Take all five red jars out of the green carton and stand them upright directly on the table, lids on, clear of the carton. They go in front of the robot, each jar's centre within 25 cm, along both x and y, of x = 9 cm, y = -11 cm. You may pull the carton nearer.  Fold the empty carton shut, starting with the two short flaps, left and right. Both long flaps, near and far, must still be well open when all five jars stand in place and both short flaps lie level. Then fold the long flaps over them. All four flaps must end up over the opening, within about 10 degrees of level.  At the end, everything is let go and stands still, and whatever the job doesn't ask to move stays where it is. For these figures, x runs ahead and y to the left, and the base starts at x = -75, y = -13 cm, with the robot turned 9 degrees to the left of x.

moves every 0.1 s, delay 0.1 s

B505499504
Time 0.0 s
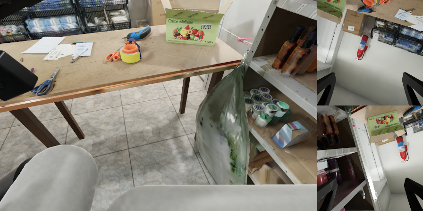C546 R575514298501538592405473512089e594544188 L450512317501536593406533488090e412564239

B510499505
B515499505
B518498506
B519498507
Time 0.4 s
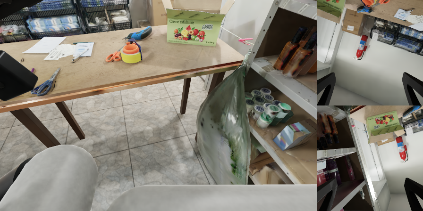C546 R577518298500538592405473512089e596548188 L452516316500536593406533487090e414567238

B519498507
B519498507
B520498506
B520497506
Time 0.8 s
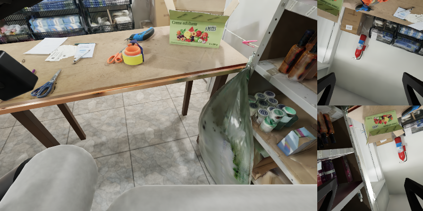C546 R575517301500538592404473511089e595547191 L449515318499536593406533487090e412566240

B520497507
B520497507
B519497507
B519498506
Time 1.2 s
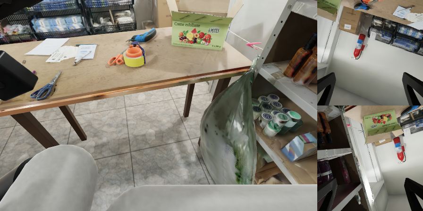C546 R577518298500538592404473511089e598548188 L452516315499536593406533487090e415567236

B519498507
B519498507
B519498507
B519497507
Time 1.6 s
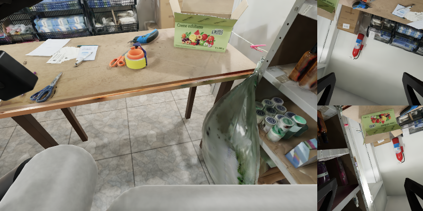C547 R576516295501538592405473512089e596546184 L451514313500536593406533488090e413565235

B520497506
B520497506
B520498507
B520498507
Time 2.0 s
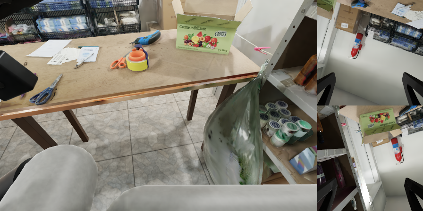C547 R575516301500538592404473511089e595545191 L450514318499536593406533487090e413565240

B519498507
B519498507
B519497506
B519497506
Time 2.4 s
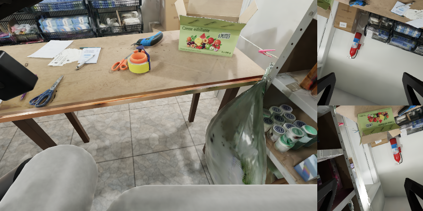C547 R577514300499538592404473511089e597544189 L451512316499536593406533486090e414563237

B520497507
B520498507
B520498507
B520498507
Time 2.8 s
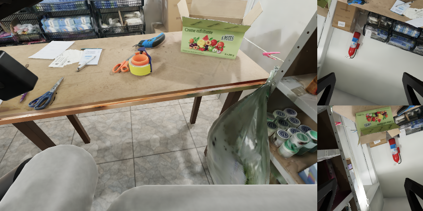C546 R576516300500538592405473512089e596546189 L451514317500536593406533487090e414565239

B519498506
B519498506
B519498507
B519498507
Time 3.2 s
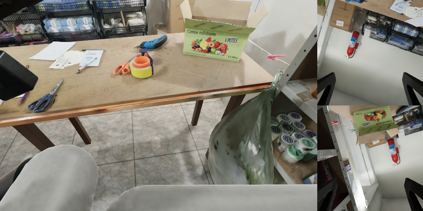C545 R576515299500538592404473511089e596545189 L450513316500536593406533487090e413564238

B520498507
B520498507
B520498507
B520498506
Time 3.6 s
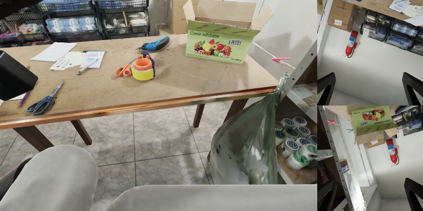C546 R577514299499538592404473510089e598544189 L452512315499536593406533486090e415564237

B519498506
B519498507
B519498507
B519499507
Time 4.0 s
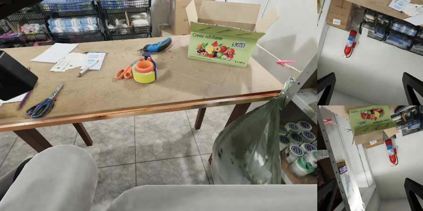C546 R573516298501538592405473512089e592546187 L448514316500536593406533488090e410565238

B520499507
B520499507
B520499506
B520499506
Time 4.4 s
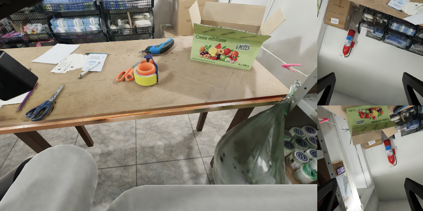C546 R575516301500538592404473511089e595546190 L450514318499536593406533487090e413565240

B519499507
B519499507
B519498507
B520498507
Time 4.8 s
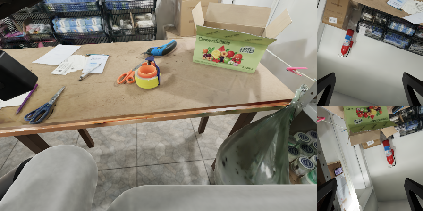C546 R574521301499538592404473511089e595551191 L449519317499536593406533486090e412571238

B520498506
B520499506
B520499507
B519499507
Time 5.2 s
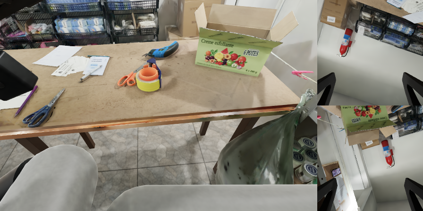C546 R575517297502538592405473513089e593547187 L450515317501536593406533489090e411567239

B519499507
B519499506
B520499506
B520499507
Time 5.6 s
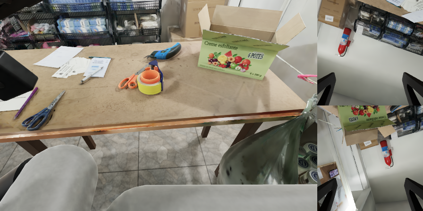C546 R575522299500538592405473512089e595552188 L450520317500536593406533487090e412571238

B520499507
B520498507
B520498507
B519498506
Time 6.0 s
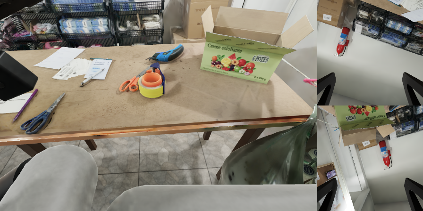C546 R573516298500538592405473511089e593545187 L448514315500536593406533487090e410565237

B520499506
B519499507
B520499507
B520499507
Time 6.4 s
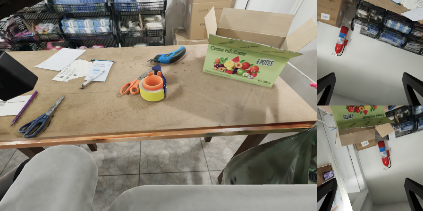C546 R579519296501538592405473512089e599549185 L454517314500536593406533488090e416569235

B520499507
B520499507
B519499506
B519498506
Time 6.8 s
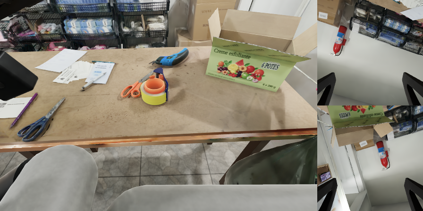C546 R575515298501538592405473512089e594545187 L450513315500536593406533488090e412565237

B519498506
B520498507
B520499507
B520499507
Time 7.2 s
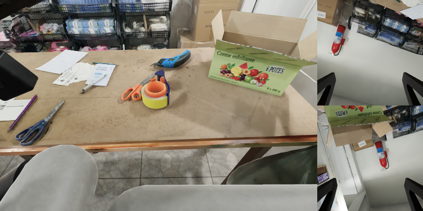C546 R577514299500538592405473512089e597544188 L452512316500536593406533487090e414564238

B520499507
B519499507
B519499507
B519498506
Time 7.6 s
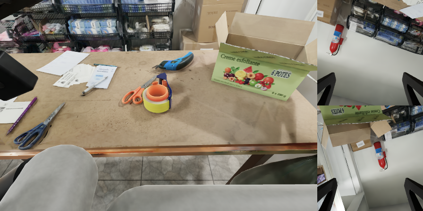C545 R573514301500538592405473512089e592544190 L447512318500536593406533487090e410564240

B520498506
B520498507
B520499507
B520499507
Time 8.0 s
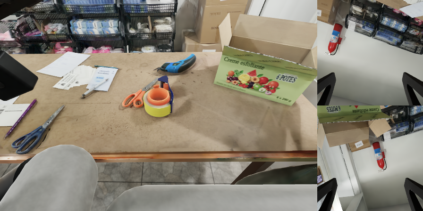C546 R581519303500538592404473511089e601549192 L455517319499536593406533487090e418568240

B520499507
B520499507
B519498506
B519498506
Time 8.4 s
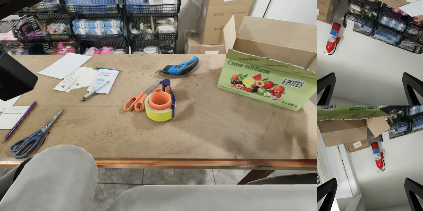C546 R576518299501538592405473513089e595548189 L451516318501536593406533488090e413567240

B519498507
B520499507
B520499507
B520499507
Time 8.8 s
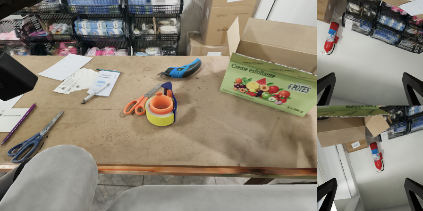C546 R574517295500538592404473511089e594547185 L448515312499536593406533487090e411566233

B520499507
B520498506
B520498506
B514499504
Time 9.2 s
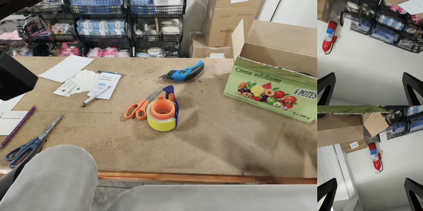C546 R574516296500538592404473511089e594545185 L448514312499536593406533487090e411565233

B509499503
hold
hold
hold
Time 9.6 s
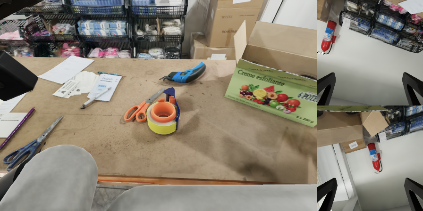C546 R577514297500538592404473511089e598542187 L452512314499536593406533487090e415563236

hold
R504504512494503503500
R509507524487507506500
R511511531483509507500
R510510531483508506500
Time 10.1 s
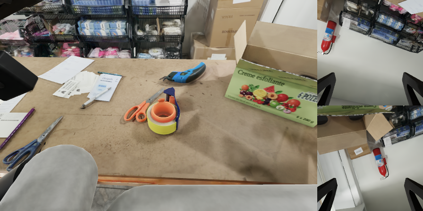C546 R580516304504550587408468523089e600531190 L452512314500536593406533487090e415563236

R509511530483507506500
R510510530484508506500
R509511530484508507500
R508510531484508507500
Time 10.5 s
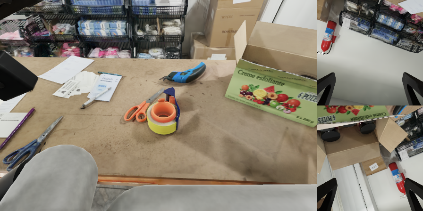C546 R584519315507566575414466538089e604514199 L452512314500536593406533487090e415563236

R508511530483507506500
R508511530483507506500
R508511531484508507500
R507511531484508507500
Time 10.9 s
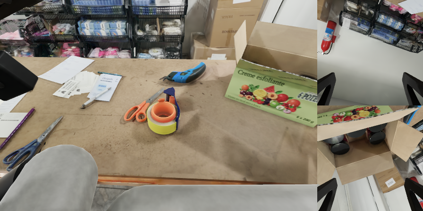C546 R589523328507583555424469557089e606499217 L452512314500536593406533487090e415563236

R507511530484507507500
R507511530484507507500
R507512530483508507500
R507512531483508507500
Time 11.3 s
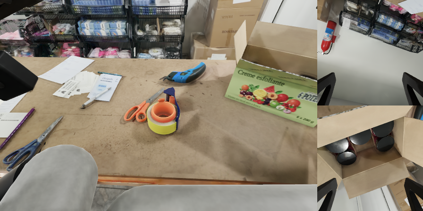C546 R594526340503594534435476572089e606493236 L452512314500536593406533487090e415563236

R506512531484507507500
R506512530484507507500
R504512528485506507500e486500552
R502511524487505506500e484502545
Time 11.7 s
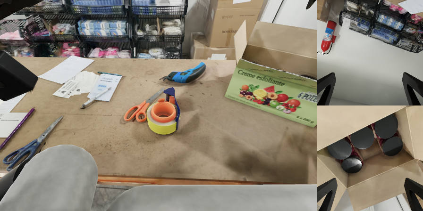C546 R598529351496599514446486583089e604492255 L452512314500536593406533487090e415563236

R500508519490504504500
R496503512495501503500
R499504509495501502500
R501503509494502502500
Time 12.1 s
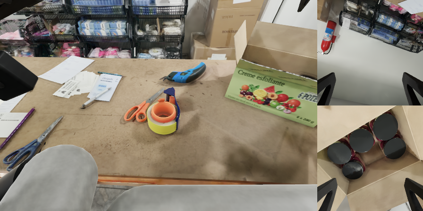C546 R599532357491600503451493587089e597492268 L452512314500536593406533487090e415563236

R499500510495502501500
R490490513499499501500
R492492510498499502500
R501499507496501501500 L500498500
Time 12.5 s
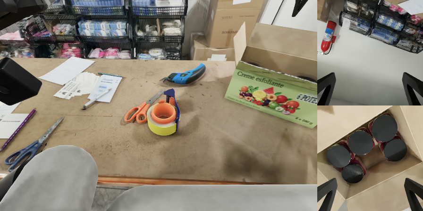C546 R597536362489599499453496588089e587492278 L450515316500536593406533487090e414566236

R502499507496502502500
R500499506496501502500 L500497500
R498497504
R497495502 L500502500
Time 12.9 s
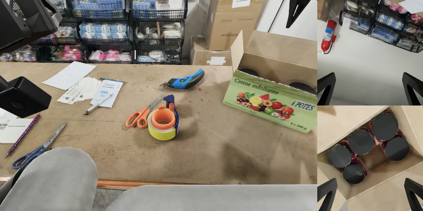C545 R599545363487599494455500589089e586498282 L451522315499536593406533487090e418573233

R498496501 L500504500
R498498501 L501505500
R498498501 L501504500
R498498501
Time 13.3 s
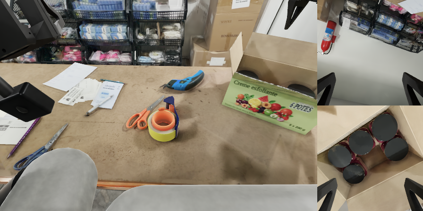C545 R599546364487599494454499589089e586498283 L451525315499536593406533487090e419575232

hold
hold
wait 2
R501514497500502501500
R502528493501504503500
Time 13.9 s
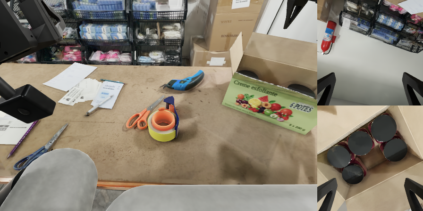C545 R598548363487599494454499589089e587499282 L451525315499536593406533487090e419576232

R503534491500505504500
R508531491499505504500
R507533492498504504500
R507538491497504504500
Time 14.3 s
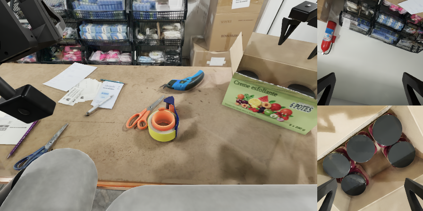C545 R599561361481598494459497591089e591500280 L451526315499536593406533487090e419576232

R505527493498503503500
R506525493498503503500
R506529493498504504500
R507535491497504504500
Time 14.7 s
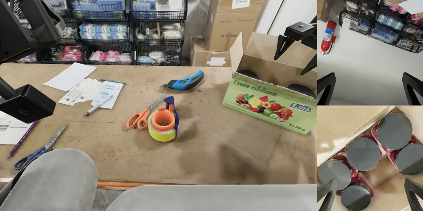C545 R600571359477597493462497593089e593504280 L451526315499536593406533487090e419576232

R506528492496503503500
R502521495498502503500
R499518497499501504500
R499516497499501504500
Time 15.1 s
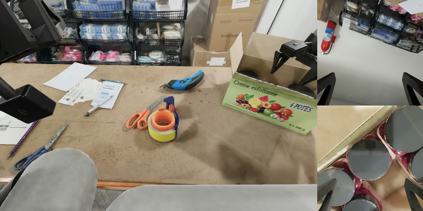C545 R601583356472595489465500594089e595508282 L451526315499536593406533487090e419576232

R500514497499502504500
R501509499500502503500
R501506501
R500505501500501502500
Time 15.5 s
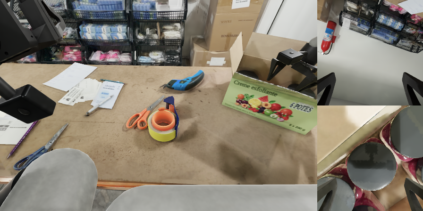C545 R601588355468594488466501594089e596511283 L451526315499536593406533487090e419576232

R500505500
R500506500500501502500
R499506500500501502500
R500504500
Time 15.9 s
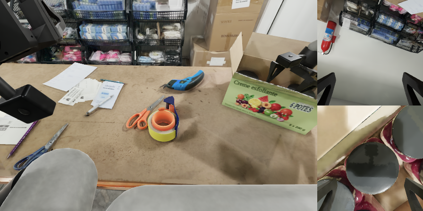C545 R601591354466593487467502594089e597513284 L451526315499536593406533487090e419576232

hold
R500497502
R500497502
R500497502
R500498501
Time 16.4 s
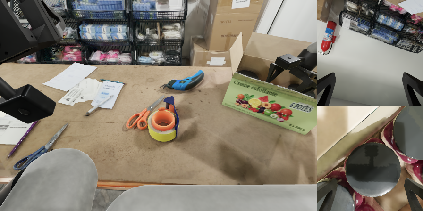C545 R600592355466593487467501594089e597513284 L451526315499536593406533487090e419576232

hold
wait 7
R496505500499498502500
R492511499499497504500
R494514497498498503500
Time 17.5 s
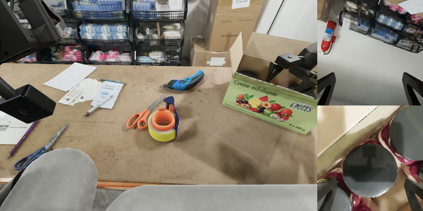C545 R600593355463592488466499594089e597515284 L451526315499536593406533487090e419576232

R494513498498499503500
R494509500
R495509499499500502500
R496507499
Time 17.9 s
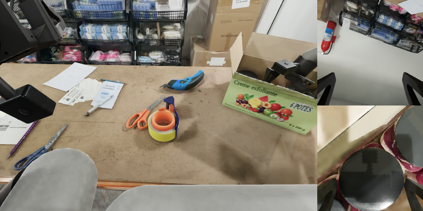C545 R598597354460590486466499594089e598518286 L451526315499536593406533487090e419576232

R497505499
R498500501499499500492
R498498502500499500492
R498499501500499500485
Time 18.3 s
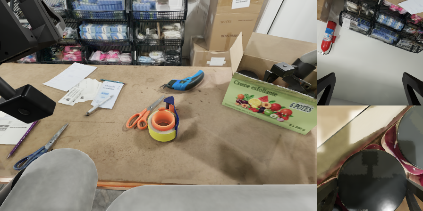C545 R598599354459590486466499594082e598519286 L451526315499536593406533487090e419576232

R498500500499499500485
R498490500499499499485
R499480501500499498492
R500465504501500496492
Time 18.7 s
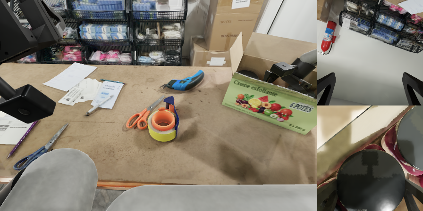C545 R597598353460590483464501593081e597517286 L451526315499536593406533487090e419576232

R502451509503500494492
R503443511504501493490
R501443510503501492490
R497449506502501494490
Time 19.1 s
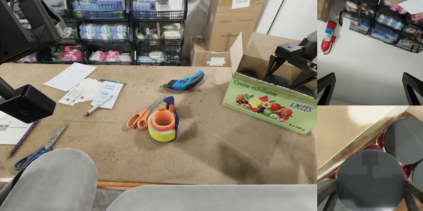C545 R597580357468594486465502594081e595509282 L451526315499536593406533487090e419576232

R493453503502502495490
R486457499500503497490
R484457497500505499490
R479457494500507501490
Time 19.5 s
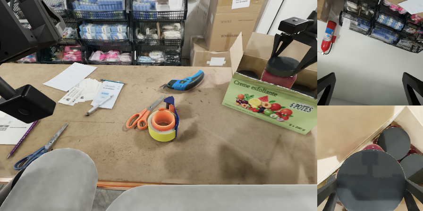C545 R592564357471595487470504595081e593500277 L451526315499536593406533487090e419576232

R476458490499508503490
R469458487499509505490
R466460485499511506490
R480474490500507503490
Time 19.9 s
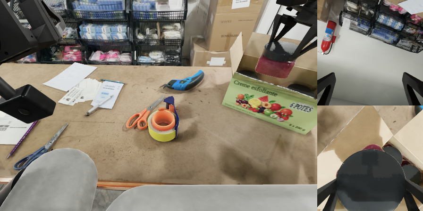C545 R579551352463592488482506598081e592494270 L451526315499536593406533487090e419576232

R496487497
R504496499
R503497499
R503496500
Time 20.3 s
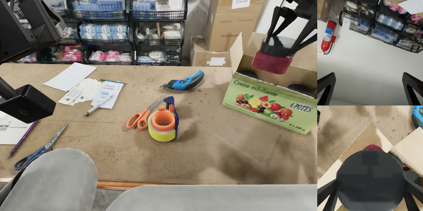C545 R578549351463592488484506598081e592491267 L451526315499536593406533487090e419576232

R501496500
R500496500
R500497500
R500498500
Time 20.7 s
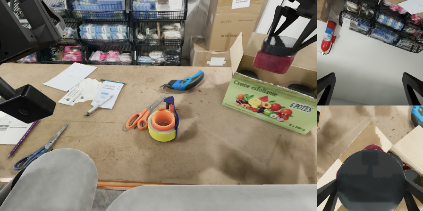C545 R578548351463592489484506599081e592491265 L451526315499536593406533487090e419576232

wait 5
R489492494499505502490
R477485488498510504490
R469478485499511506490
R468480484500513505490
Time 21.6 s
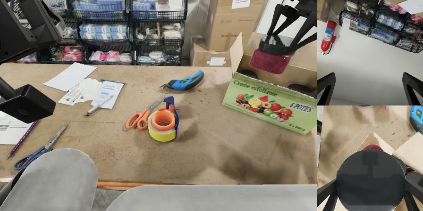C545 R571544347457590491496508600081e591489260 L451526315499536593406533487090e419576232

R470485481499516504490
R480491486499511503490
R480493486500512502490
R477496483500518503490
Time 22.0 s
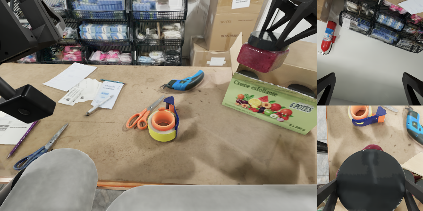C545 R562541341453588500517509598081e590485250 L451526315499536593406533487090e419576232

R473498477499518503490
R475498480499518502490
R478504482500519502490
R477509482500519502490
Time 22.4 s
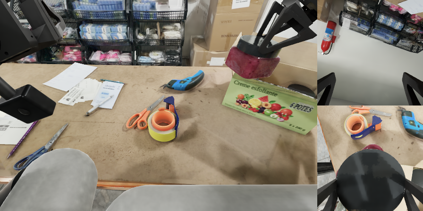C545 R551542333452587513543511590081e590484242 L451526315499536593406533487090e419576232

R479516484500519501490
R480520487501519501490
R483526491502517500490
R486530495503515499490
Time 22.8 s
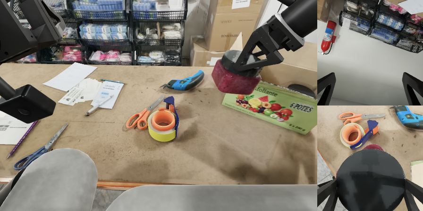C545 R543551328457586527566510574081e590484238 L451526315499536593406533487090e419576232

R489526498503511499490
R489528500502509499490e506503515
R490532504502509499490e507504522
R489537503502509500490
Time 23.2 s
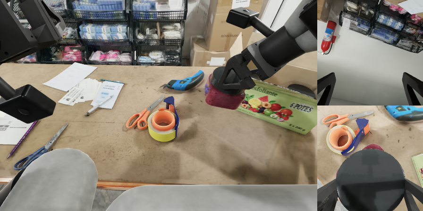C545 R540562328465585538578504563081e591485241 L451526315499536593406533487090e419576232

R493526501501506499490
R492526501500505498490
R491529506502507498490e500504532
R492538504500508498490e499506539
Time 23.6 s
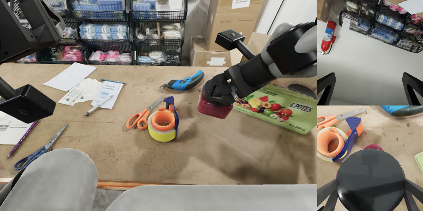C545 R539573331472584546585499553081e591486250 L451526315499536593406533487090e419576232

R492531499498505499490
R494526504496502499490
R496527507494502498490
R498528508494502498490
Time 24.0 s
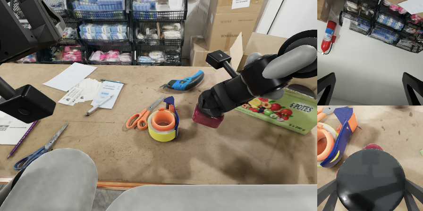C545 R538586331478588542588499548081e590489261 L451526315499536593406533487090e419576232

R496517505497501499490
R496513504498500500490
R497512504
R497513504
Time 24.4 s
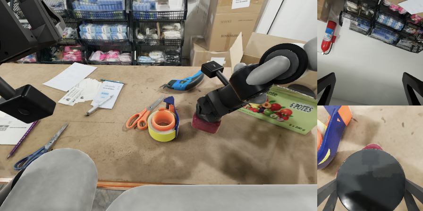C545 R538592333479590539588500547081e588491269 L451526315499536593406533487090e419576232

R498509501
R499508501
R499507502
R499508502
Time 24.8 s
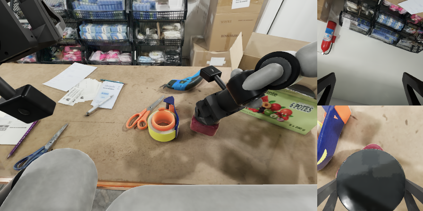C545 R537596333479590539588501547081e588492271 L451526315499536593406533487090e419576232

R499508502
R499505502
R499504502
R499504502
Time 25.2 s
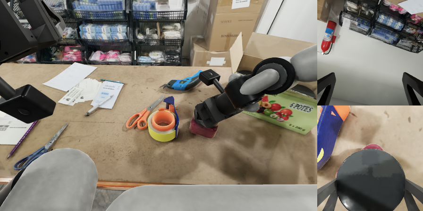C545 R537598333479590538588501547081e587493273 L451526315499536593406533487090e419576232

R499503502500499500514
R499502502500499500510
R499502501500499500508
R498502500
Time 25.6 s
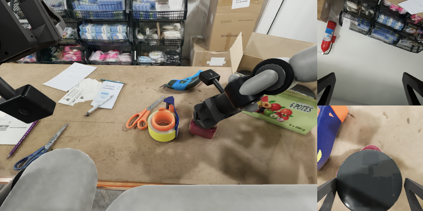C545 R537598333479590539588500547089e587494274 L451526315499536593406533487090e419576232

R498501500
R498501500
hold
hold
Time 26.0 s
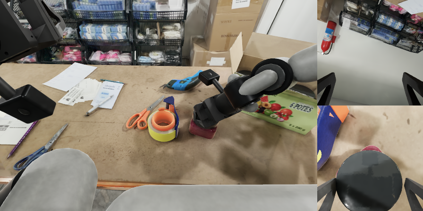C545 R537599333479590539588500547089e587494274 L451526315499536593406533487090e419576232

hold
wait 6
R500484499
R500470498
R499462488502500501500
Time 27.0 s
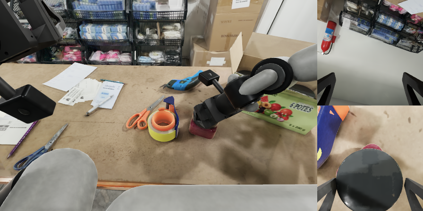C545 R538595333480590538588499548089e588492270 L451526315499536593406533487090e419576232

R498464475503499501500
R504470471501498499500
R512471478500498498500
R523465487499495495500
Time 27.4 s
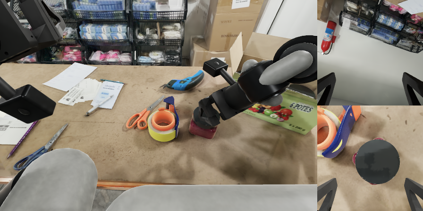C545 R539583324479589540586498551089e590487256 L451526315499536593406533487090e419576232

R532459491497492492500
R540454502497491491500
R543451509498491490500
R543461510496489490500
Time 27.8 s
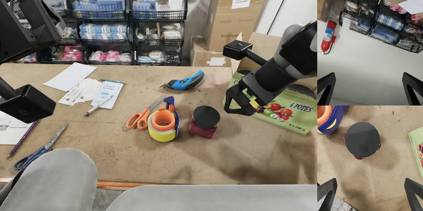C545 R554567323487594531577490563089e592486243 L451526315499536593406532487090e419576232

R540469511495486490500
R537479513494486490500
R533485513493486491500
R517491508496491495500
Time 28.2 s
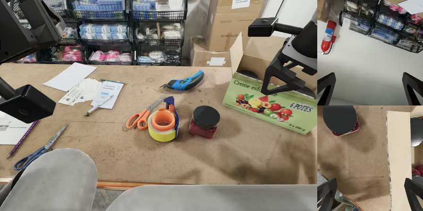C545 R570558328495598521560486579089e592485241 L451526315499536593406532487090e419576232

R515496508496491495500
R521499511494486492500
R529500516493484490500
R527505515492484491500e502501516
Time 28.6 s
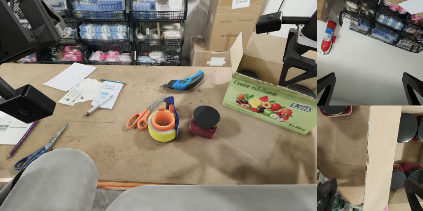C545 R578557334502599514542486590089e591485244 L451526315499536593406532487090e419576232

R528509515493485491500e505504517
R528511516494485492500
R518506509496491496500
R518509508496492496500
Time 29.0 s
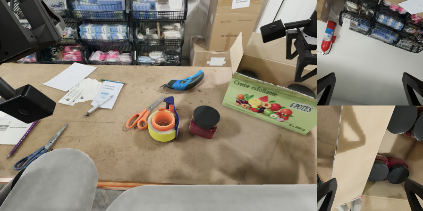C545 R589560340512599508523489597089e591486251 L451526315499536593406532487090e419576232

R524512512496488494500
R525512511497491494500
R523515509497491495500
R525515513497488494500e509510514
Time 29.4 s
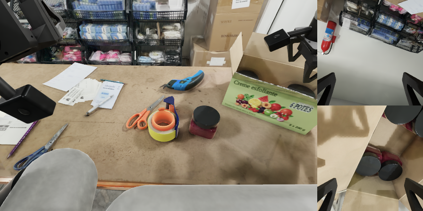C545 R597565345518598507506492600089e592488256 L451526315499536593406532487090e419576232

R529518513497489494500e511511515
R527520512497491496500
R529519512498491496500
R528518514499490496500
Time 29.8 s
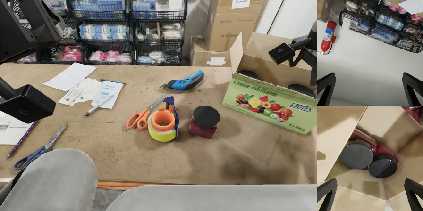C545 R610573351526596506490497599089e595492262 L451526315499536593406532487090e419576232

R517512511500493497500
R516514510500493496500
R518517513500491495500
R521520512500492495500
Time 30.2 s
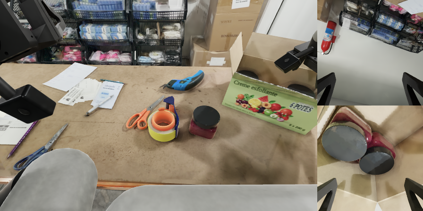C545 R619579355532594509478498598089e596496267 L451526315499536593406532487090e419576232

R516517509500494496500
R511514507500496496500
R508512506501497496500
R505511504501497496500
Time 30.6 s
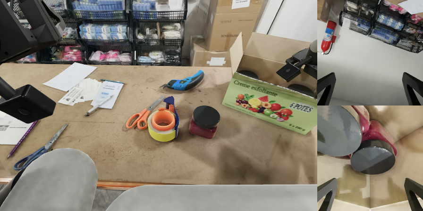C545 R624585359536592512471499596089e596499272 L451526315499536593406532487090e419576232

R506509502501498497500
R506507502501499497500
R506505502
R505505502500499498500e504504502
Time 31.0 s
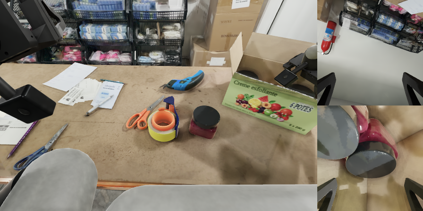C545 R626589360540591513469500595089e596501274 L451526315499536593406532487090e419576232

R505505502501499498500e505504501
R504505501501500498500
R504504499
hold
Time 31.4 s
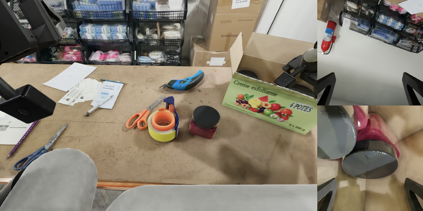C545 R627591361543589514467501595089e596502275 L451526315499536593406532487090e419576232

hold
hold
hold
hold
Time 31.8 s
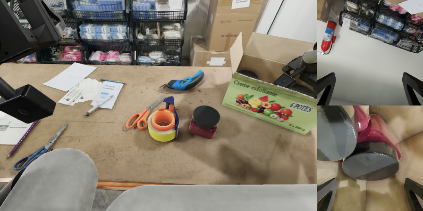C545 R627591361543589514467501595089e596503275 L451526315499536593406532487090e419576232

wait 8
R502505500501504499500
R506511500501508497500
R502517499500506497500
R497517499499502497500
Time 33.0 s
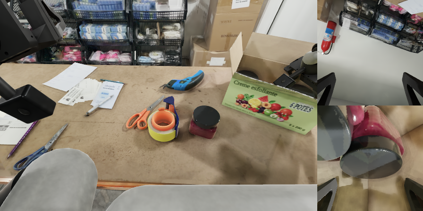C545 R630594361547587513475499597089e596504276 L451526315499536593406532487090e419576232

R499514498500501497500
R498513499500500497500
R498510498
R497506499
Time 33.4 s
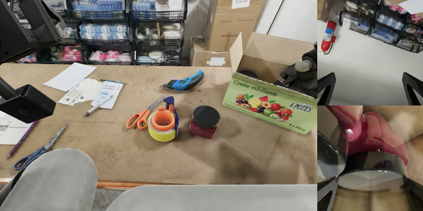C545 R630598361551585513476499597089e596506279 L451526315499536593406532487090e419576232

R499503499499500500492
R499502499500500500492
R499501499500500500485e504501498
R500501499499500500485
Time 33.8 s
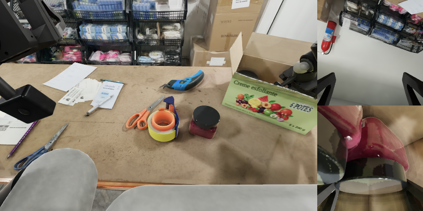C545 R630599361551585514475499597081e596506279 L451526315499536593406532487090e419576232

R499490498500500500485
R498477499501500500492
R494461500504499499492
R495446503508500497492
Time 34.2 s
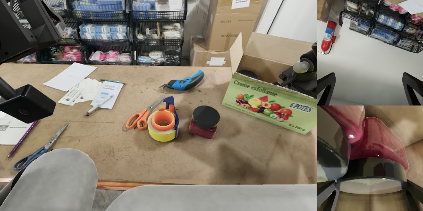C545 R628594360551585514474499596081e596504276 L451526315499536593406532487090e419576232

R493446500507501498490
R492451495504502500490
R485454485500503502490
R478453477498503503490
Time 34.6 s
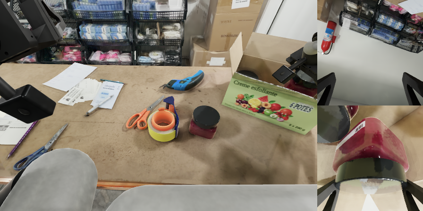C545 R623577357552584517476496597081e596496266 L451526315499536593406532487090e419576232

R472451473496503505490e503483464
R471451470495504506490e503486464
R470454469495503506490
R469457467494502506490
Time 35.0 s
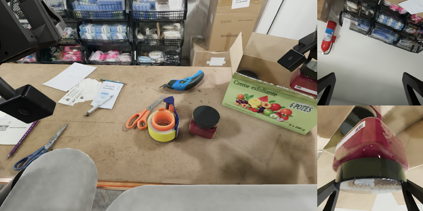C545 R612562344546589505480505598081e596491255 L451526315499536593406532487090e419576232

R480469483498501503490
R493482497
R500493501
R501495501
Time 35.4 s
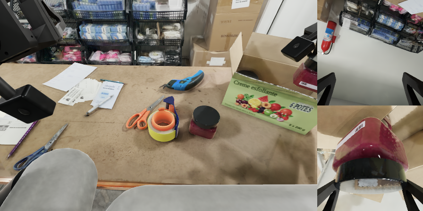C545 R606556339543590502480507598081e595489249 L451526315499536593406532487089e419576232

R501495501
R501495501
R501495501
R500495501
R500496501
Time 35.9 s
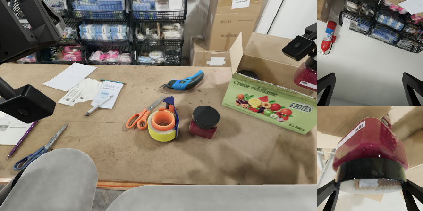C545 R606555339543590503481506598081e595489249 L451526315499536593406532487089e419576232

R500497500
R500497500
R500498500
R499498500
R499498500
R500498500
R500498500
R500498501
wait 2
R486486486499500502490
R472473472497500504490
R469471470499499504490
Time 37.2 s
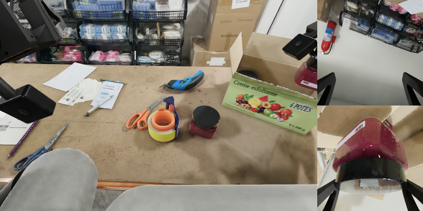C545 R601551334541591500480509598081e595488245 L451526315499536593406532487089e419576232

R476477476502498502490
R478484475502499502490
R487490483e494496482
R485494483501500501490e493496482
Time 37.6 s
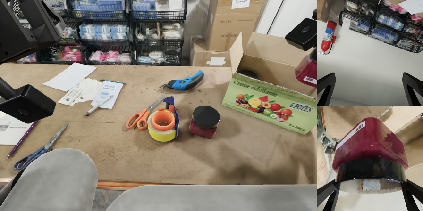C545 R592543325539592505478505597081e594488234 L451526315499536593406532487089e419576232

R480495479502499499490
R477493483502497499490
R481503482501500499490
R481512479500503498490
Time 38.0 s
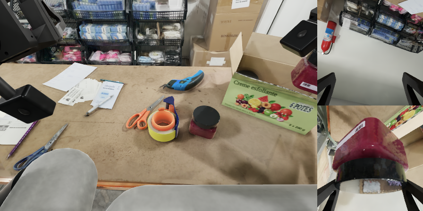C545 R585541319542591509477501597081e593487228 L451526315499536593406532487089e419576232

R484512483
R488515488498502498490
R488523488498504496490
R483529485495503495490
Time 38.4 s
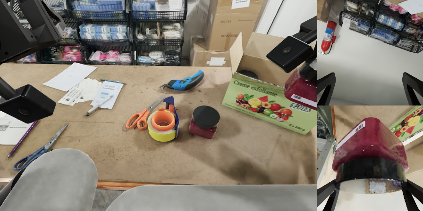C545 R580546313544589507480502598081e591487227 L451526315499536593406532487089e419576232

R486531488495503496490
R490533492496503496490
R490538489495503496490
R494526490495503497490
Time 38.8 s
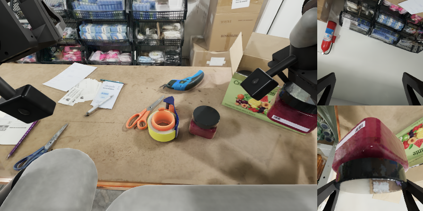C545 R573560309551586502485507599081e587483235 L451526315499536593406532487089e419576232

R498526495497501498490
R500532498500501498490
R499539494498500498490
R504539496498499499490
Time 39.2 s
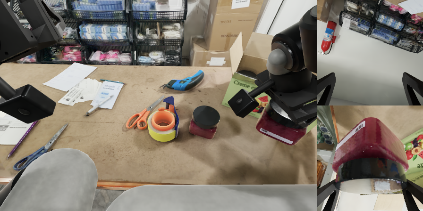C545 R572571309553584502486507599081e585482244 L451526315499536593406532487089e419576232

R510537503501497500490
R512534503501496501490
R511532503501496501490e514513522
R510530503502496501490e514514521
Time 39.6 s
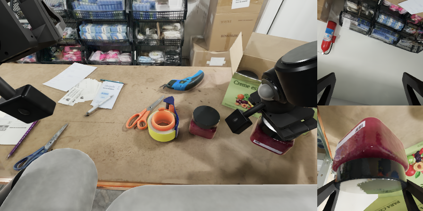C545 R576583312553584509480503598081e587485254 L451526315499536593406532487089e419576232

R510528501501498502490
R508520498500499501490
R505516499
R504514499
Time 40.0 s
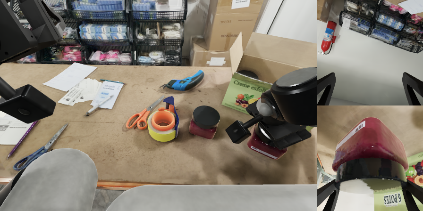C545 R578592313551585512477499597081e590489260 L451526315499536593406532487089e419576232

R503514498
R503509499
R502507500e506506506
R502507501e506507506
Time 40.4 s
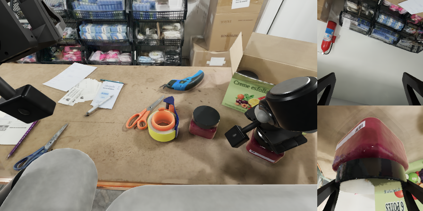C545 R579595313552585513476499597081e591491264 L451526315499536593406532487089e419576232

R501509497
R502509495
R501507497
R501506499
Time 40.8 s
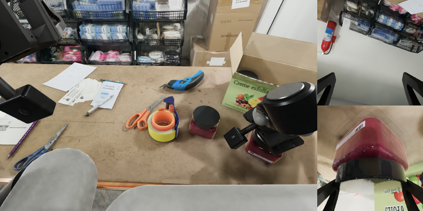C545 R579598312551585511478501597081e593493266 L451526315499536593406532487089e419576232

R501504499500499500514
R501502500500499500510
R501501499499500500508
R502502497
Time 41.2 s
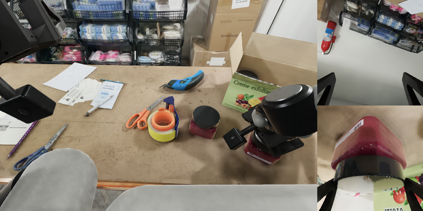C545 R579599313551585513477500597089e593494267 L451526315499536593406532487089e419576232

R502502498
R502502498
R501502497
R500501498
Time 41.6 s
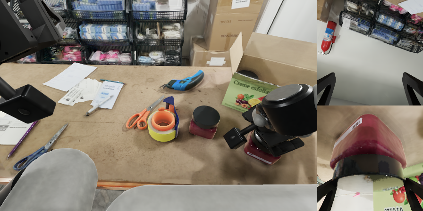C545 R579599313551585512477500597089e592493265 L451526315499536593406532487089e419576232

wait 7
R500484499
R499468498
R493457494500503494500
R486458486498505489500
R485462487498504490500
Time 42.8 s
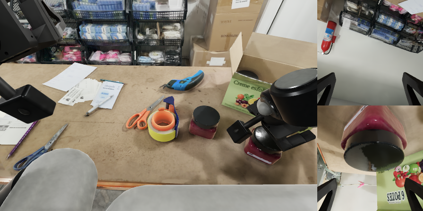C545 R577587309557582506482506598089e589487258 L451526315499536593406532487089e419576232

R491462493499504492500
R503457500502507497500
R510451507504508501500
R520449515507512504500
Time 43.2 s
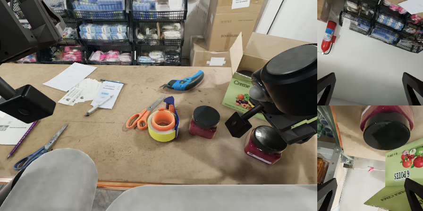C545 R577571308562578500490508599089e584482251 L451526315499536593406532487089e419576232

R524453517507513505500
R525466519506515505500
R524476521505517505500
R522489520503518504500
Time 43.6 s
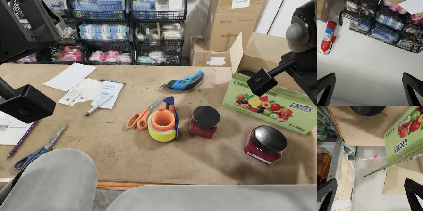C545 R586557316556582494511499599089e586482244 L451526315499536593406532487089e419576232

R522497518502519504500
R519503518500519504500
R519505519500519503500
R518510518500519503500e492503534
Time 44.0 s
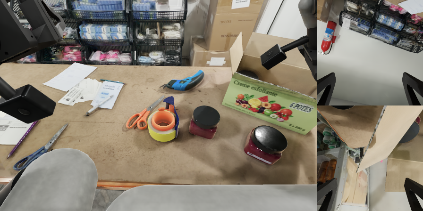C545 R596557324548586482538498593089e586484254 L451526315499536593406532487089e419576232

R516512518500519503500e491505534
R518511520500518502500
R517514518500519503500
R516514517500519503500
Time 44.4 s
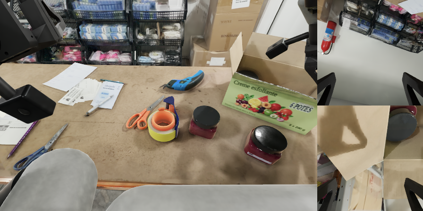C545 R603562332538588470562500579089e584487267 L451526315499536593406532487089e419576232

R515515517500519503500
R515517516501519503500
R514518516502519503500e492518530
R513520514502519502500e491519529
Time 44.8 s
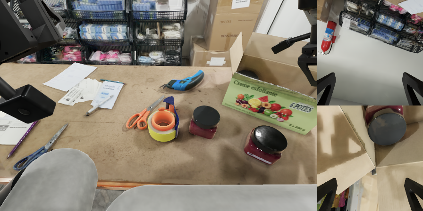C545 R609568339523590463581503558089e583495279 L451526315499536593406532487089e419576232

R514521514503518501500
R512528510503518501500
R511530506503517500500
R507521503501511500500
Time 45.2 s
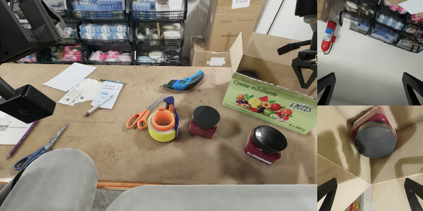C545 R615578343513592463593501536089e581503289 L451526315499536593406532487089e419576232

R503517501499506500500e492513513
R502515500498504499500e490512512
R502513501497502498500
R501513500497502499500
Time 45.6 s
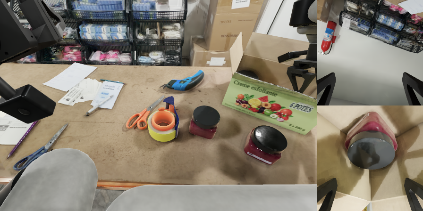C545 R616585344511591461596501529089e579509294 L451526315499536593406532487089e419576232

R503510498498502499500
R504507498498502498500
R504505500499502498500
R503505500498502498500
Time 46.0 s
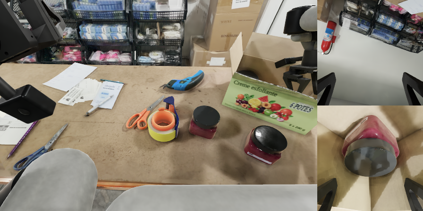C545 R617589344510590458596501526089e578513296 L451526315499536593406532487089e419576232

R503505499
R502505499499501499500
R502502499
R502499499e496501502
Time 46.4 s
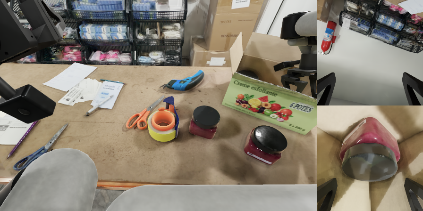C545 R617591343509589456597502525089e577516298 L451526315499536593406532487089e419576232

R501497500e495500502
R501496502
R501496502
R501496501
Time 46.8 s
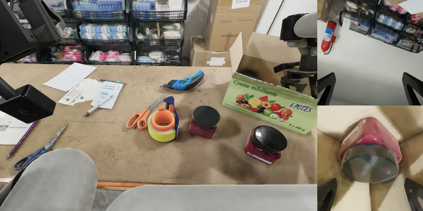C545 R617592343509589456597502524089e576516298 L451526315499536593406532487089e419576232

R502497500
R502497500
R501498500
hold
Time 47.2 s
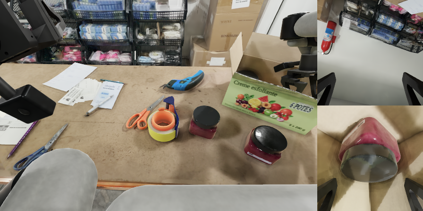C545 R617592343510589456597501524089e576517298 L451526315499536593406532487089e419576232

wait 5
R500505497498502499500
R499511494496503499500
R498515495495502499500
R497517496494501499500
R498513498495500499500
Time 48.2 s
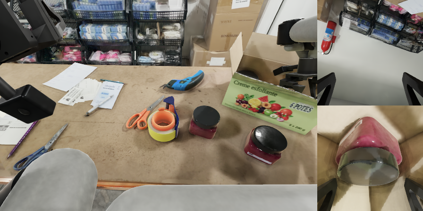C545 R618595342511587452598500522089e575520300 L451526315499536593406532487089e419576232

R499512499496500500500
R499508499
R499505499
R499502499499500500492
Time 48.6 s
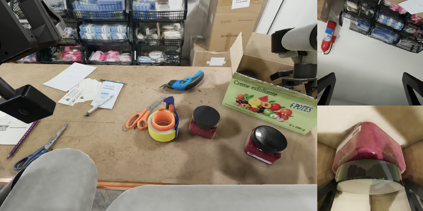C545 R618598342511585449598500521089e573525302 L451526315499536593406532487089e419576232

R499501500499500500492
R499501500499500500485
R501501499499499499485
R499489501501497499485
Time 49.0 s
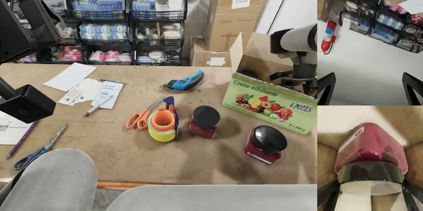C545 R617599342510585449598501521081e573523301 L451526315499536593406532487089e419576232

R498477503503496499492
R494460509508494499492
R494446515513492498492
R492439517515490498490
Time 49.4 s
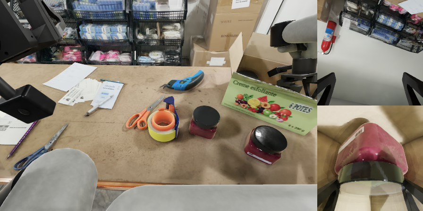C545 R615589344518588456595497532081e574514297 L451526315499536593406532487089e419576232

R489441516514489498490
R486446509511489499490
R483450503508488500490
R479453495504488500490
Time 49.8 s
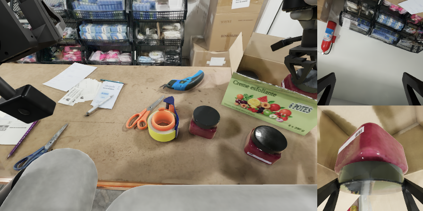C545 R609569348525593472588490547081e574498287 L451526315499536593406532487089e419576232

R478454490501488499490
R474456482497488499490
R471456477495486498490
R482470486497491498490e495482477
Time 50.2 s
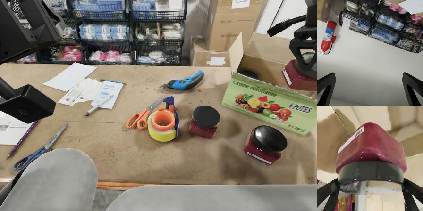C545 R600554340531591473578492562081e572488277 L451526315499536593406532487089e419576232

R492484498501497499490e500493491
R500496500
R502498498
R501498498
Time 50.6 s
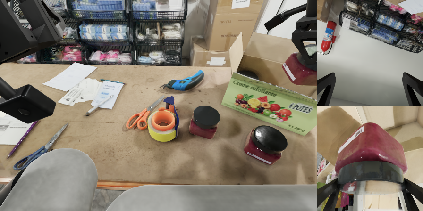C545 R597551340533591474575491565081e571484273 L451526315499536593406532487089e419576232

R500497499
R499497499
R499497500
R499497500
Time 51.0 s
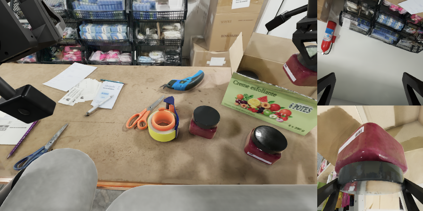C545 R597551340533591474576491565081e571484273 L451526315499536593406532487089e419576232

R500497500
R500498500
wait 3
R490491492497494499490
R481483483495488499490
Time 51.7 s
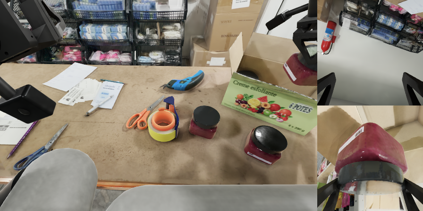C545 R597550338534590474574492566081e570483270 L451526315499536593406532487089e419576232

R479480483496488499490
R480481482497486499490
R480485478495483499490
R486489485496489499490
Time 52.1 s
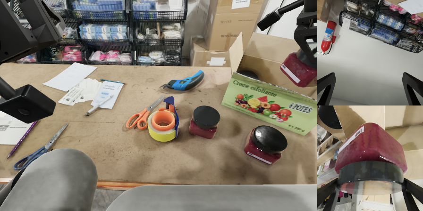C545 R587545330539589475558497581081e568479261 L451526315499536593406532487089e419576232

R487491487498489500490
R483494483496484500490
R478496478495481501490
R479496481497481501490
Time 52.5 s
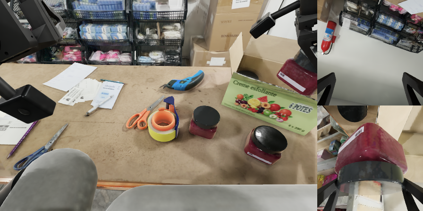C545 R580543322543588478541503591081e569476250 L451526315499536593406532487089e419576232

R478502481497481501490
R475506480497481501490
R484504488498488500490
R486509491499491500490
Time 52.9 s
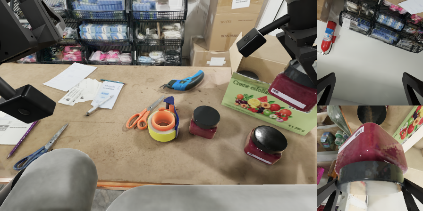C545 R571546314546587484519508598081e570475242 L451526315499536593406532487089e419576232

R482517489499490501490
R476523482497488501490
R486512491498494500490e508500502
R489514494500497500490e507500509
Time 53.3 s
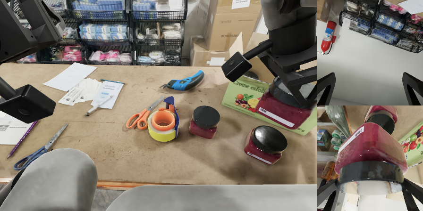C545 R565553310548587488507510599081e571475240 L451526315499536593406532487089e419576232

R488523494500497501490
R484533487497496501490
R489520493498497500490
R489520494499497499490
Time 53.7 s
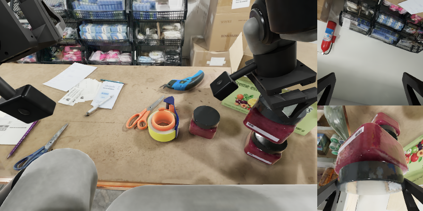C545 R560563306547587490503510599081e572476246 L451526315499536593406532487089e419576232

R487527493500497500490
R483535489499496500490
R490523492498497500490
R490522494499495499490
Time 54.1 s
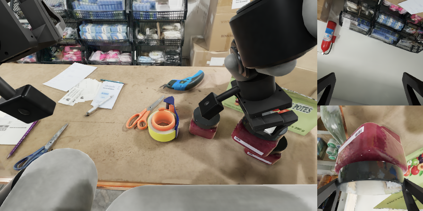C545 R556573304548588493499509600081e571477255 L451526315499536593406532487089e419576232

R489528495502493498490
R486537490501490498490
R490535490501488498490
R493529495502487498490
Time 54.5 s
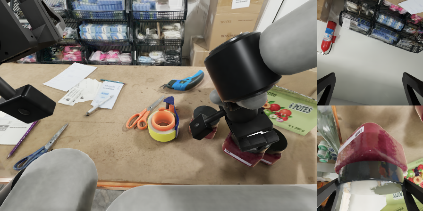C545 R552585303550587504488503599081e569480266 L451526315499536593406532487089e419576232

R496522496502490498490
R498519496501494498490
R500516495
R499514496e490505513
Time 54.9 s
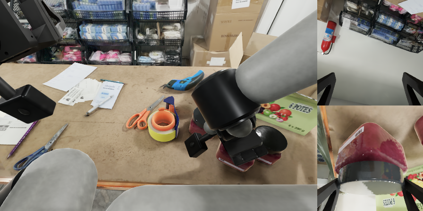C545 R551593302550585512477499597081e567484275 L451526315499536593406532487089e419576232

R500508498e489500505
R499506501
R500506502
R500508501
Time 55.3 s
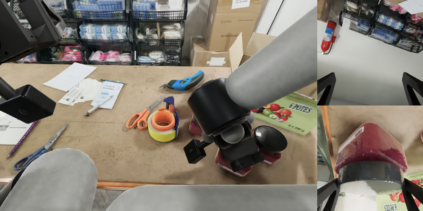C545 R551596302551585513477499597081e564486278 L451526315499536593406532487089e419576232

R500508498
R500506499
R501506499
R502504499499500499514
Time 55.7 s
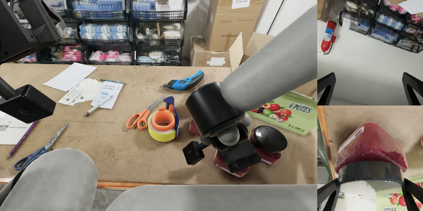C545 R550598302550585512477499597081e563488281 L451526315499536593406532487089e419576232

R501502499499500499511e495498500
R501501499499500500508e495497499
hold
hold
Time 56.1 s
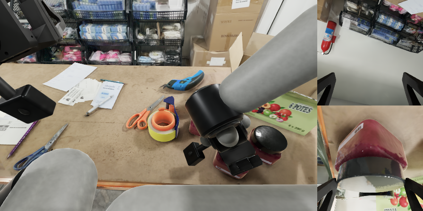C545 R551599302551585512477500597089e563488281 L451526315499536593406532487089e419576232

hold
hold
hold
hold
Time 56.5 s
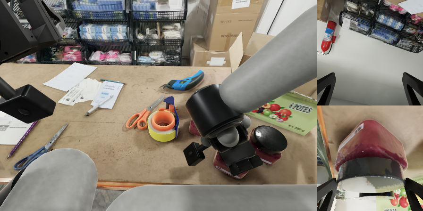C545 R551599302551585512477500597089e563487279 L451526315499536593406532487089e419576232

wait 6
R500482501
R501466502
R505453514503499502500
R507451523503498504500
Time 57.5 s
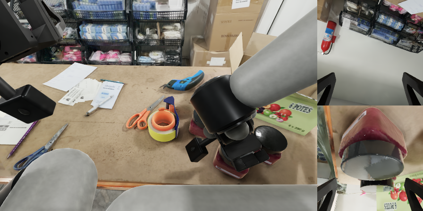C545 R551589304550586511476502597089e566482269 L451526315499536593406532487089e419576232

R514449530503499505500
R516450532502499507500
R518451538502499509500
R519454538500498511500
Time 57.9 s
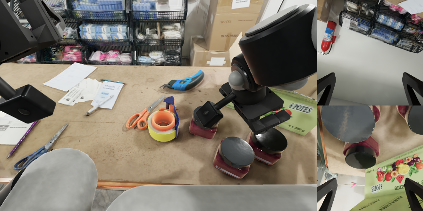C545 R557571316542590513472499596089e575478249 L451526315499536593406532487089e419576232

R520467534498499512500e531511491
R518478530497500512500e529512503
R512488524495499511500
R514494525494499512500
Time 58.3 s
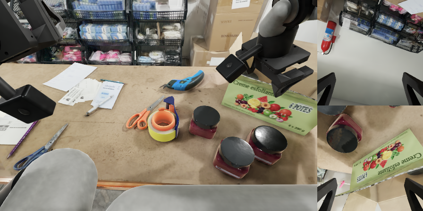C545 R564560329528595509470500595089e584481247 L451526315499536593406532487089e419576232

R515498529492499514500
R514501523493501511500
R513507521492501512500
R510510524491499515500
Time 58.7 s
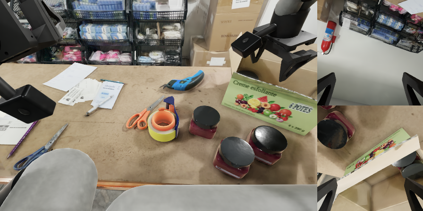C545 R569560340513599500467504594089e588485256 L451526315499536593406532487089e419576232

R512509521493501511500
R510514517493501511500
R506514523493499514500
R509513523494500513500
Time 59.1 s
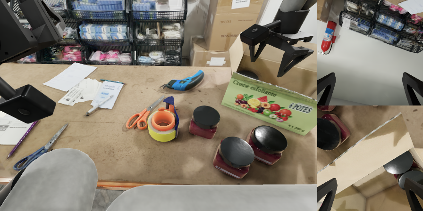C545 R575563350496600492466507594089e591492266 L451526315499536593406532487089e419576232

R509521518494501512500
R507522522496501513500
R509523525497501514500
R505517513497501509500
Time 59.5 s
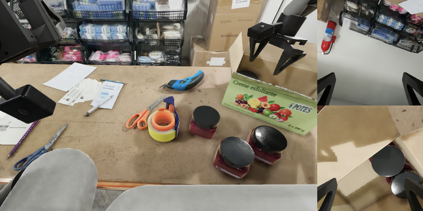C545 R580571359480597486466506594089e593500277 L451526315499536593406532487089e419576232

R501521510499502509500
R499521515501501511500
R503523516501503511500
R503522510499503509500
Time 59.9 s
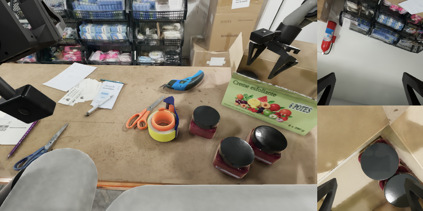C545 R583580364469594485467504594089e594508284 L451526315499536593406532487089e419576232

R497516508500501509500
R494512506500501508500
R494510503499501506500
R495509502499501505500
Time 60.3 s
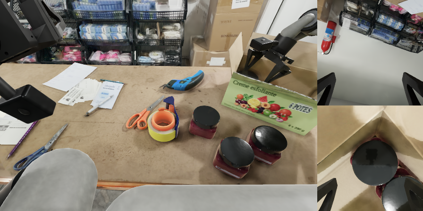C545 R582586366461591485468502595089e595515288 L451526315499536593406532487089e419576232

R495505503500501505500
R496504503500501505500
R497504503500500505500
R496505502500500505500
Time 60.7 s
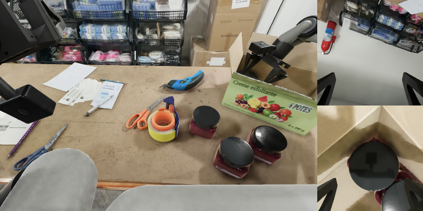C545 R582589366457589485468501595089e595517290 L451526315499536593406532487089e419576232

R496505502500501504500
R496501502
R497497503
R497496503
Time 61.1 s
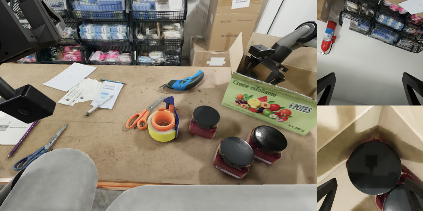C545 R582591366455588484468501595089e595520291 L451526315499536593406532487089e419576232

R497496503
R497496503
R496496503
R498498502
R499498501
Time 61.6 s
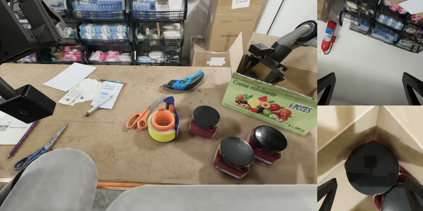C545 R581591367454587485469500595089e595520291 L451526315499536593406532487089e419576232

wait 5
R495506499499500502500
R490513498498500504500
R491517496498500504500
R494515497499500504500
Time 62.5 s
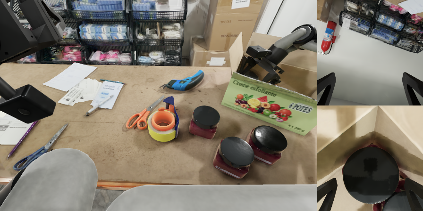C545 R578595366450585483469501595089e595522292 L451526315499536593406532487089e419576232

R496510499499500504500
R496510500499500504500
R497507499
R499504497
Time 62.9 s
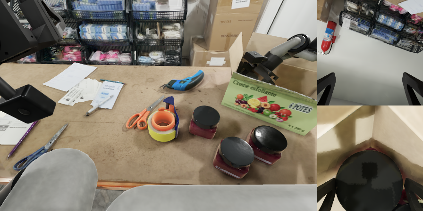C545 R576599366446582483469499595089e595525293 L451526315499536593406532487089e419576232

R500500499500500500492
R500500499500500500492
R501500498499500500485
R501500498499500500485
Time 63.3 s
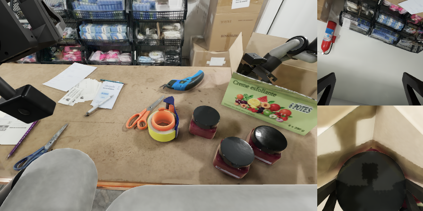C545 R576599366446582483469500595082e595526293 L451526315499536593406532487089e419576232

R501488499499500501485
R502475498499499501492
R505458499499500500492
R508441504500502500492
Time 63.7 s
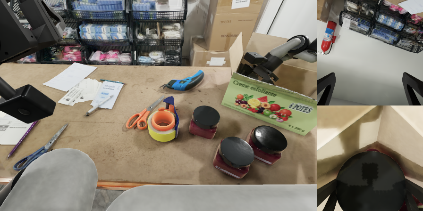C545 R577594364445581479468504595081e595523292 L451526315499536593406532487089e419576232

R507432508503505498490
R507432509504507497490
R505435507503507496490
R505440505503507495490
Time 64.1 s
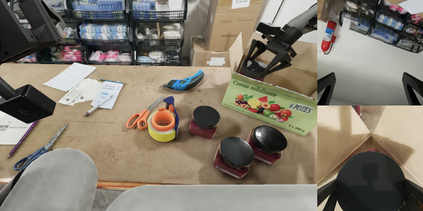C545 R579571367446583485477503597081e595513287 L451526315499536593406532487089e419576232

R499449500503505496490
R494456496502504497490
R489463489501503497490
R485464484501502498490
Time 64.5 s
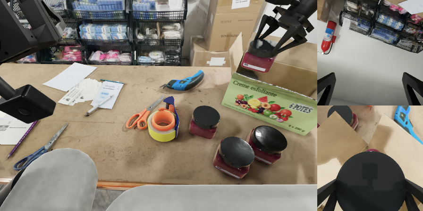C545 R577556365450586488483503598081e595504281 L451526315499536593406532487089e419576232

R491473490
R499483499503501500490
R503494501
R502495500
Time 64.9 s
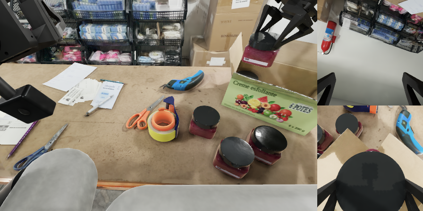C545 R574550362450586489483502599081e595500277 L451526315499536593406532487089e419576232

R502495500
R502495500
R501495501
R500495501
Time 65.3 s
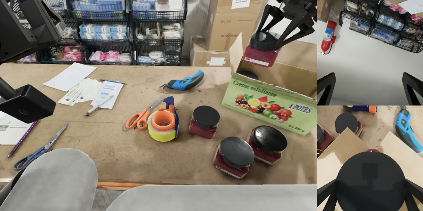C545 R575550362450586490484502599081e595500277 L451526315499536593406532487089e419576232

R500496500
R499497500
hold
hold
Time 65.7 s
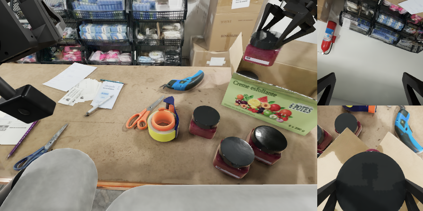C545 R575550362450586491484502599081e595499275 L451526315499536593406532487089e419576232

hold
R490493490
R481486480
R477480476501498499490
R488484487
R488490485
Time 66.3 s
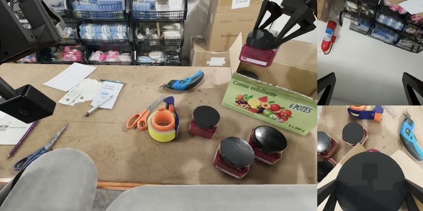C545 R567544355451586490482501598081e596495268 L451526315499536593406532487089e419576232

R483495479499500500490
R475492473499497501490
R484490485
R486493484
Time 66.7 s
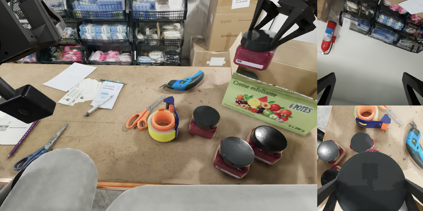C545 R559542346450586488479502598081e597492262 L451526315499536593406532487089e419576232

R483497478500500500490
R476496472500497501490
R485495484
R487497484500499500490
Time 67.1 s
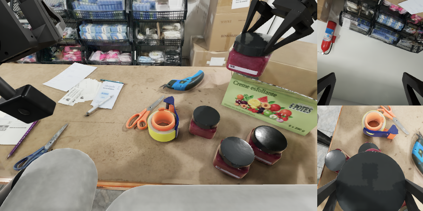C545 R551541338450585487477502597081e597490255 L451526315499536593406532487089e419576232

R482501479499499501490
R475501472500497501490
R485498484
R488501485500498501490
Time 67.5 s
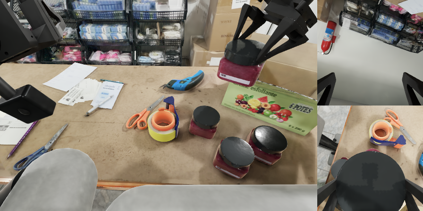C545 R544542329450585485475502597081e597489250 L451526315499536593406532487089e419576232

R484506480
R477510472499497501490
R479514476501497501490
R483518479501498502490
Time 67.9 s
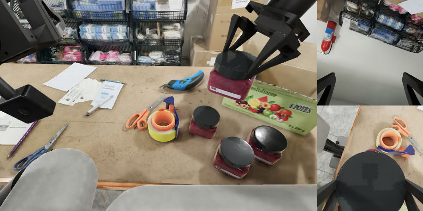C545 R536546320449584484472501596081e598489246 L451526315499536593406532487089e419576232

R489517483
R491521487500498501490
R490525489502498501490
R491533486501497501490
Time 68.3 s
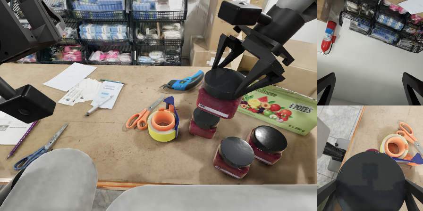C545 R531555314447583484471499596081e599490244 L451526315499536593406532487089e419576232

R496521491
R495521494499497501490
R492528494500495501490
R490537489499494501490
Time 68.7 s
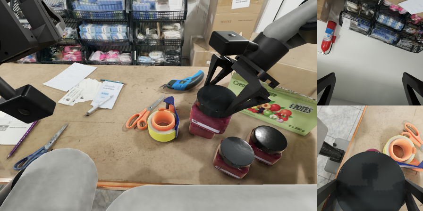C545 R528564312446583484468497595081e599492246 L451526315499536593406532487089e419576232

R493526489498496500490
R492523494499495500490
R490528497501493500490
R489538493498492500490
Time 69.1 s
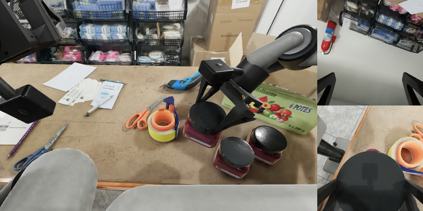C545 R524575309447582480462497592081e599493253 L451526315499536593406532487089e419576232

R495526494498495499490
R495524497499496500490
R494525499500495500490
R494528495498494500490
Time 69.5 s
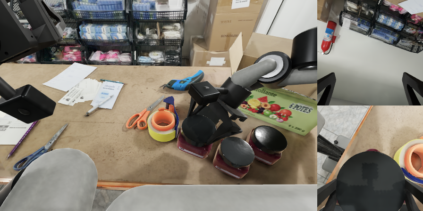C545 R522586308448582476457499590081e597495262 L451526315499536593406532487089e419576232

R495520495498495500490
R497516498
R499515499
R500514499
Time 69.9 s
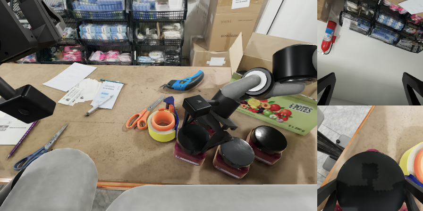C545 R520592307449582474454500589081e596498268 L451526315499536593406532487089e419576232

R500510498
R500508498
R500509498
R500509499
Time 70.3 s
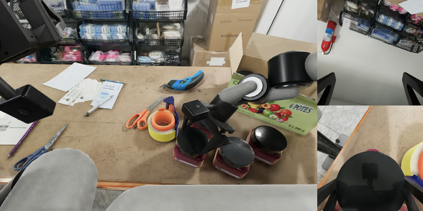C545 R520596307449582474454500589081e596499271 L451526315499536593406532487089e419576232

R500509498
R501508498e504507505
R501507498e504507505
R500504499500499500514
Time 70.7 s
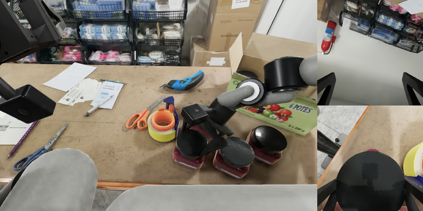C545 R521599307449582473454501589081e596501272 L451526315499536593406532487089e419576232

R499501498500498500510
R499501499500499500508
R500501498
R500501498
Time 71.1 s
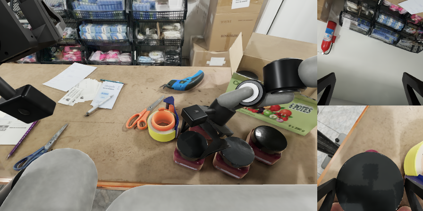C545 R521599307449582473454500589089e597501273 L451526315499536593406532487089e419576232

R500501498
hold
hold
hold
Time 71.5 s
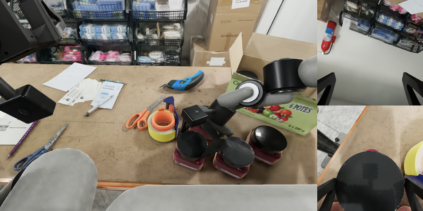C545 R521599307450582473453500588089e597501272 L451526315499536593406532487089e419576232

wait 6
R500485501
R501471501
R510463511502498498500
R520463521504496496500
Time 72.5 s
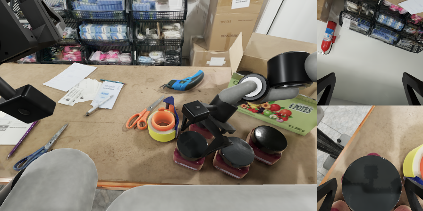C545 R522592307451582471450501587089e597499269 L451526315499536593406532487089e419576232

R528463530505495494500
R533463534506494493500
R535463535507492492500
R536464534506492492500
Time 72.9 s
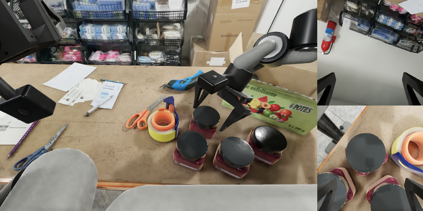C545 R534578319462588472441500581089e597495264 L451526315499536593406532487089e419576232

R536463534506491491500
R535464534506490491500
R530472529506490492500
R525482525506490492500
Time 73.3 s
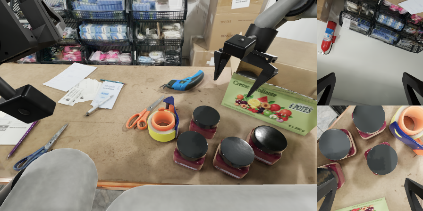C545 R547563333476594477430499572089e596494265 L451526315499536593406532487089e419576232

R520491518504492494500
R521496520506491495500
R525499523509488494500
R518500516506493495500
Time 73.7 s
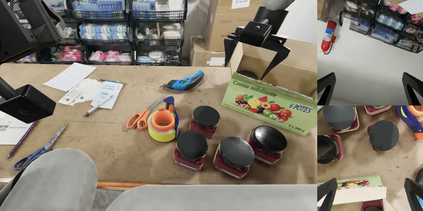C545 R557561341488598484420500560089e595495269 L451526315499536593406532487089e419576232

R516504516507492497500
R519507522510487497500
R525512524511487497500
R523514523511487497500
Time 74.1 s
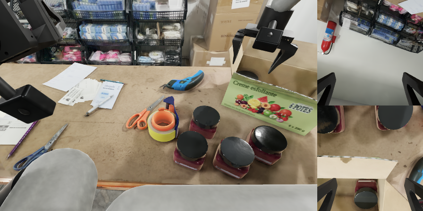C545 R566564349495600496411498546089e595497272 L451526315499536593406532487089e419576232

R521514523511486498500
R520513525511485498500
R520515524510485498500
R519516524509485498500
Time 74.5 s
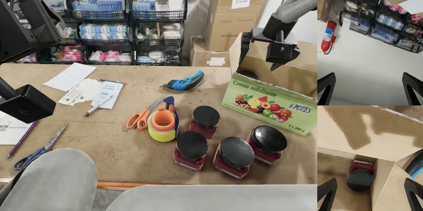C545 R575569359498599513403495524089e597502277 L451526315499536593406532487089e419576232

R519517525509485498500
R518519526509485498500
R517521525508485499500
R516522523508485499500
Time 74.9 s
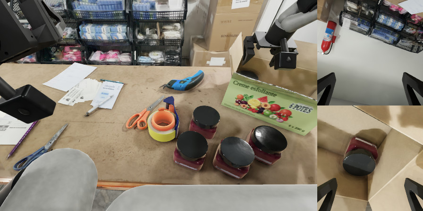C545 R583575372498596528400497501089e599509282 L451526315499536593406532487089e419576232

R508516512504491499500
R507516509504493500500
R508514515507491500500
R510514516507492500500
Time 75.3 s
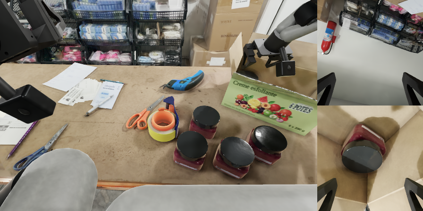C545 R586581379495593536401500486089e602517285 L451526315499536593406532487089e419576232

R506513506503496500500
R501508505504498501500
R500507506505497502500
R503508505505498501500
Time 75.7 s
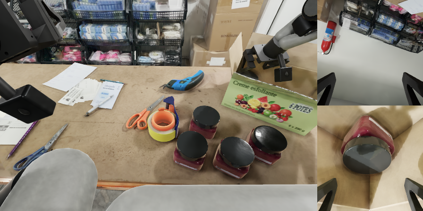C545 R588586382492591541402500481089e604521285 L451526315499536593406532487089e419576232

R503510503503499501500
R502506503503499501500
R501505503503498501500
R502506502503498500500
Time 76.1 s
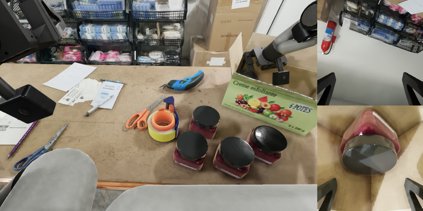C545 R588589383490589546402500479089e605523285 L451526315499536593406532487089e419576232

R502507502503499500500
R501505501
R501503499
hold
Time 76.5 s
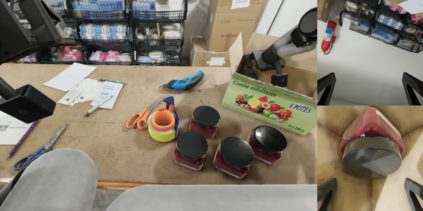C545 R589591384490587548402501478089e606524284 L451526315499536593406532487089e419576232

hold
hold
hold
hold
hold
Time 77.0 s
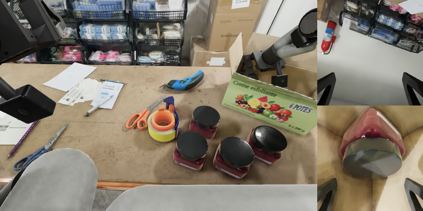C545 R589591384490587548402501478089e606525284 L451526315499536593406532487089e419576232

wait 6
R498505502502500501500
R497513503504500501500
R499518500504500501500
R502517499503500501500
R504512500503501500500
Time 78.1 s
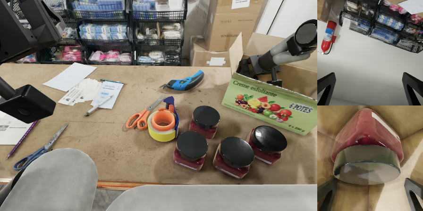C545 R587595385487583554403499477089e607526283 L451526315499536593406532487089e419576232

R503514499503501500500
R501510499
R502504499
R502499501501500499492
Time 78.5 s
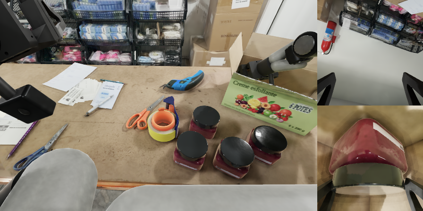C545 R588599385486582555403499477089e608528282 L451526315499536593406532487089e419576232

R502499501501500499492
R502500500500500499485
R500500500500500500485
R501490498499500499485
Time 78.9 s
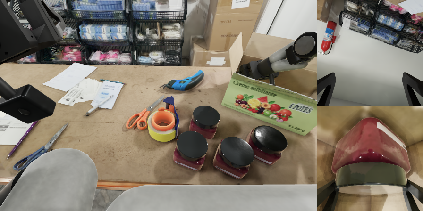C545 R588599385487582556403500477081e608527281 L451526315499536593406532487089e419576232

R503480496498500499492
R508468490495500499492
R511456490496500499492
R511449488498500499490
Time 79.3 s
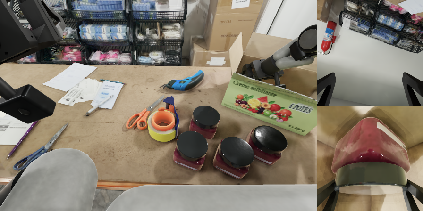C545 R590594380488587548403500477081e609523279 L451526315499536593406532487089e419576232

R510450484498501499490
R506452474497502499490
R503452470498503500490
R503450468500503499490
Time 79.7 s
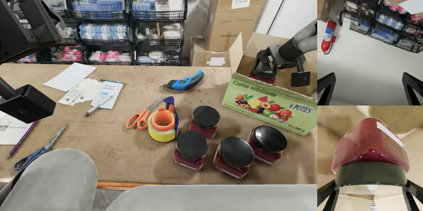C545 R592578369490590543402499478081e609513271 L451526315499536593406532487089e419576232

R505449468500504499490
R503451465500505499490
R502453465501505499490
R501455463501504500490
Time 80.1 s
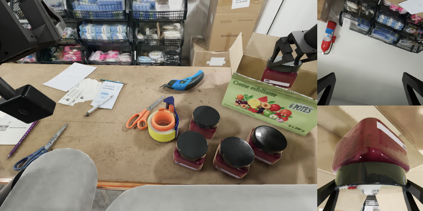C545 R593563354493591541401500484081e610504258 L451526315499536593406532487089e419576232

R501457461500504500490
R501470478
R500483495
R500493503
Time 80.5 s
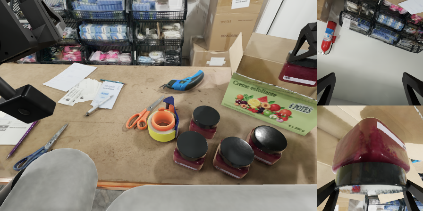C545 R594553343495592540401500487081e609500248 L451526315499536593406532487089e419576232

R500495503
R500495502
R499494502
R499495502
R499495502
R499495502
R499496501
R499496501
R499497501
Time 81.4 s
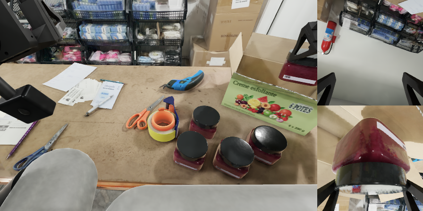C545 R594553344495591541401500487081e609500248 L451526315499536593406532487089e419576232

R499498500
hold
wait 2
R499487480500502501490
R498475460499503502490
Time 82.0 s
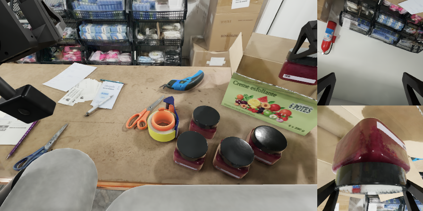C545 R592551342494591541401499488081e609499244 L451526315499536593406532487089e419576232

R500474454499503502490
R503482461500503501490
R500491462498503502490
R500495474
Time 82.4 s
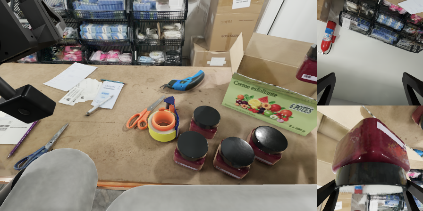C545 R591543326493591540400496491081e608499231 L451526315499536593406532487089e419576232

R501498475500501502490
R499502468500501503490
R499502462499501503490
R502507463499501502490
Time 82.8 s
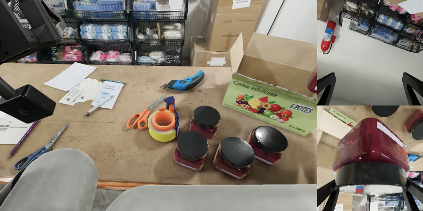C545 R591542315491591540400493492081e607501220 L451526315499536593406532487089e419576232

R502514465500501502490
R504514473
R507517479
R509524480
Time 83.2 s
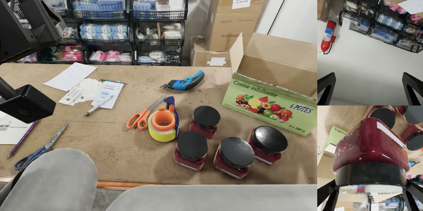C545 R592547304490591541401493493081e604507209 L451526315499536593406532487089e419576232

R508527480499501500490
R509525487502504499490
R509529491503506499490
R510536488502507499490
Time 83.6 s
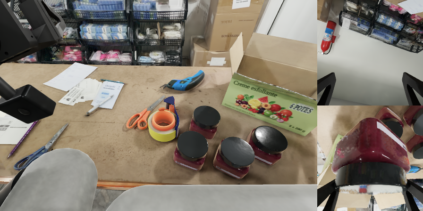C545 R595560298493590542400494497081e602513201 L451526315499536593406532487089e419576232

R507520493502505499490
R507519497503509499490
R508528501504513498490
R504529496501511500490
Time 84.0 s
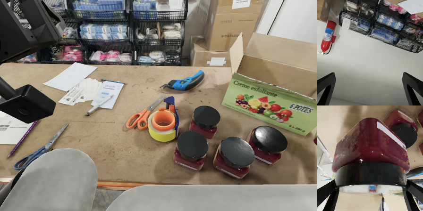C545 R599569298502588548401496510081e599518196 L451526315499536593406532487089e419576232

R505525498501512499490
R507526504504516497490
R504534501503518499490
R504533501502518499490
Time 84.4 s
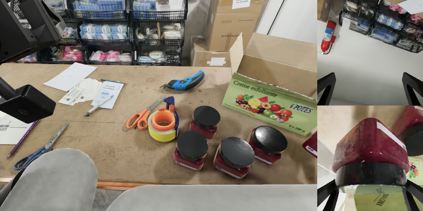C545 R602581299514585551405498531081e597520193 L451526315499536593406532487089e419576232

R506530503502517497490
R503527502502513497490e503500505
R501522502501509498490e504498506
R500516501500505498490
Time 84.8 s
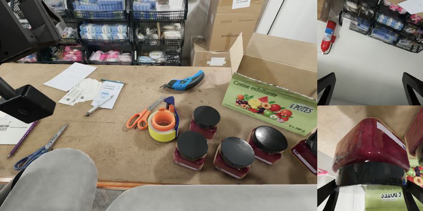C545 R604592300527583549414499550081e597521194 L451526315499536593406532487089e419576232

R501512502
R502513500500501499490
R502508499e502487508
R500506499e502485508
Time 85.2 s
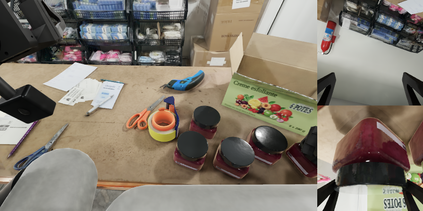C545 R605596301531582549416499554081e599519196 L451526315499536593406532487089e419576232

R498508498
R495510497
R497509498
R499508498e503487510
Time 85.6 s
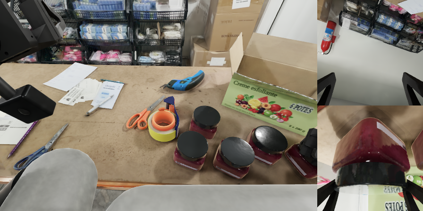C545 R604598301530582549415499553081e599516199 L451526315499536593406532487089e419576232

R500507498e503486511
R497506497498499500514
R494503498499498500510
R496501499500499500508
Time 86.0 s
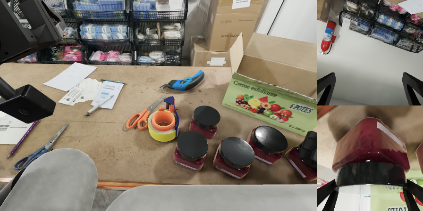C545 R605600301531582549416500554089e600513201 L451526315499536593406532487089e419576232

R496502498
R496503497
R496503497
R497502498
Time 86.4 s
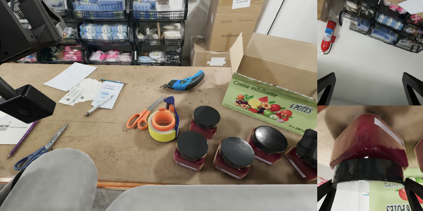C545 R605599302532581549416500554089e600513201 L451526315499536593406532487089e419576232

R497501498
R498501498
hold
hold
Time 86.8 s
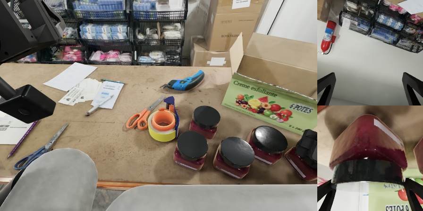C545 R605600301531581549415500553090e600513201 L451526315499536593406532487089e419576232

hold
hold
hold
R500480500498499501500
R500460500497499501500
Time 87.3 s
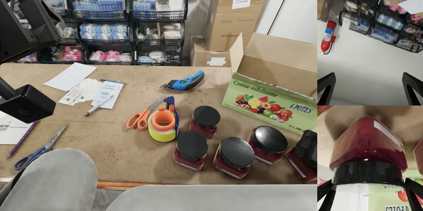C545 R604599300529583547414501551090e599513201 L451526315499536593406532487089e419576232

R502442503494498503500
R502441500487496505500
R504443502485496503500
R505451503485497502500e516483527
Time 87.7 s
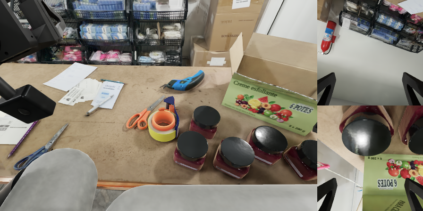C545 R603577302523589539412502547090e599510200 L451526315499536593406532487089e419576232

R506460509488498499500e516486529
R508463517492500495500
R510468523492502493500
R513476524490504493500
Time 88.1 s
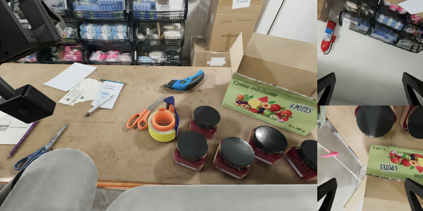C545 R606560307527594522412514546090e605504215 L451526315499536593406532487089e419576232

R516483525487506494500
R517488526484507494500
R518494526481507496500
R516498526481506498500
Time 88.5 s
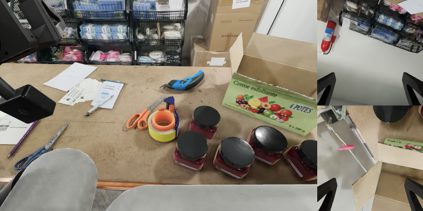C545 R614557316535594497419532549090e608499235 L451526315499536593406532487089e419576232

R518495529487504498500
R518483538495501498500e474483556
R514490532497501500500
R517506523498501502500
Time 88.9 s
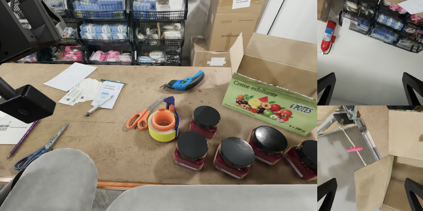C545 R623557326535592481422540548090e602496257 L451526315499536593406532487089e419576232

R520513522500501504500e492508536
R520512518501501503500e491506531
R514514514501500502500
R510517514502500503500
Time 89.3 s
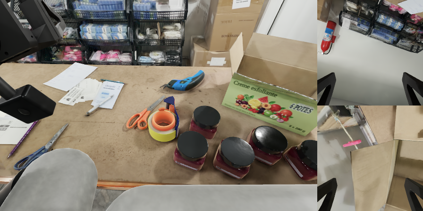C545 R630563333531593481420536548090e600499268 L451526315499536593406532487089e419576232

R506517510
R501516506
R487504512502500502500e493498508
R476494518503500504500e489494509
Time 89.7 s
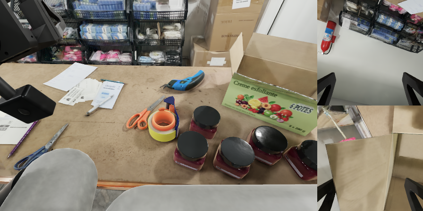C545 R630570335528594481420534549090e599502273 L451526315499536593406532487089e419576232

R470487523505500506500
R469484525507500507500
R476487519506501505500
R475493519506501507500
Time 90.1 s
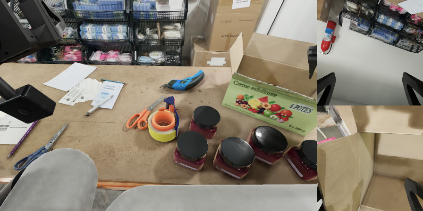C545 R619568343520597486417524551090e597501275 L451526315499536593406532487089e419576232

R470497521507500510500
R477498516506500507500
R480506513505500507500
R480511514506500509500
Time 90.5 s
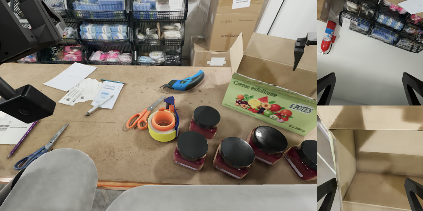C545 R609569349510599494415511552090e596502276 L451526315499536593406532487089e419576232

R482519512505500509500
R488522509504501506500
R494521505502501503500
R497517503
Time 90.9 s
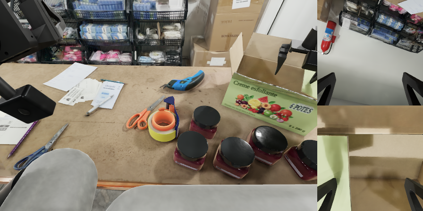C545 R603578353500600499414501552090e598504277 L451526315499536593406532487089e419576232

R501509502
R501503502
R502478502
R502458502
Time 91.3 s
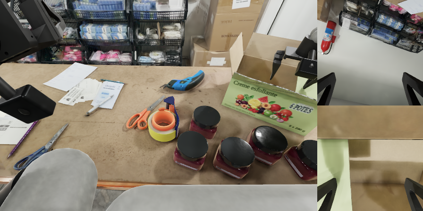C545 R602581352500600497414501552090e598505278 L451526315499536593406532487089e419576232

R501463504
R499479507504501500500
R498495502
R499497501
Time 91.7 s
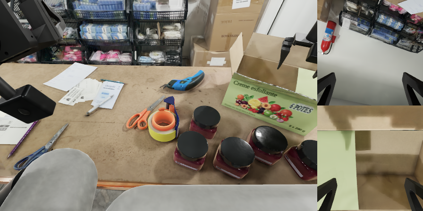C545 R603572353500600500415500552090e597503277 L451526315499536593406532487089e419576232

R501496501
R501496501
R501496501
R501497501
R500498501
R500498500
hold
R500498501
R500498501
hold
R485484510
R469469520
R456461528
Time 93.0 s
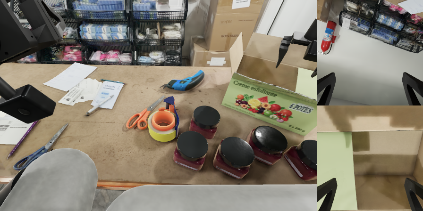C545 R599567356500600499416500554090e594502279 L451526315499536593406532487089e419576232

R453462529
R461472523
R467479519
R475485515
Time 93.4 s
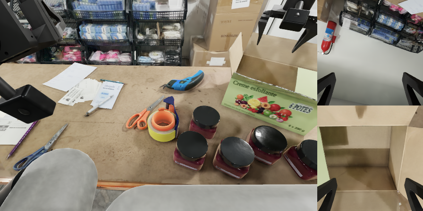C545 R583555366500600500415500553090e586500285 L451526315499536593406532487089e419576232

R476491514
R475497515
R474503515e477503517
R474511514e476505517
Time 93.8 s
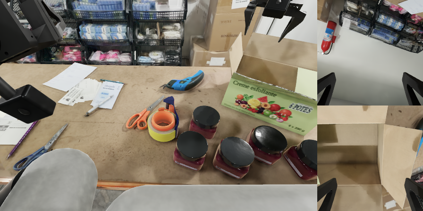C545 R574552372500600501416499554090e580501290 L451526315499536593406532487089e419576232

R478516511499498500500
R480518510
R491525506
R496528503
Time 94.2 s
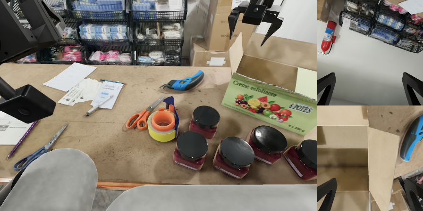C545 R567559376499600501415498553090e575503294 L451526315499536593406532487089e419576232

R503523497
R506518494
R518504488
R530495483
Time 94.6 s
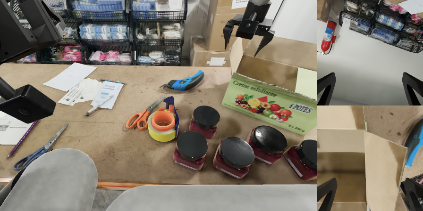C545 R569567374499600499415499552090e577504293 L451526315499536593406532487089e419576232

R533491481
R530490482
R528499482
R528507481
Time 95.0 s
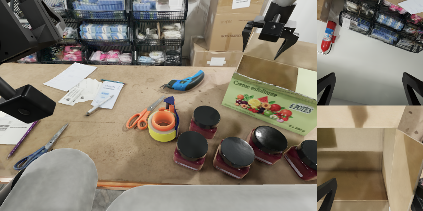C545 R581565367499600500415499553090e584502287 L451526315499536593406532487089e419576232

R528515482
R526519483
R520525486
R516529488
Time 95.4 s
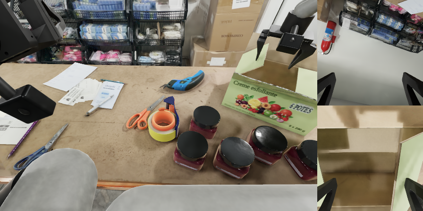C545 R591571361499600501415499553090e589502284 L451526315499536593406532487089e419576232

R509528492
R505524494
R502514497
R502509497
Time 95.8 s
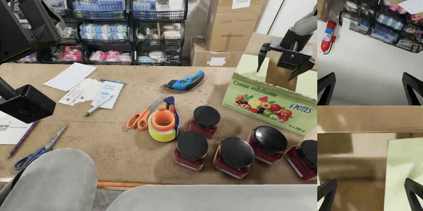C545 R593580360499600501415499552090e591503283 L451526315499536593406532487089e419576232

R502485498
R501463498
R501468500
R499483503
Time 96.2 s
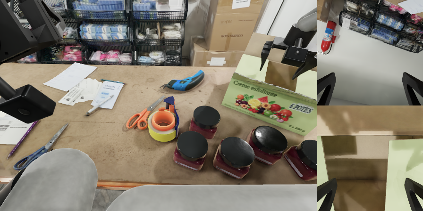C545 R594571359500600500415500553090e590503283 L451526315499536593406532487089e419576232

hold
R500502498
R500502498
R500502498
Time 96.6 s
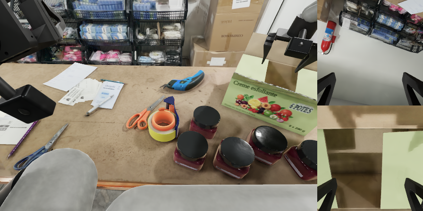C545 R593571360499600501415499553090e590501282 L451526315499536593406532487089e419576232

hold
hold
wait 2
R495492490500508500500
R490485480501516500500
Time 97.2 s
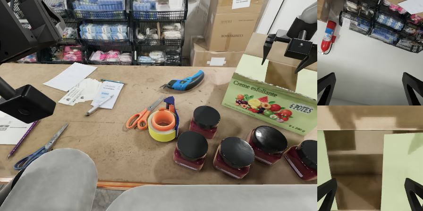C545 R593573357499600498417500556090e591499278 L451526315499536593406532487089e419576232

R488476477503519499500
R490471479504520499500
R489476476503520500500
R489480475502520499500
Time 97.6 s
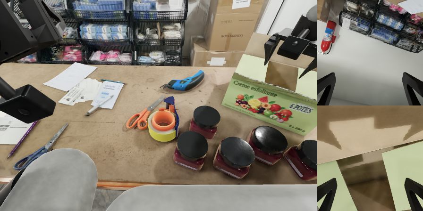C545 R588566347500600500436500577090e593492264 L451526315499536593406532487089e419576232

R489481476502520499500
R488482477503520499500
R491487480503520499500
R492490483502519500500e507499474
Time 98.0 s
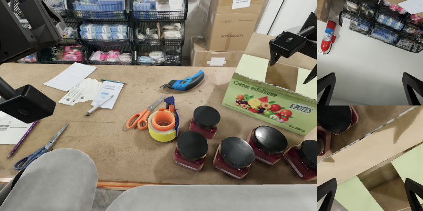C545 R584562338502600502462499592090e593488251 L451526315499536593406532487089e419576232

R493494487502519501500e509502480
R496496490503519501500
R498500492504520501500
R496498495505520501500
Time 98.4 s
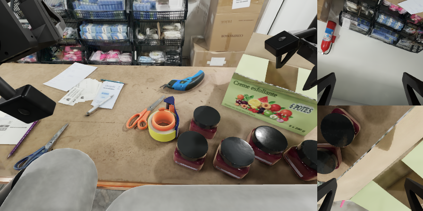C545 R583562333502600504489497599090e594488244 L451526315499536593406532487089e419576232

R496499496505519501500
R497501497505519500500e505502496
R498503498504519500500e506503500
R498504499505519501500
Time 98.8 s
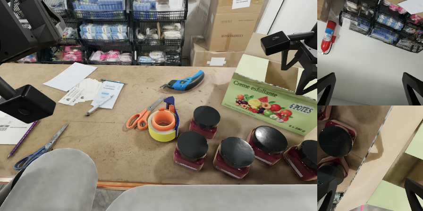C545 R582563332504599510517490598090e595488242 L451526315499536593406532487089e419576232

R500508498504520501500
R499509499504519500500
R500513503504517499500
R499518505503515499500
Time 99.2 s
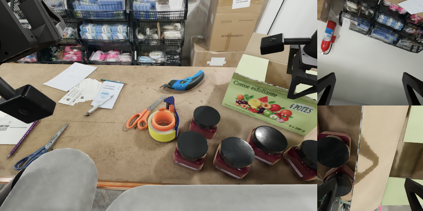C545 R584567331507599514542484589090e596489244 L451526315499536593406532487089e419576232

R503514508501508500500
R505507512
R511489522497501502500
R513478527494500504500
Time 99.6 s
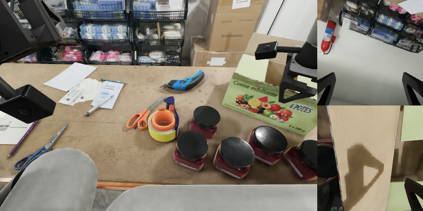C545 R586571335507599512552487584090e595489252 L451526315499536593406532487089e419576232

R515475531494499504500
R516481529492499504500
R514487526493500503500
R513491528496500502500
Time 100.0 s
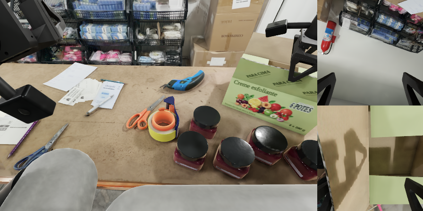C545 R594563347501600502553498585090e592490261 L451526315499536593406532487089e419576232

R513494530
R510496522
R510503521
R512506527
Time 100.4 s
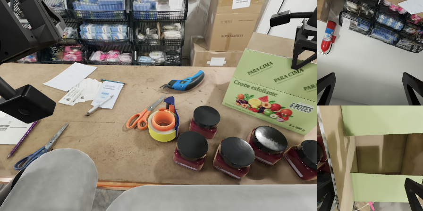C545 R599563356499600501553500585090e590492270 L451526315499536593406532487089e419576232

R510506520
R507513517
R509516522
R507513517
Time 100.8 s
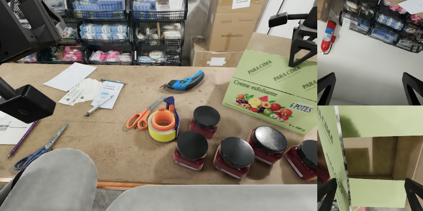C545 R605567365500600501553499585090e589497278 L451526315499536593406532487089e419576232

R505520512
R505524515
R504525512
R501523507
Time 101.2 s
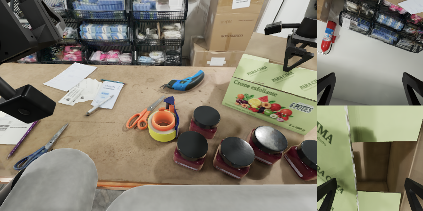C545 R607577369499600499553501585090e589502284 L451526315499536593406532487089e419576232

R499510505
R499502504
R499479503
R499459503
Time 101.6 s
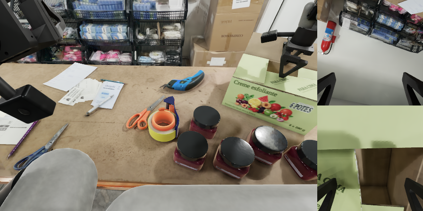C545 R607580369499600499553502585090e588504285 L451526315499536593406532487089e419576232

R499464504
R498478507
R497496503
R498499501e504501500
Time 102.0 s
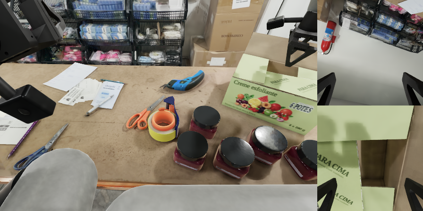C545 R607570370499600501553500585090e587501284 L451526315499536593406532487089e419576232

R499498501e504501500
R499498500
R501498499
R500498499
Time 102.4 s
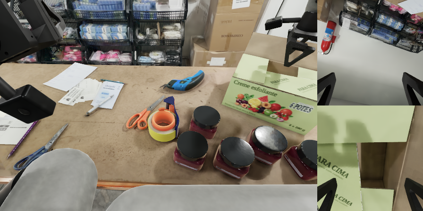C545 R607570371500600501552499585090e588502284 L451526315499536593406532487089e419576232

R500498500
R499498500
R499498500
R499498501
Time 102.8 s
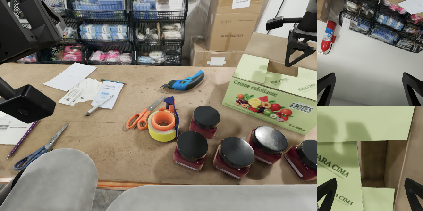C545 R607570371500600501553500585090e588502284 L451526315499536593406532487089e419576232

R500498501
hold
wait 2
R511485516502499500500
R522471531504499500500
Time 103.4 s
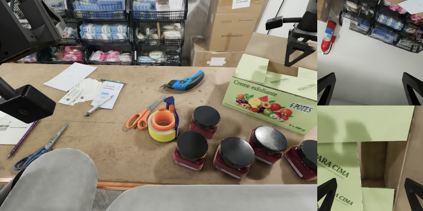C545 R608569373499600501552500585090e587502286 L451526315499536593406532487089e419576232

R523473533510500500500
R512484529513499500500
R509497524509498503500
R511501519506499505500
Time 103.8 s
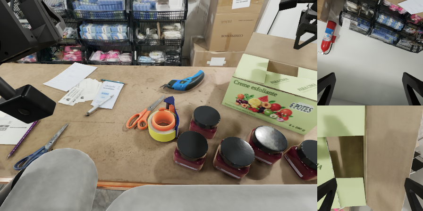C545 R617559385497599517552487584090e584506292 L451526315499536593406532487089e419576232

R509512513499500508500
R504519512494499510500
R505524510494499509500e532545514
R515526505495502508500e524551515
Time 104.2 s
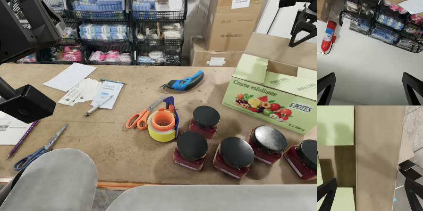C545 R614563391486598514549494587090e585513298 L451526315499536593406532487089e419576232

R517526497496504505500e512527508
R506529492496503503500e497504504
R491512487
R483491486
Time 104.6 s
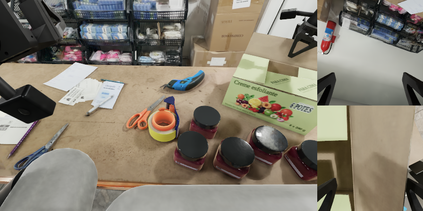C545 R619577385482598506554505584090e584517300 L451526315499536593406532487089e419576232

R480466486505498499500
R476465485502497499500
R479481492502498499500
R485490494499498499500
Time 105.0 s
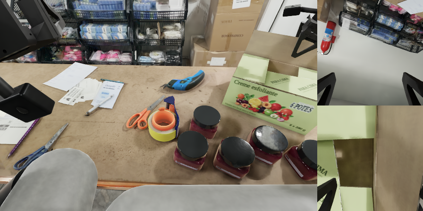C545 R613564380483598509552501585090e570506300 L450524315499536593406533486089e418575233

R493500492 L501504500
R496504494503501499500e506506484
R492501491500500500500e509502480
R495498490e509505479
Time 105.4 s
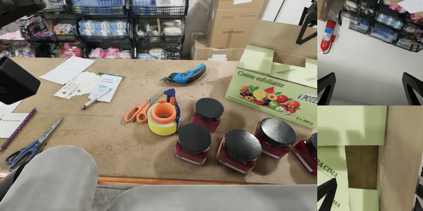C546 R610555377482598506552504585090e569497296 L450515316499535594406532487089e413567238

R499496492502501499500e505511482 L501498500
R500500496505501498500 L501497500
R495501491500500499500 L501496500
R494503491500500499500 L501496500
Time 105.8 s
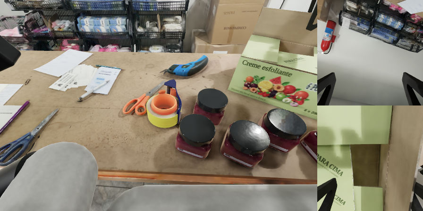C547 R611545373484598507552502585090e573492289 L452508314499535594406532487089e412560239

R496502496e505512487 L501496500
R498504499e506508492 L500497500
R501503498 L500495500
R501501498 L499492499
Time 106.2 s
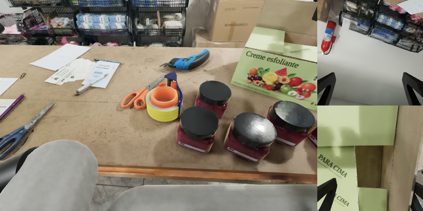C546 R608536371485598509553501585090e572485285 L450499314500535594406532488089e408551242

L500494500
L500498500
hold
hold
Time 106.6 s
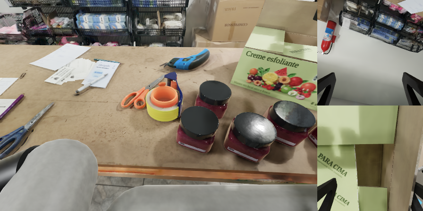C546 R608535371484598509553501585090e571485285 L450497314500535593406532488089e408549243

hold
hold
hold
R501500500e500501500
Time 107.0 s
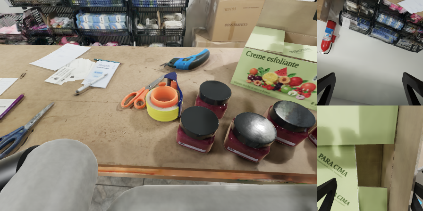C546 R608535371485598509553501585090e572485285 L450497314500535594406532488089e408549243

R504497501501501500500e500501500
R508492502503502499500e500501500
R513487503505504499500e500501500
R515481505506504498500e501501499
R516477506507504497500e501502499
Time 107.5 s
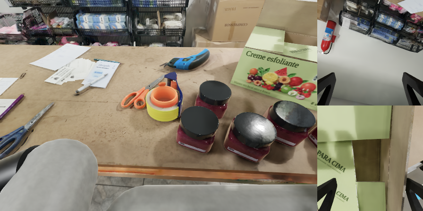C546 R612531371486598513557497582090e572485285 L450497314500535594406532488089e408549243

R516475507508504497500e501502500
R515474507509504497500e501502500
R514472507509503496500e501503500
R510473508508501496500e502504500
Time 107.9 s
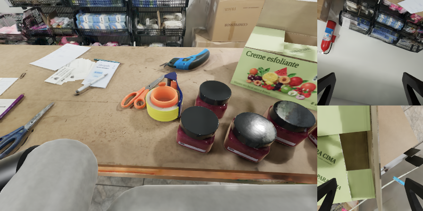C546 R619521373491597524561487578090e572485284 L450497314500535593406532488089e408549243

R506474509508500496500e503505500
R502478509507499496500e503506501
R498484509505498496500e504507501
R493489509503497497500e506508500
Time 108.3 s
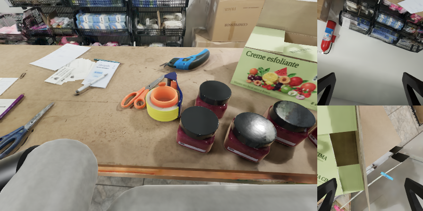C546 R620512376496595531559477577090e573487284 L450497314500535593406532488089e408549243

R490496509502497498500e507508500
R489505507500497499500e507508499
R488512505498496500500e507508499
R487518503496496501500e507508499
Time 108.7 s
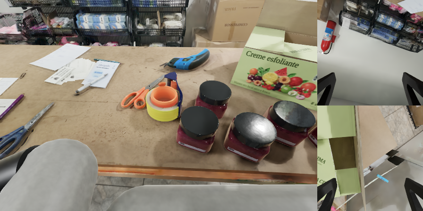C546 R616512378496595531555476580090e576489284 L450497314500535593406532488089e408549243

R488525501495497501500e507508498
R489529498494497502500e507508498
R490531495494498503500e508507497
R492531494493499504500e508507497
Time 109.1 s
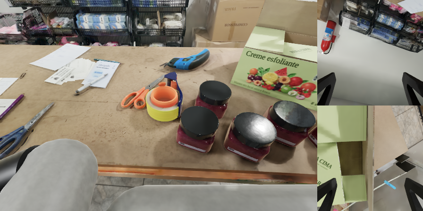C546 R612523376492597522553485583090e578492283 L450497314500535593406532488089e408549243

R493530493493499504500e507507498
R494528492494499503500e505506498
R496525492495500503500e504505498
R496518495496500502500e503504499
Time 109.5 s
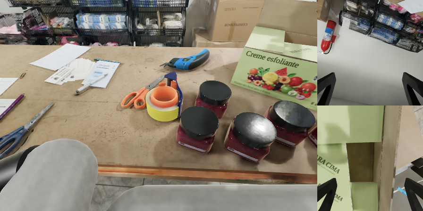C546 R610533373488598514554495584090e581493282 L450497314500535593406532488089e408549243

R497510498e502503499
R497508499e501502500
R498506500
R498503501
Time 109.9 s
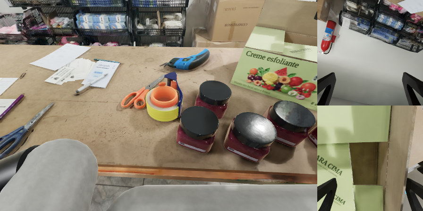C546 R610535372487598512554497584090e581494282 L450497314500535593406532488089e408549243

R497503502
R497503502
R497503501
R498502501
R498502501
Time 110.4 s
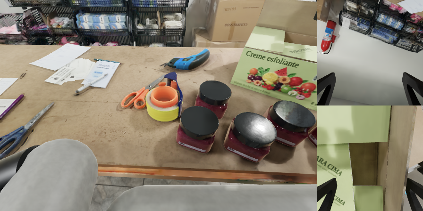C546 R610535372487598512554497584090e581494282 L450497314500535593406532488089e408549243

hold
R499502500
R499502500
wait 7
R497502494499500502500
R493503488499500503500
R489505480498500502500
R490505474
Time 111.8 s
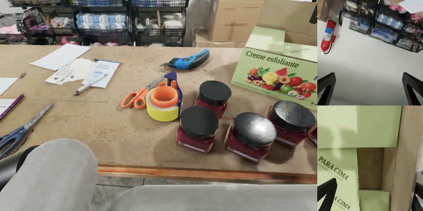C546 R605538368485598509553501585090e584492277 L450497314500535593406532488089e408549243

R489510474499501499500
R489515475
R492521480
R495525484500501499500
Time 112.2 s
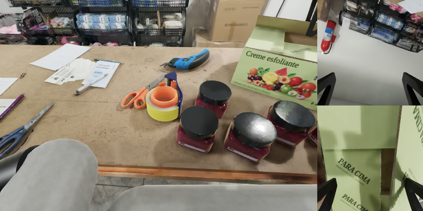C546 R599544359486599508552501585090e589489268 L450497314500535593406532488089e408549243

R499523490
R499519494
R501512497
R502508498
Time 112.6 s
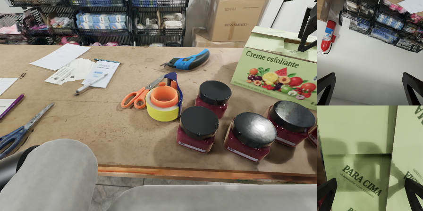C546 R598550356488599508553500585090e590489265 L450497314500535593406532488089e408549243

R502485499
R502465499
R503470501
R499484503
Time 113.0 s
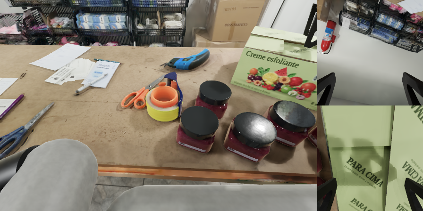C546 R600542356487599508554500584090e590489264 L450497314500535593406532488089e408549243

hold
R501503499
R501503499
R502503499
R501503500
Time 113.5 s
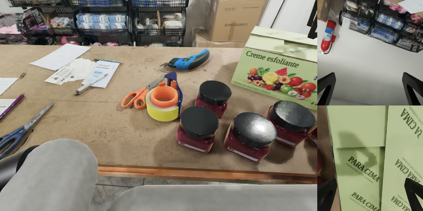C546 R599541356487599509553499585090e589488264 L450497314500535593406532488089e408549243

hold
hold
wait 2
R496491496500498500500
R492481493500496501500
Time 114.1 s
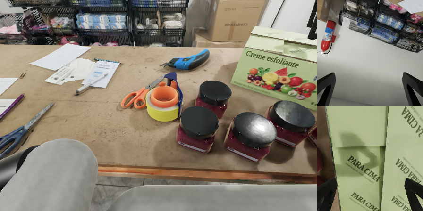C546 R599542355487599507553501585090e589487262 L450497314500535593406532488089e408549243

R480473484501491501500
R470470476502487500500
R469475474502487500500
R475482476502489501500
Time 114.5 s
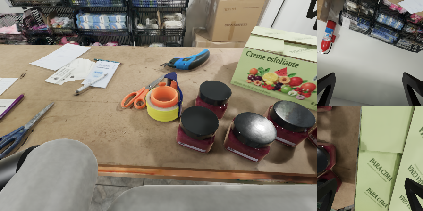C546 R588531348486599506539500592090e589484255 L450497314500535593406532488089e408549243

R476487476501490502500
R474488476500489502500
R473487476501488502500
R474489478501489501500e495496478
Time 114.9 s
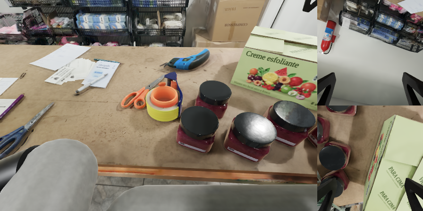C546 R578526339484599503524500597090e589482247 L450497314500535593406532488089e408549243

R484493485501494501500e494497485
R486493488501495501500
R482495488501493501500
R484496488500493501500
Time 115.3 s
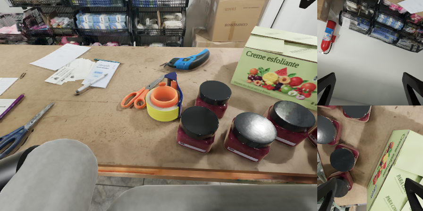C546 R572524333484599503515500599090e588481242 L450497314500535593406532488089e408549243

R489496490500495501500
R490496492501496501500
R491497493501497501500
R492497494501497502500
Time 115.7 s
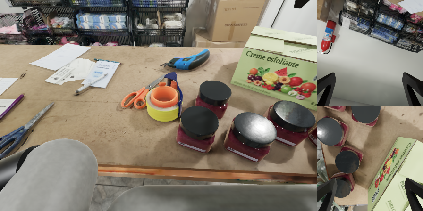C546 R569523330484599502511500599090e587481239 L450497314500535593406532488089e408549243

R493498494500497502500e494498493
R493498493e493498493
R493496495501498500500
R493495498
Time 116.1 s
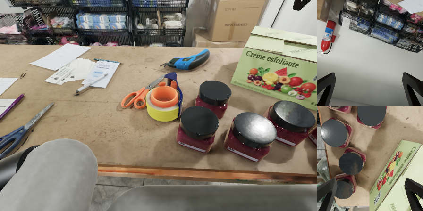C546 R567522328482598501508501600090e587481238 L450497314500535593406532488089e408549243

R495498499
R495500499
R495499499
R495499499
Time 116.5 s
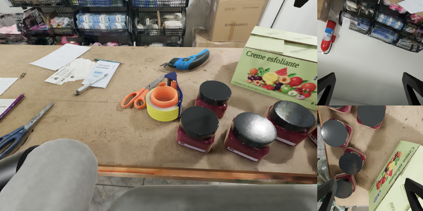C546 R567522328482598501508500600090e586480237 L450497314500535593406532488089e408549243

R496500499
R497500500
R499501500
hold
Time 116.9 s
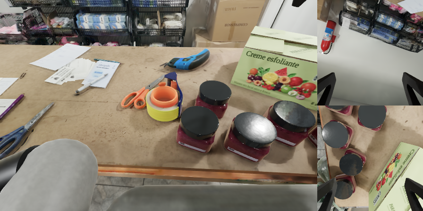C546 R566522328482598501507500600090e586480237 L450497314500535593406532488089e408549243

hold
hold
hold
hold
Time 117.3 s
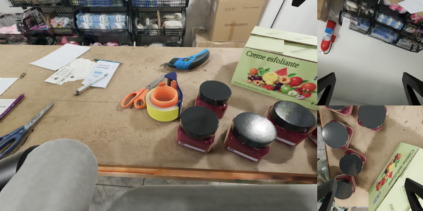C546 R566522328482598501507500600090e586480237 L450497314500535593406532488089e408549243

hold
hold
hold
hold
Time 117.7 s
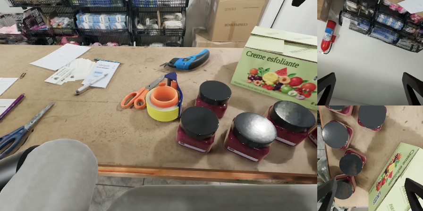C546 R566522328482598501507500600090e586480237 L450497314500535593406532488089e408549243

hold
hold
hold
hold
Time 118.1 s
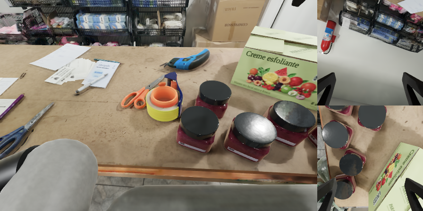C546 R566522328482598501507500600090e586480237 L450497314500535593406532488089e408549243

done
